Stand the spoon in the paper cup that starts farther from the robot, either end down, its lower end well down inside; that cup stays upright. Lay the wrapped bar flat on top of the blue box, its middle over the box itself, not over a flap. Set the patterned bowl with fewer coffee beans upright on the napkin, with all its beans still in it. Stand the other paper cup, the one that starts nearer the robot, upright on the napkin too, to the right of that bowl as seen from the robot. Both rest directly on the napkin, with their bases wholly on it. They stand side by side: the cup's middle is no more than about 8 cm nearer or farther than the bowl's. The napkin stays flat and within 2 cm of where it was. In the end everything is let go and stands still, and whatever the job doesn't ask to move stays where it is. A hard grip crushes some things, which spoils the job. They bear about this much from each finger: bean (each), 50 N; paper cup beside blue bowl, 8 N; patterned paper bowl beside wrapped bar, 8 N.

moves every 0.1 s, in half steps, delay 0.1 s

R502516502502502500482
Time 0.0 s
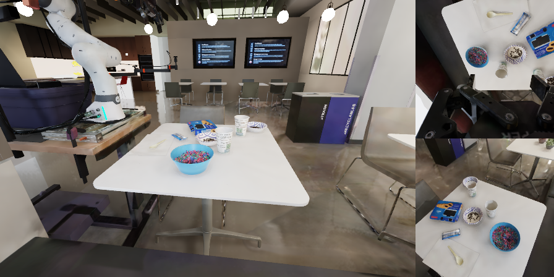C523 R432463480519592466541524588088e303425516

R505530503502504502482
R507558505504506501484
R514580510508510501495
R516590513508512499500
R519598515510512498500
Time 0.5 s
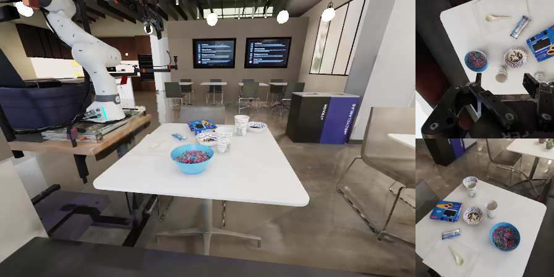C523 R433470479516593468543523587070e304425516

R519598515510512498500
R516598513510514498500
R514574512508512499500
R514574512508512499500
R516578511508512497500
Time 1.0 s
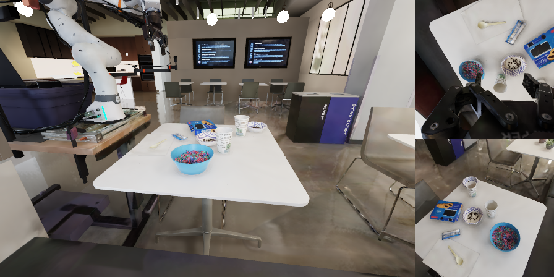C523 R434487481512595472547519586070e307423515

R518588513508512499500
R514572510506510499500
R514574510508512499500
R516578510508514499500
R518588509508514499500
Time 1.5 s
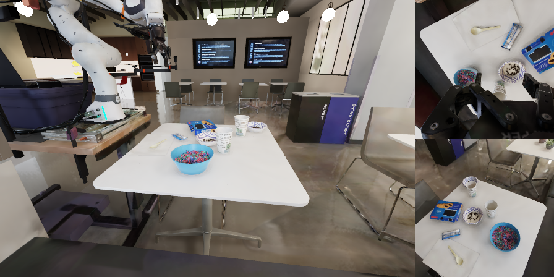C523 R436502483510596475552516584070e312419514

R515572506506512499500
R515576506508512499500
R517580507508514499500
R518590509510514498500
R513574508508512501500
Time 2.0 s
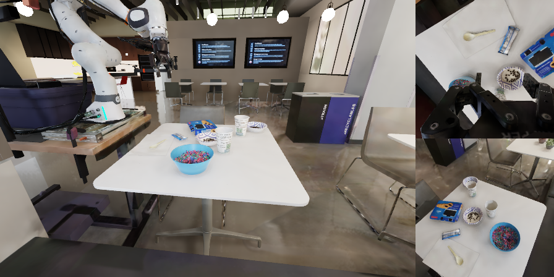C523 R438517484508597479557513581070e320414513

R515578508508512501500
R517580507508514501500
R520590509508516501500
R515574508506512501500
R516578510508512501500
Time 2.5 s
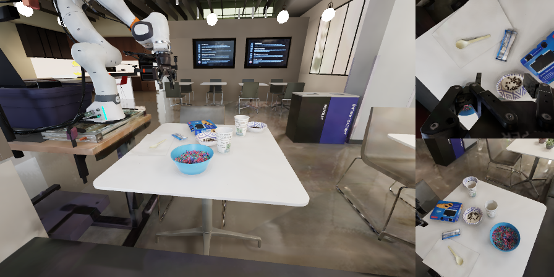C523 R440531485506598483561510578070e333410511

R518582509508514501500
R518592509510514500500
R515576508508512501500
R515582508508512501500
R519584507506512501500
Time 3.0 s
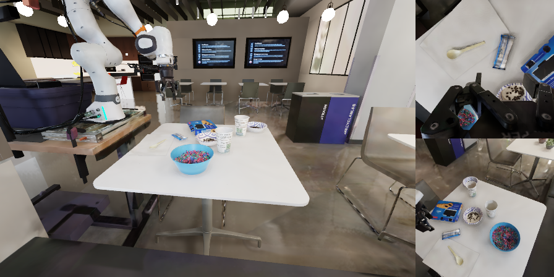C523 R441546487504599488566507575070e350406506

R522592509506514501500
R520576509506510501500
R524580510508512501500
R528584510510512500500
R530592511510514500500
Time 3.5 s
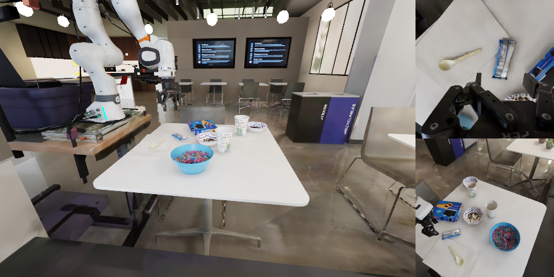C523 R442560488502599490570505571070e368407499

R526578512511512502500
R526582512511512502500
R528578508510512500500
R527576506508512501500
R524570508508510501500
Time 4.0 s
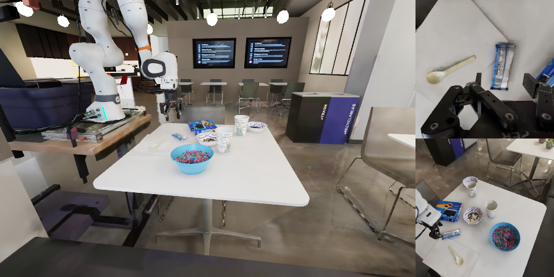C523 R444574489501600495574503567070e385413486

R524560510506508501500
R522538509504506499500
R519530505
R519524503
R516522501500504498500
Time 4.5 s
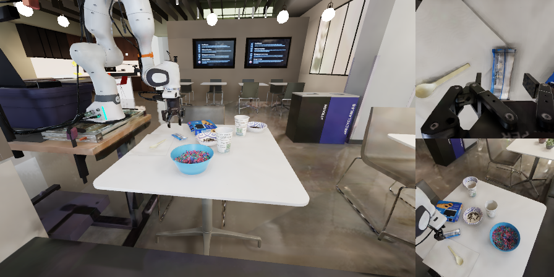C523 R445584490499600499577502564070e396420481

R516520501
R516520501502504498500
R516520501
R514520502502504498500
R512516502
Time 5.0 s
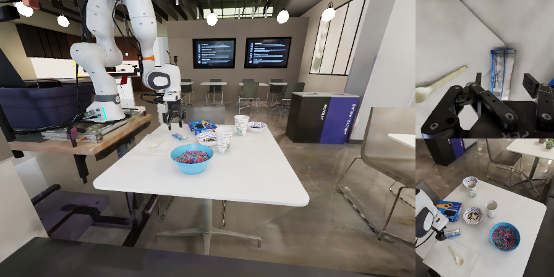C523 R446587490498600500577501563070e400422480

R512510502
R512504500
R512500498
R512498498
R510498498
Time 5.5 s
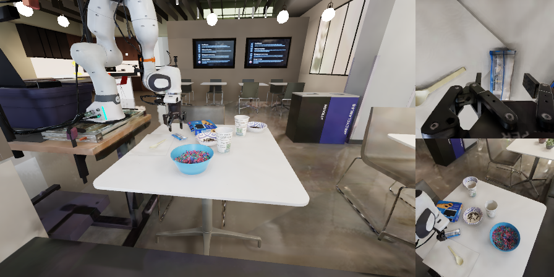C523 R447589491499600501578501563070e402424480

R506500501
hold
hold
hold
hold
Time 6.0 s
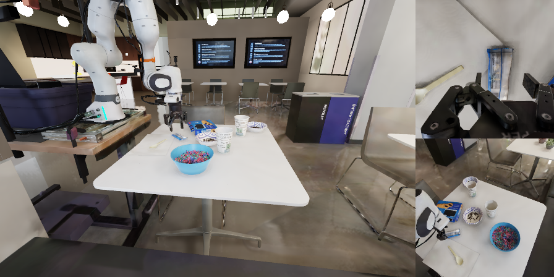C523 R448589491499600500578500562070e402424481

hold
R500506500
R500514500
R500530500
R502544500
R502548502
R503546504
R505536503
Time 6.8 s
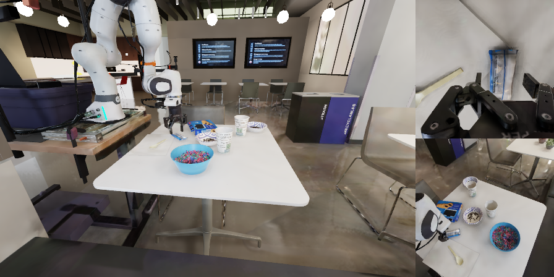C523 R447594490500600500578500562070e407428482

R504526501
R504514499500500498460
R504506499500500498460
R502500500500500500460
R502498502500500500460
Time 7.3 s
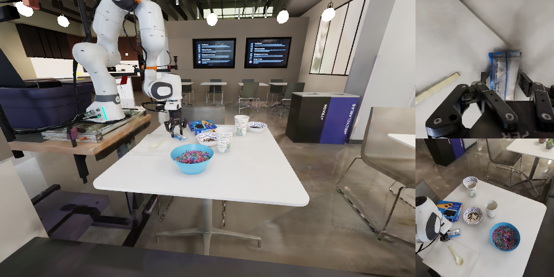C523 R448598490500600500578500562052e411432483

R502498502500500500460
R500498502500500500460
R500498502500500500460
R498498502500500500460
hold
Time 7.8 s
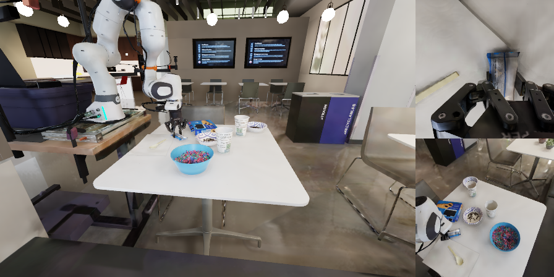C523 R448598490500600500578500562041e411431483

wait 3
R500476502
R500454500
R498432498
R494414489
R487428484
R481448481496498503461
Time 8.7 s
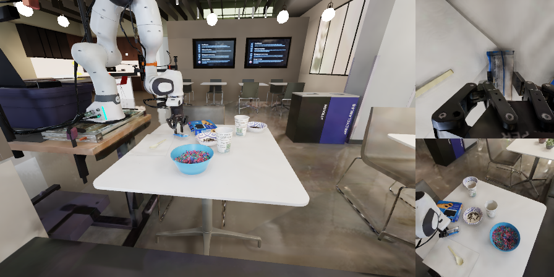C523 R450593493501600501579498562039e407428481

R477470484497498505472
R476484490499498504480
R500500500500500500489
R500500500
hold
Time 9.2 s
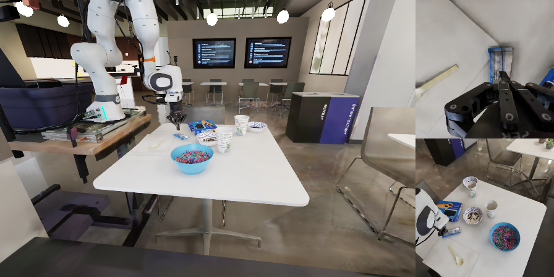C523 R450588492501600500579499561000e402424481

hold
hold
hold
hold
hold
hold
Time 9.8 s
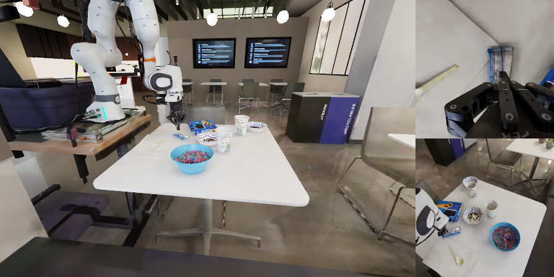C523 R450588492501600500579499561000e402424481

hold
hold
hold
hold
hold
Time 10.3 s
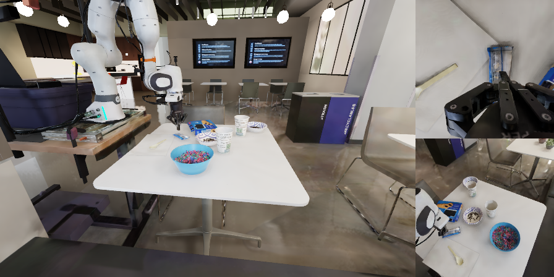C523 R450588492502600500579498562000e402424482

R500500498500500500540
R502502498500500502540
R507504493500498502540
R512508488501496504540
R516518485499496504538
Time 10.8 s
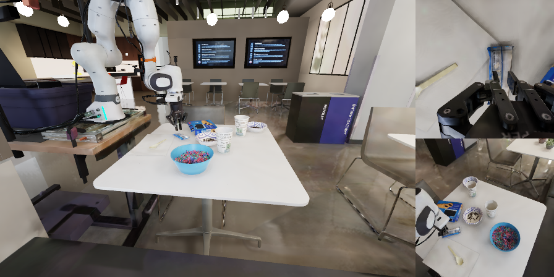C523 R450588491502600500578498562027e402424481

R520526485499496504528
R516542489499498504519
R511556490499498504509
R507560493
R508560499
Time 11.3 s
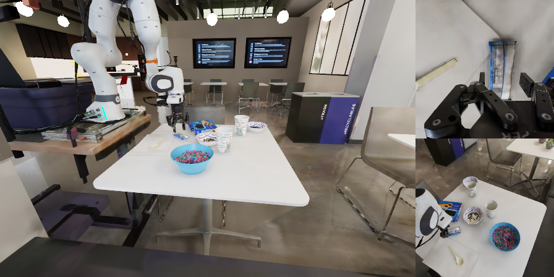C523 R452591489501600500578499563060e405426481

R511550502
R511542502
R511530502500502502460
R511522502500502500460
R511518502500502500460
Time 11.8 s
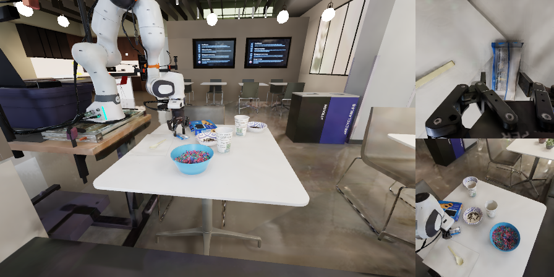C523 R452596489500600500576500564052e410430482

R509516503500502500460
R507516503500502500463
R507516503500502500465
R506514501500504502465
R504514501500502502465
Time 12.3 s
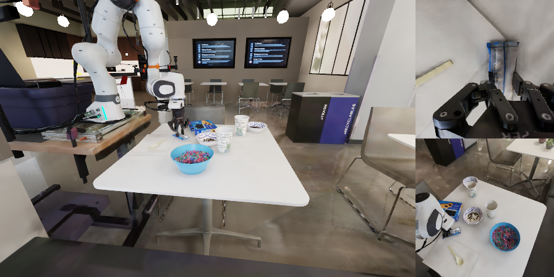C523 R452597489500600500577500564035e410431481

R502514502
R500514502
R498514502
R498514502
R498506502
R498498502
R498474502
R498450502
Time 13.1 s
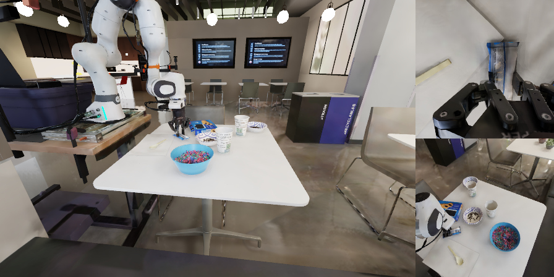C523 R453597489501600500577500564035e410431481

R496438499
R494430491
R486440488
R478456489
R474470492
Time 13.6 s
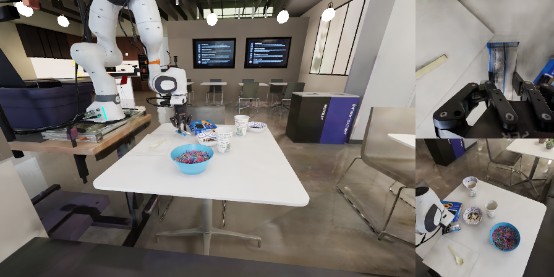C523 R456590490501600501578498563035e405427478

R475478494
R479480495
R481480493
R485480494
R489484494
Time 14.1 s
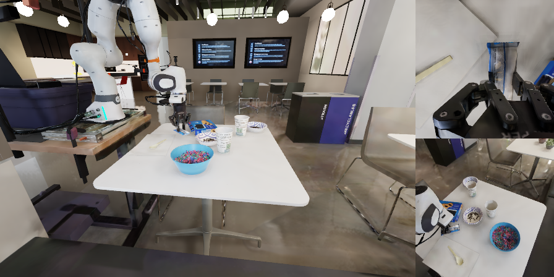C523 R454589490500600501577500563035e403425479

R493490497
R498496498
hold
R502504502
R504506501
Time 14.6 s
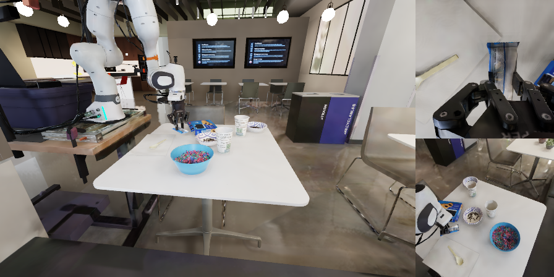C523 R452587489499600500577501564035e400423479

R504506501
R504506501
R504506501
R504506501
R504506501
R504506501
R510488509502494500490
R516470513502486500490
R535450529500472500490
R549432538498460498490
R561434547496456499490
R565442552496454499490
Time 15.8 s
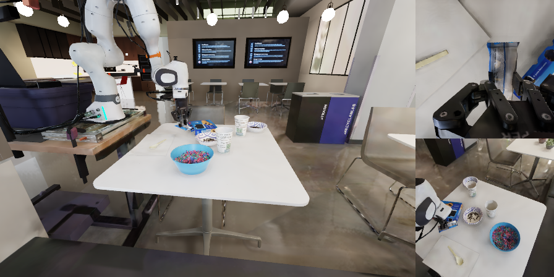C523 R458582495499600502567499574035e399422479

R556458545496462499490
R559468547498464498490
R561474547498462500490
R558480545498466500490
R563482552500464502490
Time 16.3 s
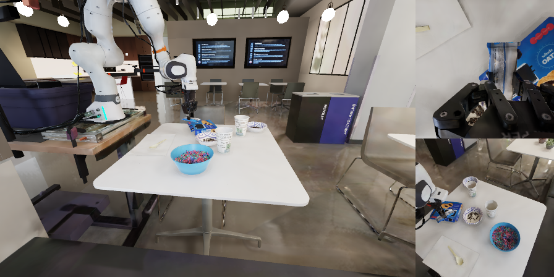C523 R469574505500600500546500589035e398421481

R567484560500462502490
R564486556500466502490
R564506558500462502490
R564524556500460502490
R552532544500466500490
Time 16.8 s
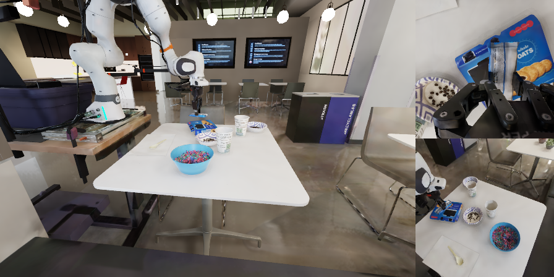C523 R479571515500600500525500597035e403424482

R539548528498476500490
R528556511498484500490
R522558500496488499490
R520550497496490499490
R520542497495492497490
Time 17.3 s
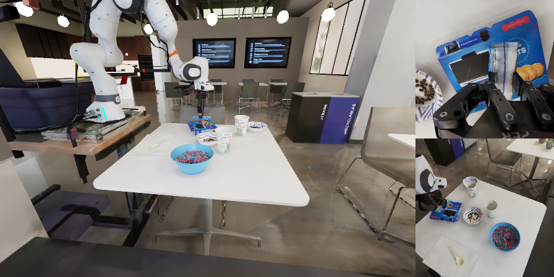C523 R483578521498600502513499599035e410431481

R520534499497494496490
R518528499497496494490
R518526497497496494490
R516526497497496494490
R516524497497498494490
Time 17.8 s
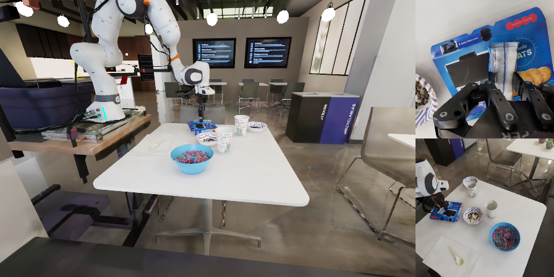C523 R484584521497600501511499599035e414435481

R516522497497498494490
R514516498497498492490
R514512498497498492490
R514508498497500492525
R514508498497500494525
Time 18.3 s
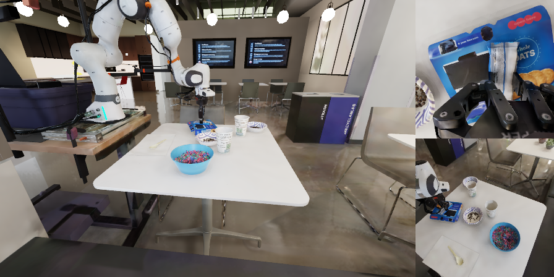C523 R484586520497600501510499600035e415437481

R512508498497500494525
R512508498497500494518
R510506498497500494509
R506504501
R504502501
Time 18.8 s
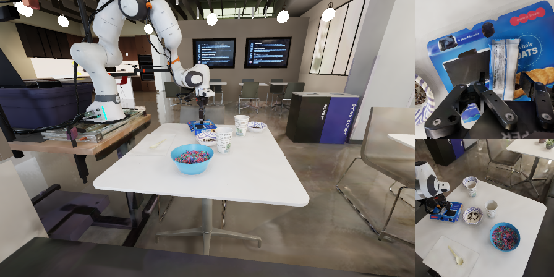C523 R485587520499600500509500600060e416437482

hold
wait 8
R498490498
R498480498
R498454498
R495430497
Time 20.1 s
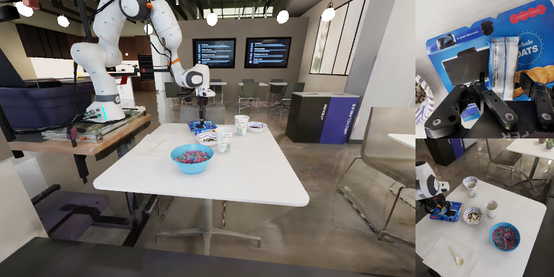C523 R486587520500600500509500600060e415437483

R479420483499492504500
R458420466495482509500
R430442447492470513470
R410464434491462518470
R417478443494468515472
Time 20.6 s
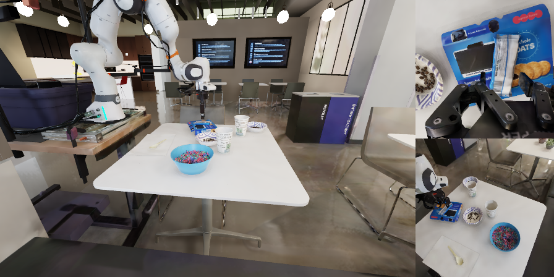C523 R485577517500600498502502600052e410431481

R413486443494464515483
R411488440493460517493
R423486450492464515500
R422486444492462513500
R418484437490458514500
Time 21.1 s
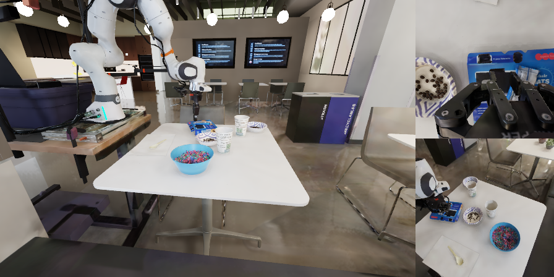C523 R474578507492600494481504598030e406428479

R428484443492464512500
R423484438490462514500
R418484435490458514500
R428484443490462512500
R425484440490460512500
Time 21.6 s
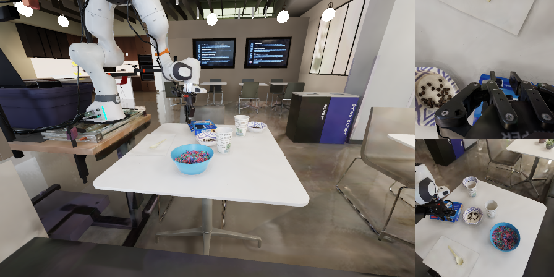C523 R463579498488599488460506591030e402425477

R420486432490458514500
R429484441490464512500
R426486433490462514500
R421486430488458514500
R431486439490464512500
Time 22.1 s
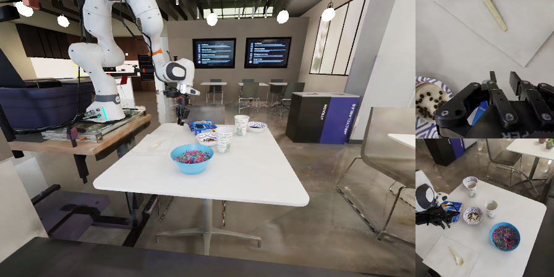C523 R454580490485597482443507582030e398422477

R426486433490462512500
R423486430490458514500
R433486440492464512500
R429488437492462512500
R431492439492460512500
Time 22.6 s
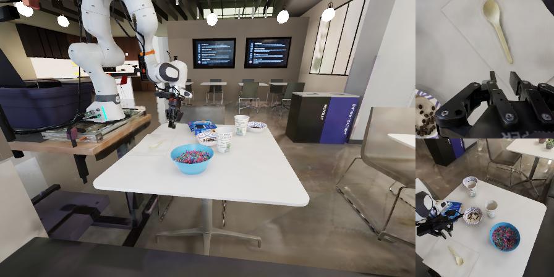C523 R443581479483595473426506567030e394420477

R438492447494464511500
R446504456496466511500
R458512465495468509500
R465516471497472509500
R468520481499476508500
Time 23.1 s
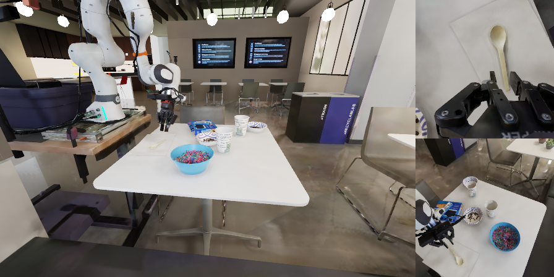C523 R433582469484592464412504548030e393419476

R474520488499480508500
R481520493501484506500
R483520497501486506500
R486518498499488506500
R489518498499490504500
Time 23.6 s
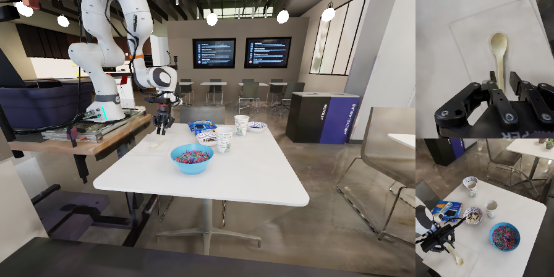C523 R430586467485591462408502539030e394421474

R491518497499490504500
R495514495498492502500
R497510496
R500506498
hold
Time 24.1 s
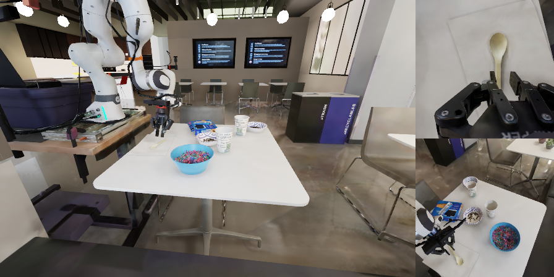C523 R428589466486591461406500534030e396423472

hold
hold
hold
hold
hold
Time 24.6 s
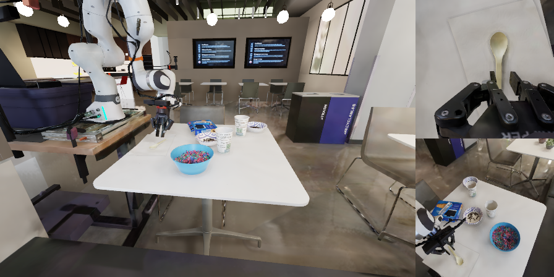C523 R428589466486591461406500533030e397423472

hold
hold
hold
hold
hold
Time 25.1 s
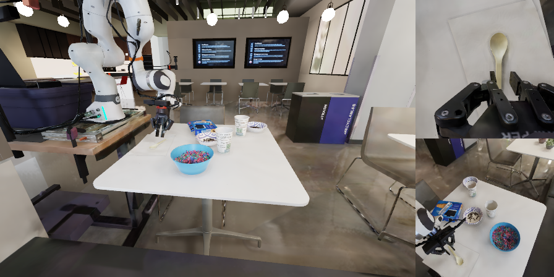C523 R428589466486591460406500533030e397423472

R500506500
R500514498
R500528498
R500540498
R500542500
R500542500
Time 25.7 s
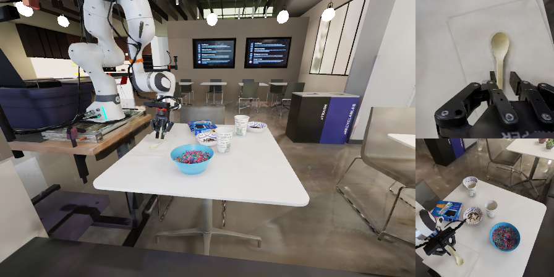C523 R428592465486591460406501533030e399425471

R500534502
R502526502
R502518502
R502512502
R502508502
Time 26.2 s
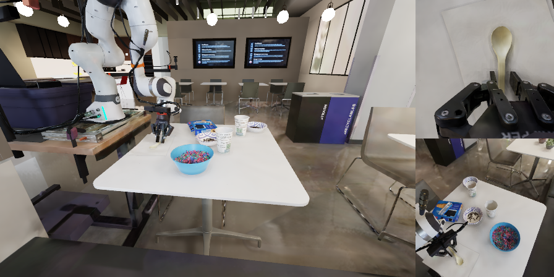C523 R428597465486591460406500533030e403430468

R500506502
R500506502500500500470
R500506502500500500470
R500506502502500502472
R497508505502502502483
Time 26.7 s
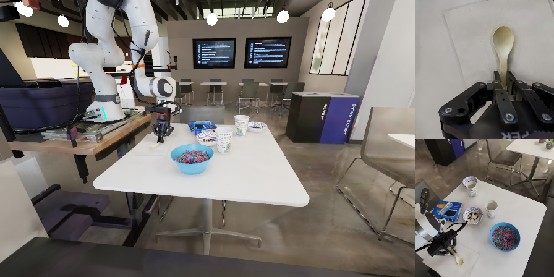C523 R428597465486590459406501533017e404430468

R497506505502502502490
R497506505502502502490
R497506505502502502490
R497506505
R497506505
R497506505
R497506505
R497484505
R497462505
R497438505
R498418502
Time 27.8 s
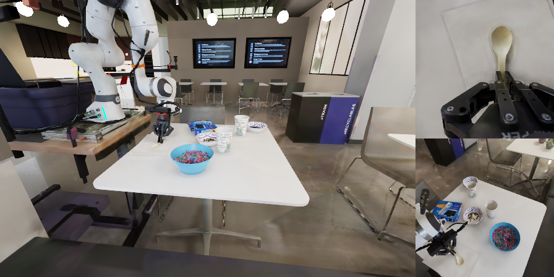C523 R428597465485590460406500535010e403430468

R498422502
R494432499
R490450500
R486464500
R488470502
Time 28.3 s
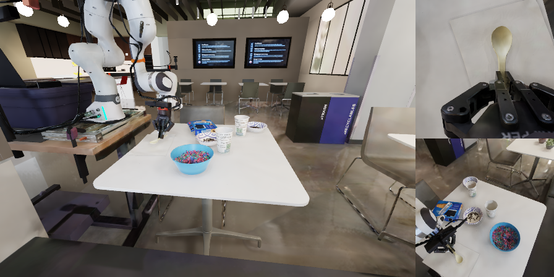C523 R429591465485590459406500535010e399425472

R490474504
R494474501
R498478498
R499484496
R502492498
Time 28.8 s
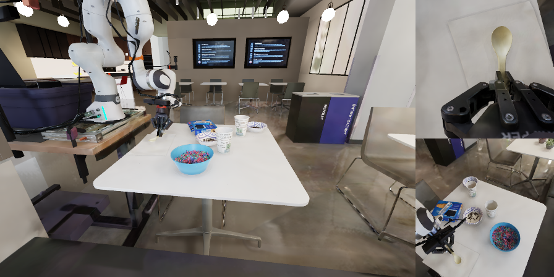C523 R428588466485591461406499534010e396422473

hold
R502504502
R502506502
R502506502
R502506502
R502506502
R502506502
R502506502
R502506502
R515500506504504497490
R530494507505506493490
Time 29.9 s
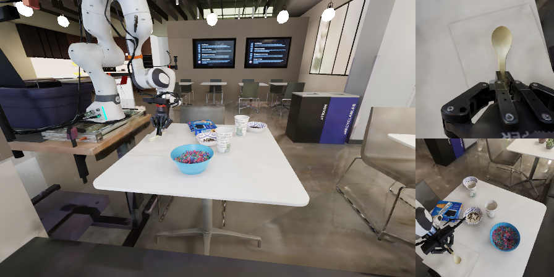C523 R428586466485591460406500534010e395421474

R557482513510512486490
R576472516511516482490
R582466515511518480490
R587458512511518480490
R587454512512520478490
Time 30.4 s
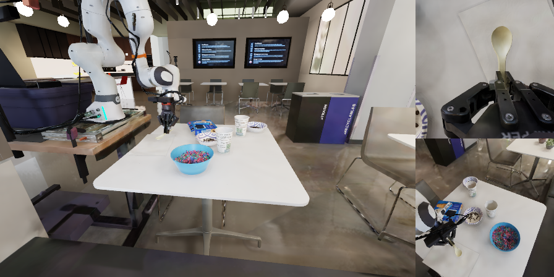C523 R437585469489594468409504542010e394421474

R587452514512520478490
R562462506507514483490
R562462508507514483490
R565462511509516482490
R578458515511520480490
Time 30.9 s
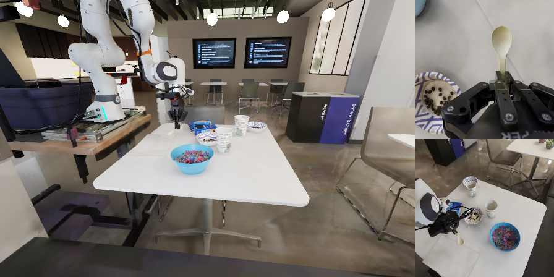C523 R453578473499597478417511554010e393419475

R560464508508514485490
R562464508508516485490
R567462511509518482490
R578458515511520480490
R559468510508516485490
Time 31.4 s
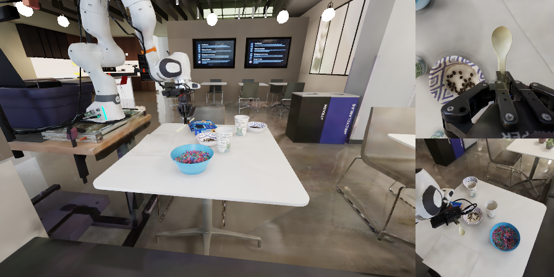C523 R467573476507599485425515564010e392419475

R561468512508516485490
R567468515509520482490
R578464519513524480490
R561474516510520484490
R564476518511520484490
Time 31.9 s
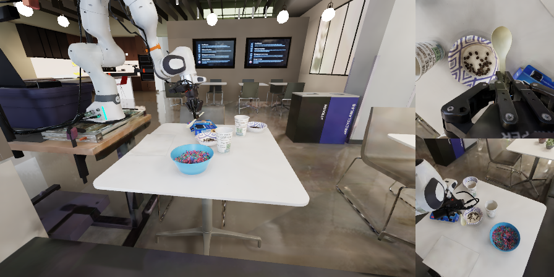C523 R480566478518598490434519573010e392419475

R571476523513522484490
R582474527515524481490
R565482524512520486490
R567482525512520486490
R574480528513522484490
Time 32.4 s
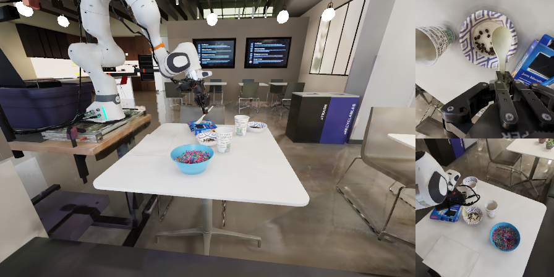C523 R492560481528596495445521581010e394420474

R586476528515524481490
R566484521512518486490
R570484521512520486490
R574482520513522484490
R587476524515524481490
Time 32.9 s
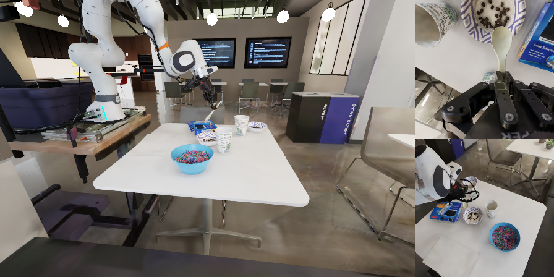C523 R505555485538592499456519588010e397422474

R568486519512518486490
R570484521512518486490
R575482522514522486490
R587478522515524481490
R568486519510518486490
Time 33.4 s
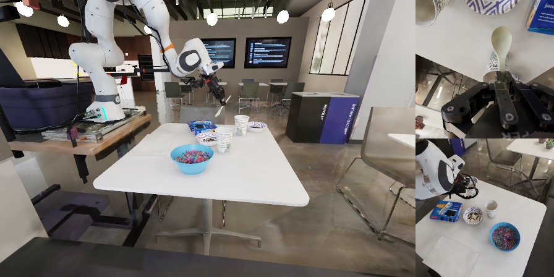C523 R518549488549587502469515594010e401425476

R570486521510518486490
R577484522511520484490
R589478524515522481490
R570486519510518486490
R572496520510516486490
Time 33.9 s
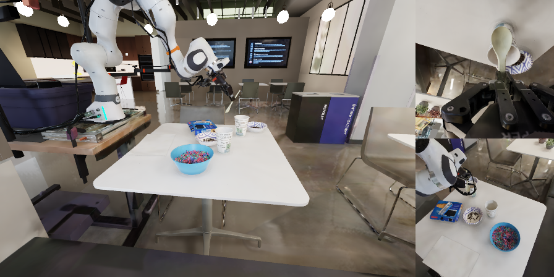C523 R532543492558581502482510598010e407428481

R570504519510518486490
R570508519510518484490
R566510519510516486490
R558510521508512488490
R549512516507510491490
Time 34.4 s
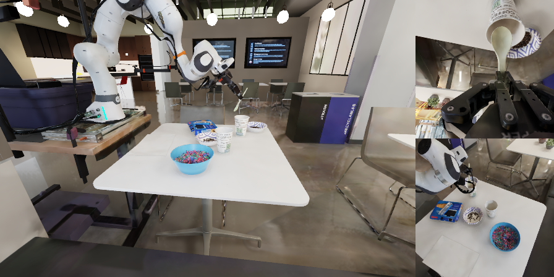C523 R543542494566575502493504600010e413433489

R542512511505510493490
R536512508503508495490
R532512509503508495490
R528510510503506495490
R526512510503506495490
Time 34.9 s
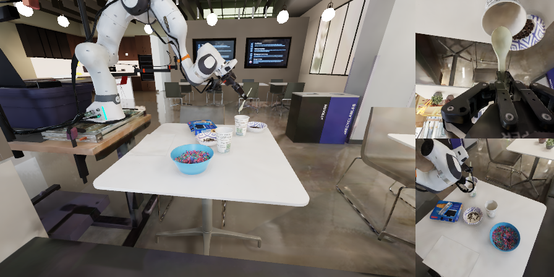C523 R549542496569573501497502600010e417437493

R524512510503506495490
R520512509502506498490
R513510508
R509510507
R507508505
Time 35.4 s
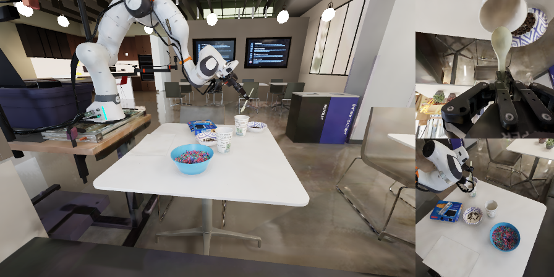C523 R552543496570571500499500600010e419439495

R505508503
R505508505
R505508505
R503506506
R502504502
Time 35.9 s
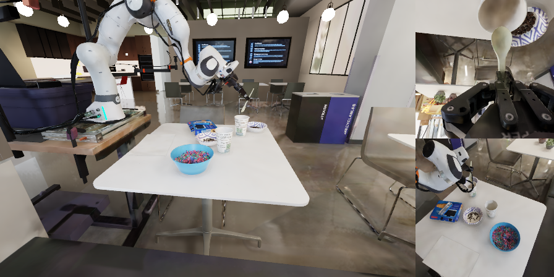C523 R552544497570571500500500600010e419439496

hold
hold
hold
hold
hold
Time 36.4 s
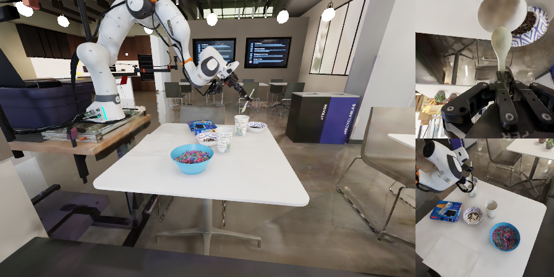C523 R553544497570571500501500600010e420440497

hold
R498508500
R498516500
R500540502
R505562503
R507580507
R510590509
R507592507
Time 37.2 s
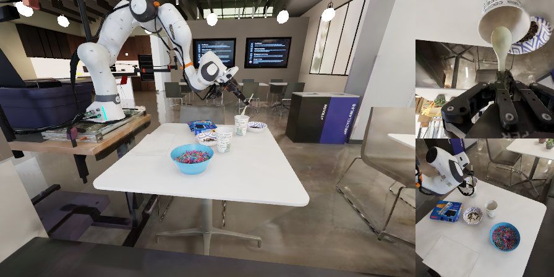C523 R552552497569572499501501600010e422444499

R505584505
R507560503
R504546501
R504536501
R502532500
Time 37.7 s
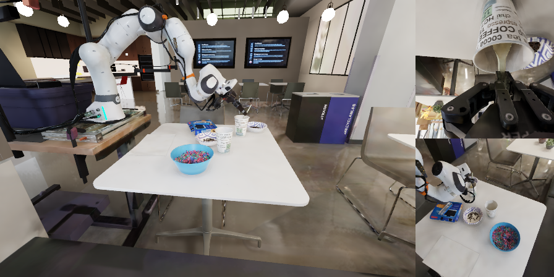C523 R551567498569572499500500600010e428454503

R502530500
R502526500
R502522498
R502520498
R500518498
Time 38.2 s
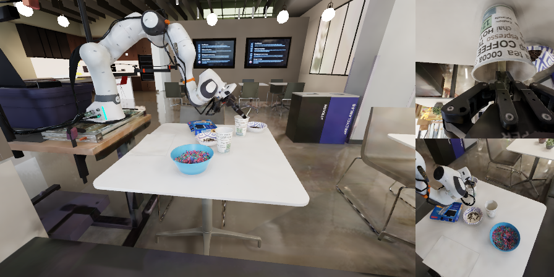C523 R551572498569572500501500600010e429458505

R500516498
R500516500
R502510498
R502506498
R502502498499498496514
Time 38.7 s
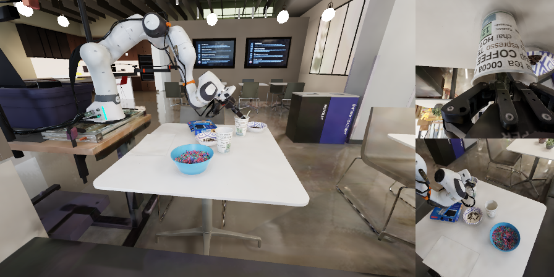C523 R550575498569572500501500600010e430461506

R502500498499498496512
R502500498499498496512
hold
hold
hold
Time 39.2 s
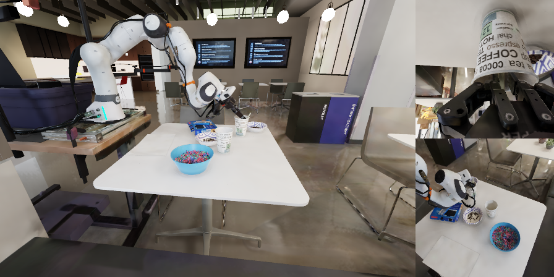C523 R550575498570571500500499600022e430461506

hold
hold
hold
hold
hold
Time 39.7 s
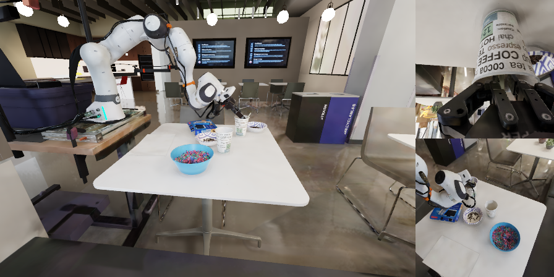C523 R551575498571571500500500600022e430461506

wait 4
R496492501
R494482499
R484458501
R476436500
R460420492499504506500
R447414485500504510500
R431426463500508522500
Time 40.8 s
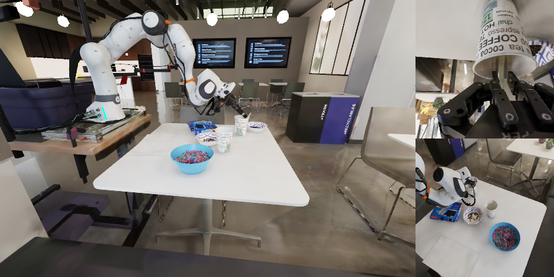C523 R551569498572569500500500600022e429458506

R418440447499510533500
R415456429501514540510
R415462419503516542510
R428468431502512536508
R430474433500510535500
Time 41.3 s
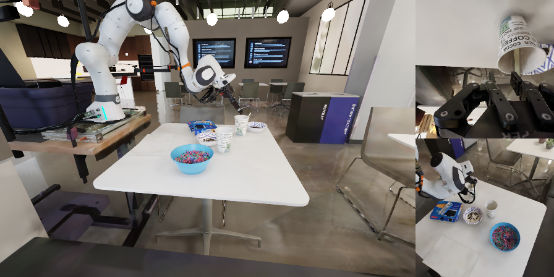C523 R542561487560580495508500600033e421442493

R428482435500510536500
R436486446500510535500
R436484442500510535500
R435480436500512536500
R443478441499510533500
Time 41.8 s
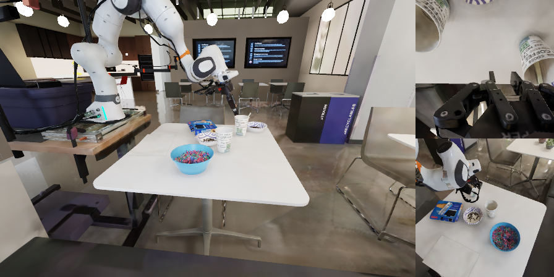C523 R533559474541591491516502599032e414436478

R446476434500512535500
R448476430500512536500
R455478437499512533500
R464490445501510530500
R470504456500510526500
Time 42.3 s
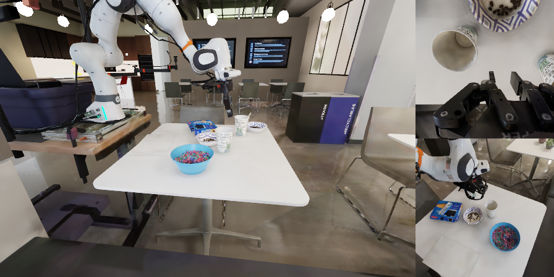C523 R523559461520597489523506597032e411434474

R478512465500510524500
R487518470502508522500
R493518473501508518500
R498516474500506514500
R498512476500504512500
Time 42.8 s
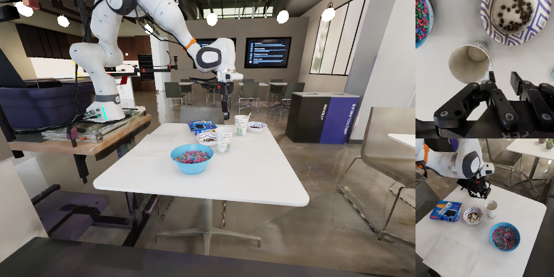C523 R518562455504599488528510596032e412437472

R498510478500504510500
R498508478500504510500
R498508478500506510500
R499506480500504510500
R501500484499504508500
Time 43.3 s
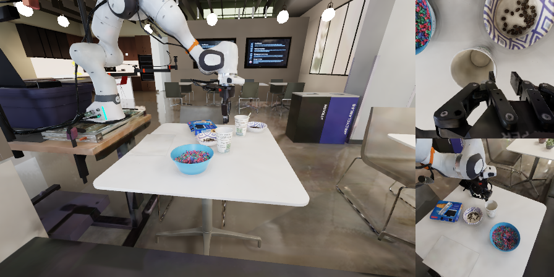C523 R516565453499599489529511595032e415440471

R504496487
R504492489
R502490489
R501490492
R501490492
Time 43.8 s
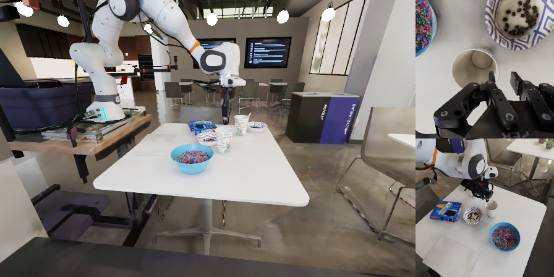C523 R517566452497599489530511595032e415442471

R501494496
hold
hold
hold
hold
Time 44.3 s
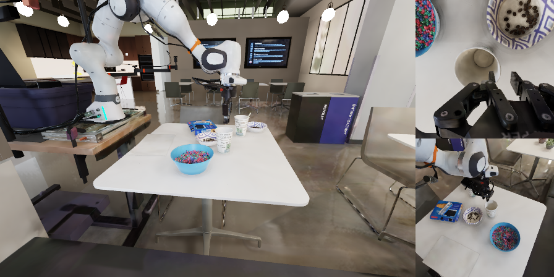C523 R517565452496599489530512595032e416442471

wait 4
R500506498
R500510498
R499526496
R499542494
R501552494
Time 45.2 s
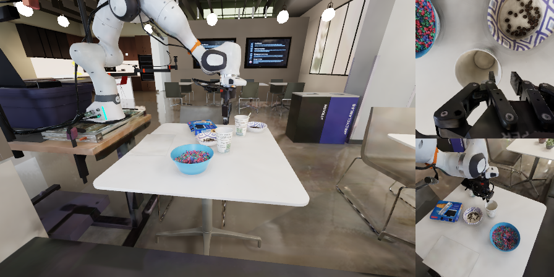C523 R516567451495599489530512595032e416443471

R505556493
R509550492
R511542492
R511528492497498494500
R511520494497498494500
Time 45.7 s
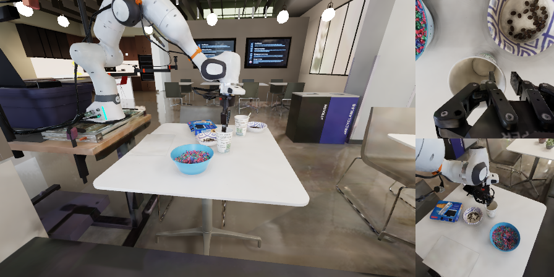C523 R515576451494599490531511594032e418447470

R511510494497498494500
R509504494497498494500
R509502494497498496500
R507502495
R507502495495498497474
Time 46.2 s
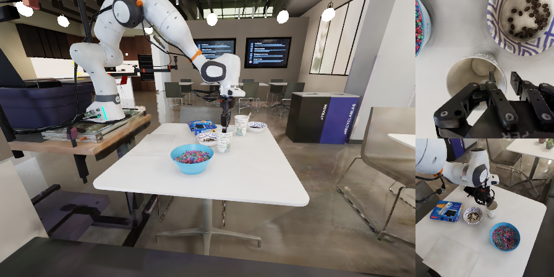C523 R515577450494599490531511594032e419448469

R505502495495498497474
R505504495497498496477
R504504497498500498487
hold
hold
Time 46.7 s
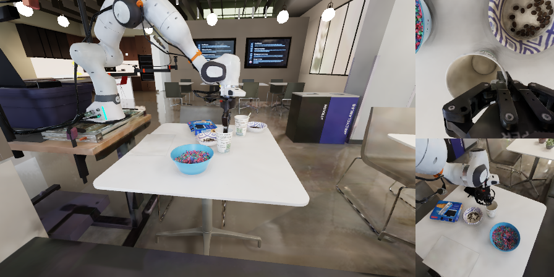C523 R516578450495599489529512595006e419448469

hold
hold
hold
hold
hold
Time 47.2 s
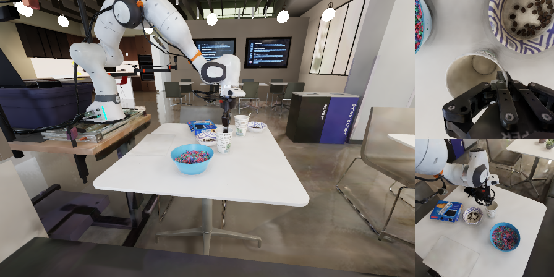C523 R516578450496599489530512595006e419449469

hold
R500498500496500501500
R500498500492500501500
R498498498481498505500
R498498498471498509500
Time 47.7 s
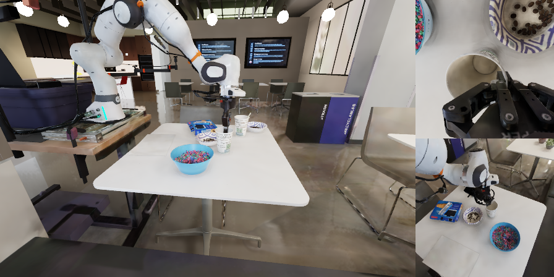C523 R516578449496599486530515594006e420449470

R496496501469500511500
R494496501472502513500
R496490499481502509500
R495486493489502508500
R494468489495502505500
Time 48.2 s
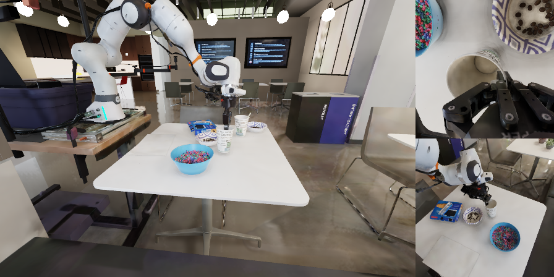C523 R517577451492595471529530591006e422449477

R492448487497502505500
R488440490
R485436494
R482452499499500506500
R478468504501498506500
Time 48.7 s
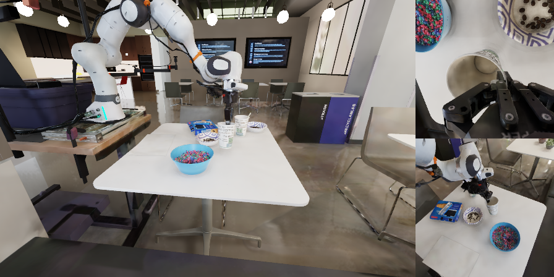C523 R519570449492595468530532590006e422447478

R477484506503498508500
R475490508503498508500
R475492508503498508500
R477492508503498508500
R479492510503498506500
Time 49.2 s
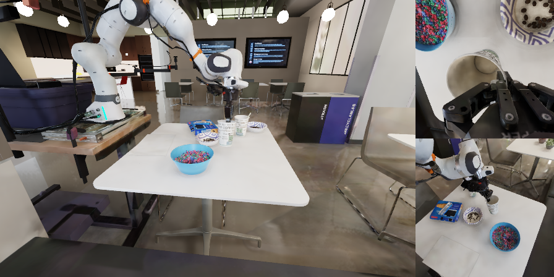C523 R518568448492594468530533589006e421446479

R483492509505498503500
R489494506
R492496503
R496498501
hold
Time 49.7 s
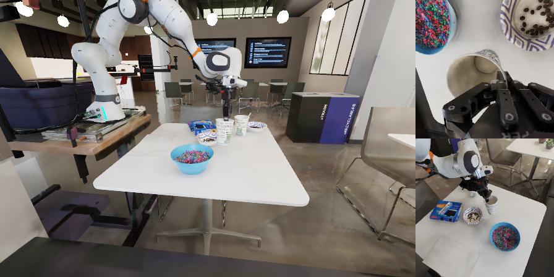C523 R516567449490594469528533590006e420444479

hold
R504504497
R504504499
R504502499
R504502501
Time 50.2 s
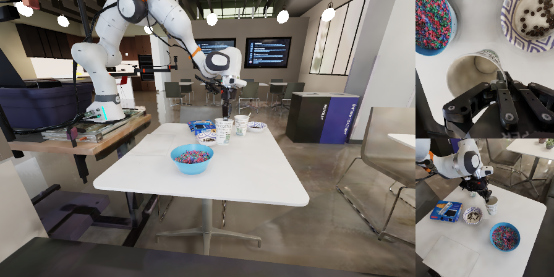C523 R515567449490595469529532590006e419443479

R504502501
R504502499
R504502499
R504502499
R490496500
R474490500
R447478501
R423466503502502498500
R405454504
R395448505504504497500
R390446508504504497500
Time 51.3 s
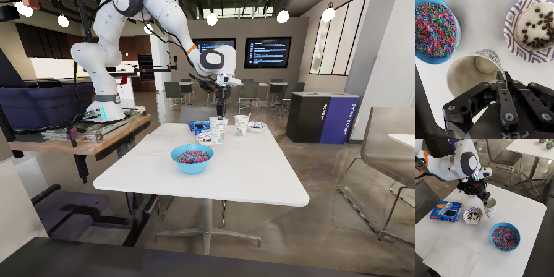C523 R507565449490595470528531591006e414437478

R388446511504504497500
R409456511
R409460511503504495500
R407464512503502495500
R400464511503502495500
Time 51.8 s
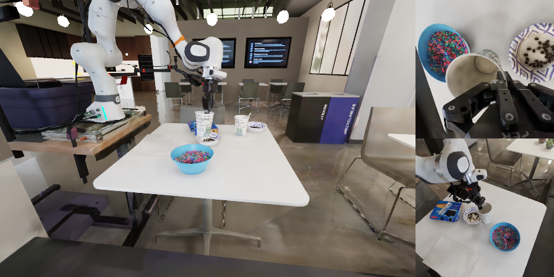C523 R491558450489596473531529591006e403425480

R420470507
R416472508503502495500
R412476509
R402478508503502495500
R426482506
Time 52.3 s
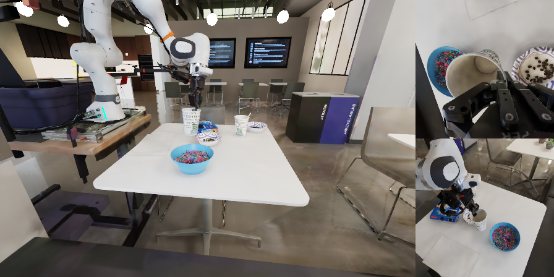C523 R478555450490596475532527591006e393418482

R422486507
R420490507503500495500
R408496507503502495500
R430494504
R427498500
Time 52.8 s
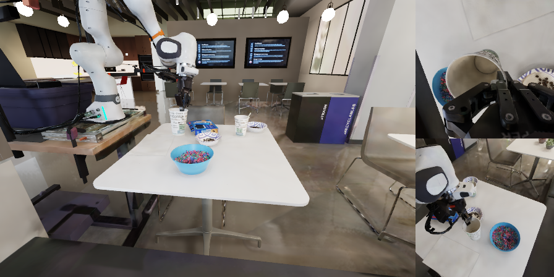C523 R461555452490597477534525591006e383412485

R425504500503500495500
R415512500503500495500
R431508499503500493500
R429510500501502494500
R427512500
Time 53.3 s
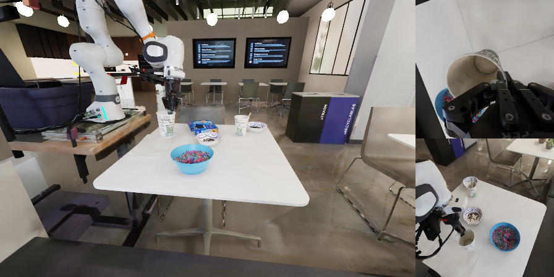C523 R447558453490597480535522591006e376410487

R418518497501500494500
R432514495
R430516495
R428518496499500494500
R428520496
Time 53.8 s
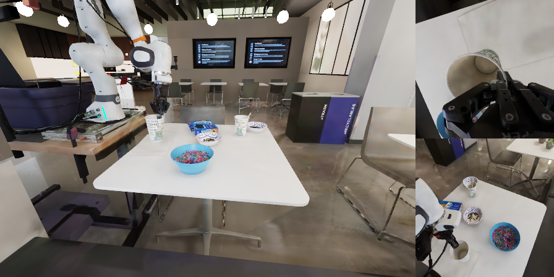C523 R433564454491598482536520591006e372408488

R439516496499504494500
R457522497499504494500
R473524496497504494500
R485526496497504496500
R491530495
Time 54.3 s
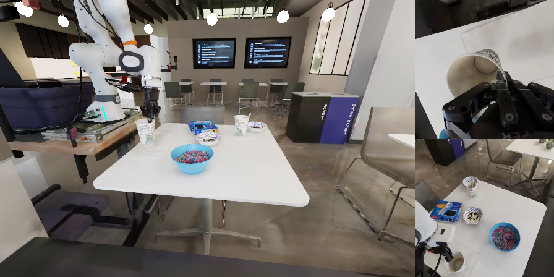C523 R422568454492598483536519591006e371408486

R497524496
R503524493
R509522492
R512522490
R514524487
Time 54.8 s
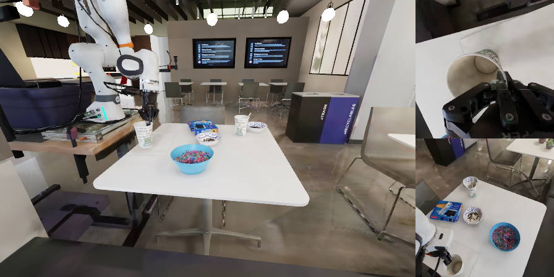C523 R420572455491598483537519591006e373410483

R516520487
R516520487
R516518487
R514514487
R514512487
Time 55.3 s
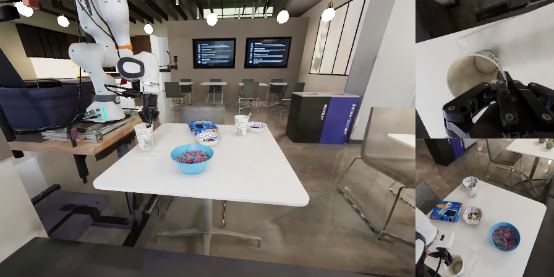C523 R420575455491598483537519591006e376411480

R514508489
R514506489
R514504489497500496528
R514504489497500496528
R512504490498502498525
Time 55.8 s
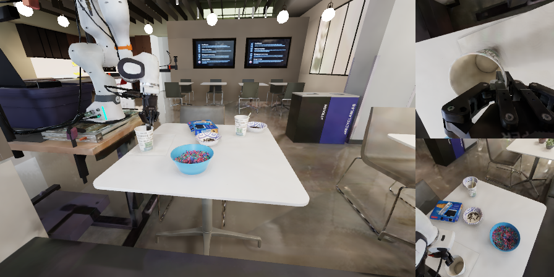C523 R420575454492598483537519591014e377411479

R509504494500502498515
R506504499500500500506
R504502501
hold
hold
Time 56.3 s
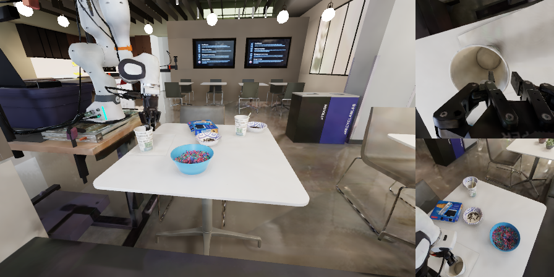C523 R421576453493598483538519591034e379412478

hold
hold
hold
hold
hold
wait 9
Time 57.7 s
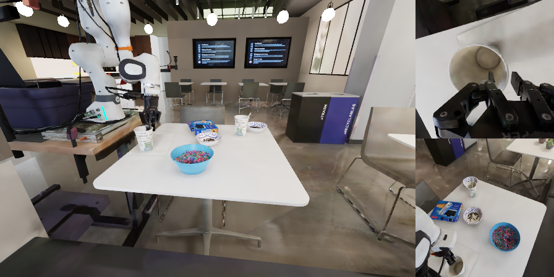C523 R422576453493598483538519591034e379412478

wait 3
R497490505
R495482507
R492456515
R491434522
R496422527496494499500
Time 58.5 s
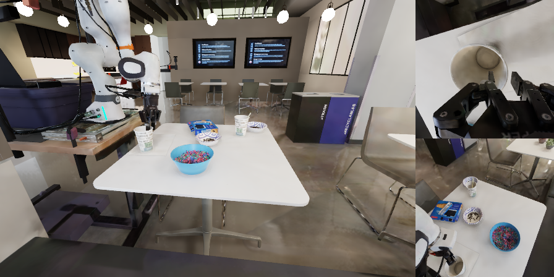C523 R422575453492598483539518590034e377411480

R499416531493490497500
R512436533489480496500
R522456533487472494500
R536484533483462495491
R548506531481456495491
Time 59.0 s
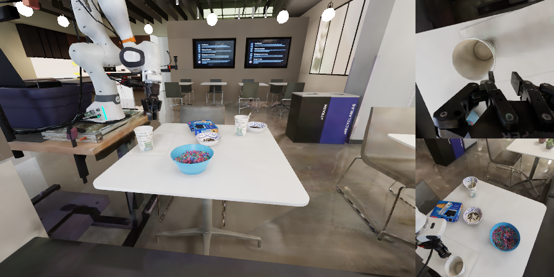C523 R424562459496598479530522593033e364406493

R560520531481456493493
R570528529482456491500
R580536531486456490500
R585542534488456492500
R585544536488456492500
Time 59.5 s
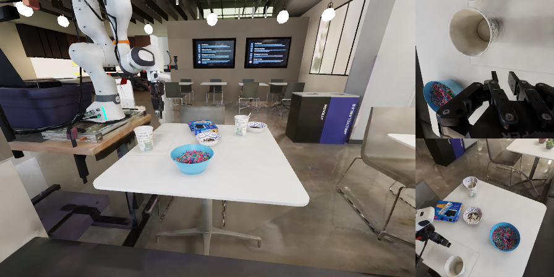C523 R431562464507593464504535593025e366407493

R585546536487454492500
R586546540487454492500
R586546544487454492500
R585546547487454492500
R583546547487452492500
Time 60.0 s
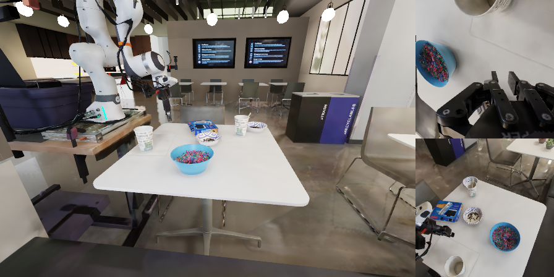C523 R445567469524587457476548584025e379410489

R581548549487452492500
R581548549487452494500
R579550548489454494500
R579552548489452494500
R576558540489452494500
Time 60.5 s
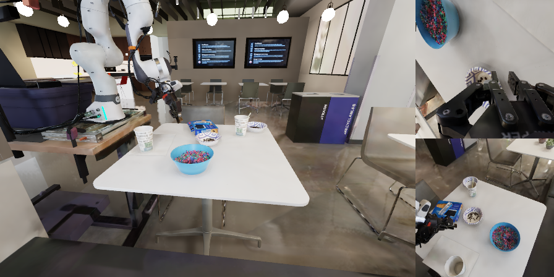C523 R458571474541580456454560566025e389415487

R569562535491456493500
R552556530495468497500
R543556525497472496500
R538552522500474498500
R536548518500476498500
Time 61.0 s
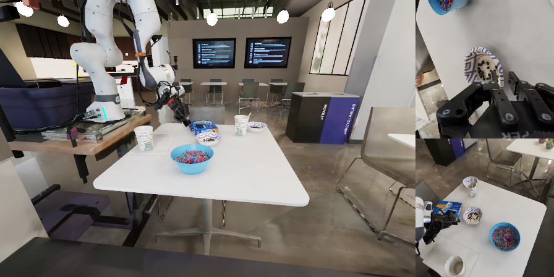C523 R468576477554573459443568546025e398420484

R529546517502480498500
R525544514502482500500
R520544511502484500500
R518542509502484502500
R518542509502484502500
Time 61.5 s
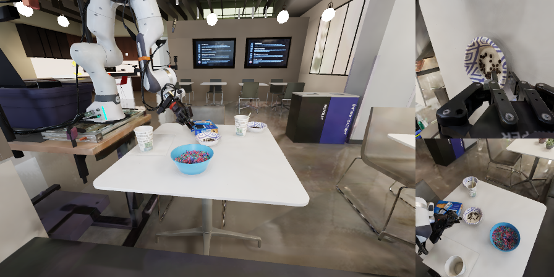C523 R473579477561570463440571536025e402424482

R516540510502486502500
R510538511502490502500
R506534511505494503500
R502532512505496503500
R502528512505496503500
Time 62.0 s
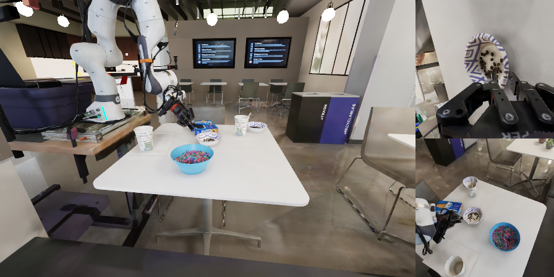C523 R475581477563569464439572533025e404426481

R500528510505496503500
R500528512505496503500
R500526510505496503500
R501520506505498503500
R501512504
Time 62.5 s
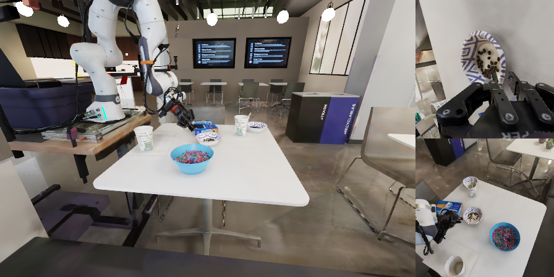C523 R475583478563570466438572532025e405427480

R500504502
hold
R498494502
R498494500
R498492500
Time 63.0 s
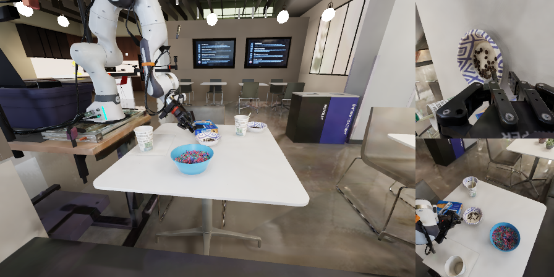C523 R475585479562571467437570532025e407429479

R498492500
R498492498
R500492498
R500492498
R498494498
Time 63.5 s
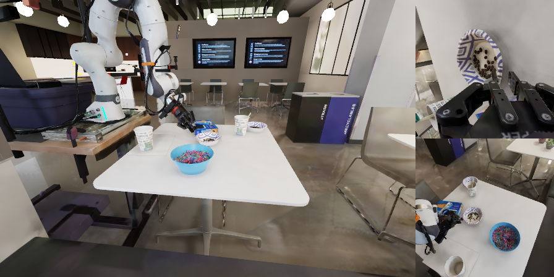C523 R475585479562571467437570533025e407429479

R498496500
R496498501
R494500501
R494500501
R496500501
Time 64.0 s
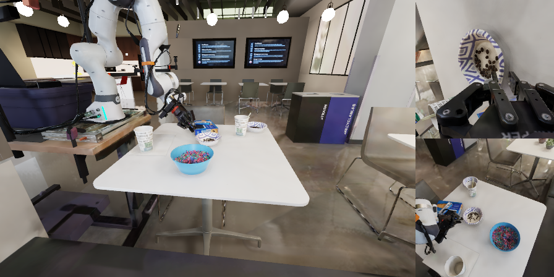C523 R475584479562571467437570533025e406428479

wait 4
R504506497
R508512497
R515526493
R523540490
R532550485
R540560483
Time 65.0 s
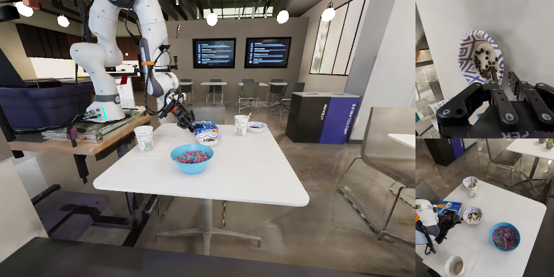C523 R475585478562571467437570533025e407429479

R542562485
R540560485
R536552488
R531546489
R527540491
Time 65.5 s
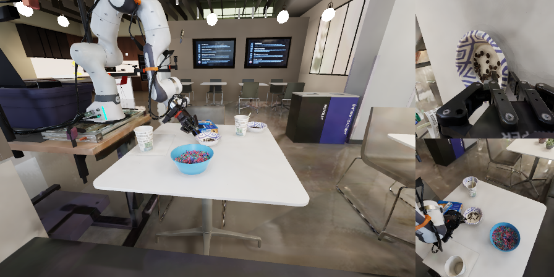C523 R480590475563571467438571533025e411434477

R521534492
R515530493
R512526496
R510526496
R510524496
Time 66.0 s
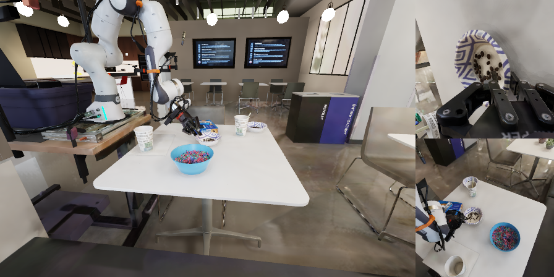C523 R482592475563571467438571534025e413436476

R510524496498498502486
R508522497498498502486
R506518497498498502488
R504510497
hold
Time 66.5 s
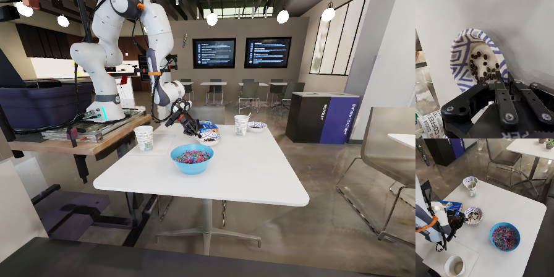C523 R483595474562571468437570533011e415438475

hold
R496496499
R496496499
R496496499
R496496499
R496496499
R496496499499500496500
R496496501497500494500
R496496501494500487500
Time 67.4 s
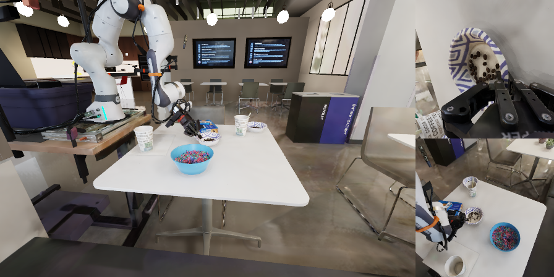C523 R484595474562571467437570533011e415439474

R499496504493502481500
R500498510492502477500
R500502514491502473500
R501502516494500477500
R501502518496500478500
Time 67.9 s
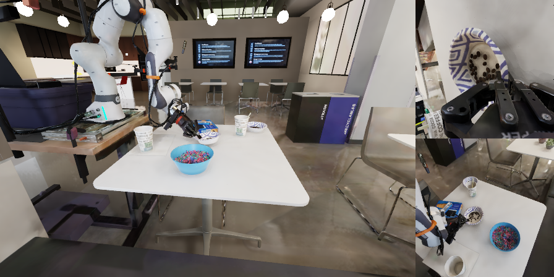C523 R483595472570561462445579526011e416441474

R503496516500500486500
R504486513500500490500e505494532
R506464511503500493500e490470538
R506444511503500495500
R505432507
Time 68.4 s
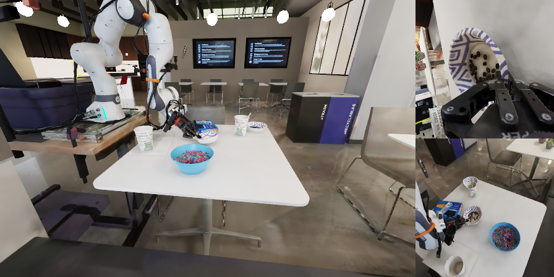C523 R483595473573556461450583524011e418443476

R501428506
R494444503
R492460503504504499500
R491476506504506499500
R491486506504506499500
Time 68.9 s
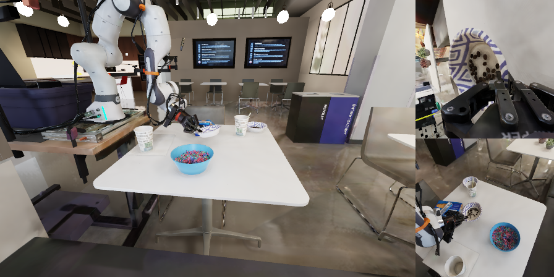C523 R485586473575554462451584523011e414436478

R493490507504506499500
R495490507504506499500
R497488507
R499490504
R500492500
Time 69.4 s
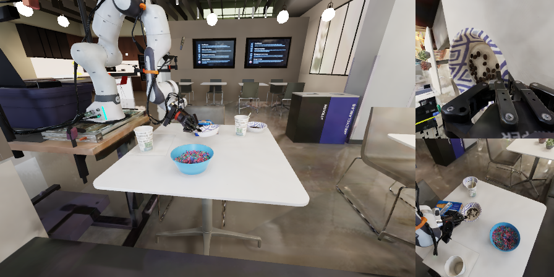C523 R484586474574555461451584525011e414435480

R499496496
R499500496
R497504496
R498506500
R500504500
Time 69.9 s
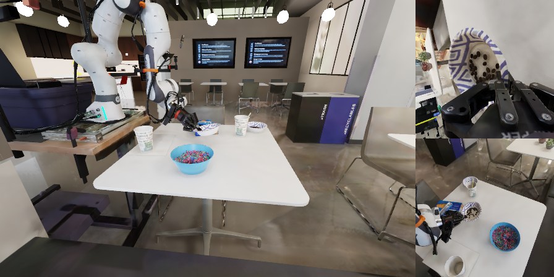C523 R484584474574555461452584525011e413434481

R500504500
R502504500
R502504500
R502504500
R502504500
R492500503502504500500
R483496507502510502500
R456486515504524501500
R433474525509534503500
R443470526506526501500
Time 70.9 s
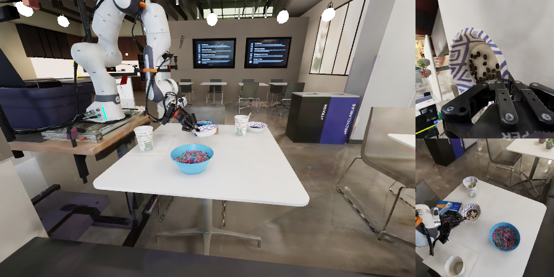C523 R480585474569557456452582531011e413434482

R438462527504528497500
R429458522504536497500
R438462516502530498500
R433466521502532498500
R424472521504536497500
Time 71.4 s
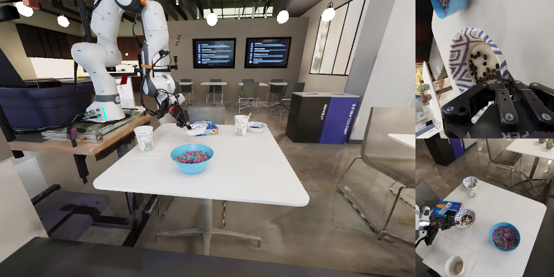C523 R467583479557562446458579545011e410429486

R438476515501530496500
R432482519501532496500
R426488520502536498500
R438488516502532498500
R432490519502532498500
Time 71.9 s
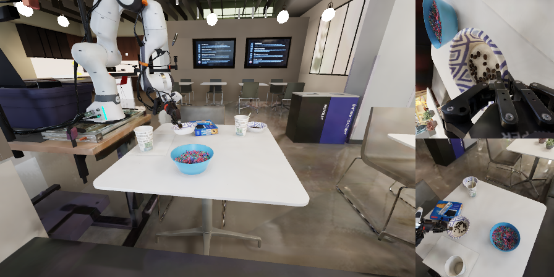C523 R454582483542565437469576557011e408427490

R426492520502536498500
R438492516500530498500
R432494519502532498500
R425498523502536500500
R436498517500532500500
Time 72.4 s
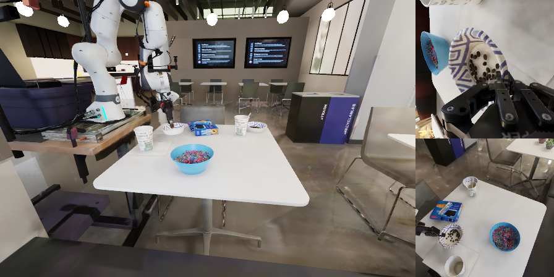C523 R441583488526568432482573566011e408427492

R434500519502532500500
R436504519502532500500
R438506518502530502500
R452518516500522502500
R465528512500514502500e528526508
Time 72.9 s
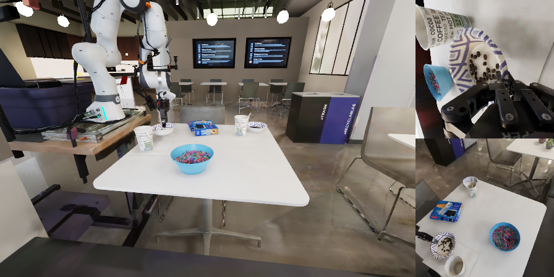C523 R429584491511571430497571571011e408427493

R475534510500508502500e534532507
R483532509498506502500
R493532507
R501530506
R505528503
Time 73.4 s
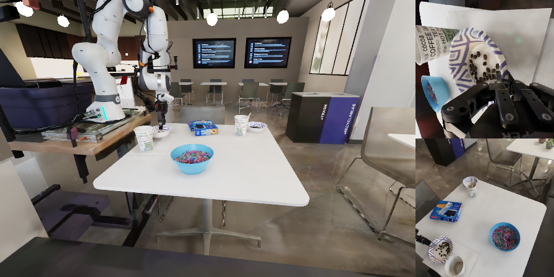C523 R424588492506571430500570572011e411430494

R506528501
R508526501
R510524498
R510518498
R510512498
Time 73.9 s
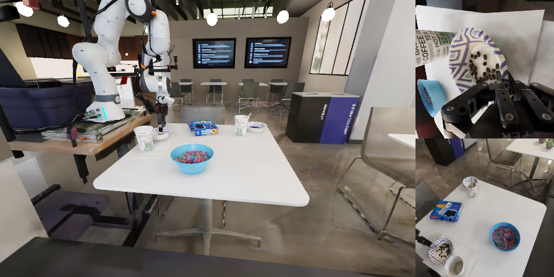C523 R423591493504572431501569572011e414433494

R512508498495496497500
R512506498495496497500
R512506498495496497514
R510506498498496498514
R506506499498498500512
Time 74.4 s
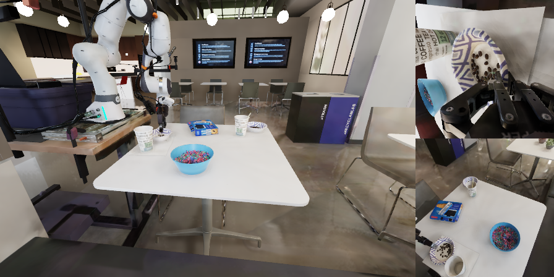C523 R424592493505571430501570571018e415435494

R502504500
hold
hold
hold
hold
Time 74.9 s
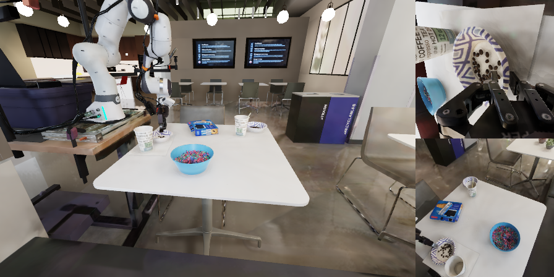C523 R425593493506571429500571571025e416435494

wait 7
R500496498
R500492498
R500484502
R499476506
R498458525
R495440543
R495416554
R495396556
R495372545498496500540
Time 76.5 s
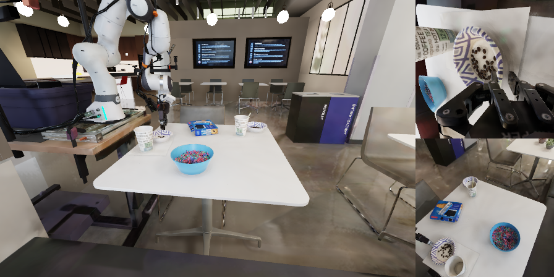C523 R425588499505572430501570572025e412431496

R493354534498496498540
R495362517496496499540
R496378501496496499540
R496418488498496498540
R493454485500498500531
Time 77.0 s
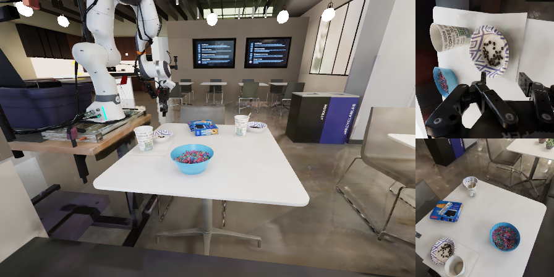C523 R425569508505571430501570571056e394417502

R491480485502500502522
R490494489503502504512
R491500493
R491500497
R494498499
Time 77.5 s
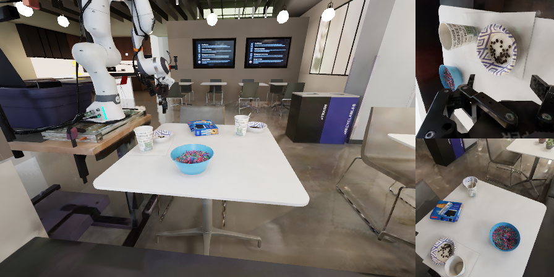C523 R425563507507570429501571570088e386413504

R496496499
R500496500
hold
hold
hold
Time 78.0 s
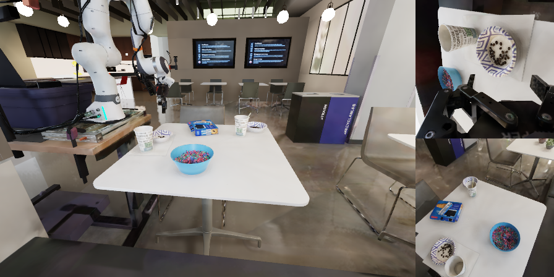C523 R424563506506571430501570571088e385412504

hold
hold
hold
hold
hold
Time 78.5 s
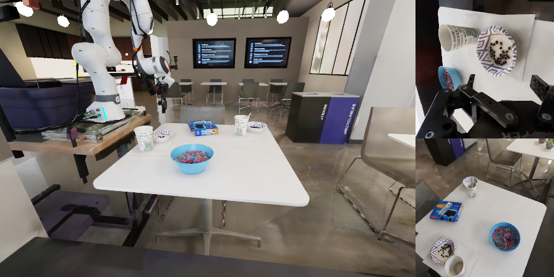C523 R424563506506571430501571571088e384412504

hold
hold
hold
hold
hold
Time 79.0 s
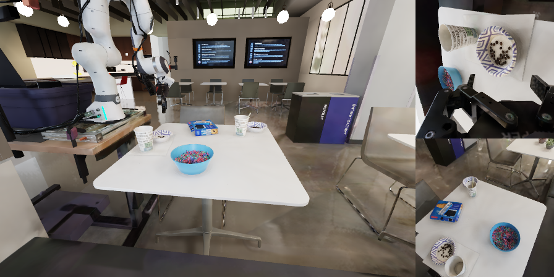C523 R424563506506571430501571571088e384412504

hold
hold
hold
hold
hold
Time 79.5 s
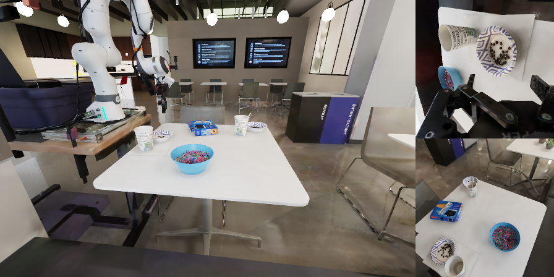C523 R424563506506571430501571571088e384412504

done
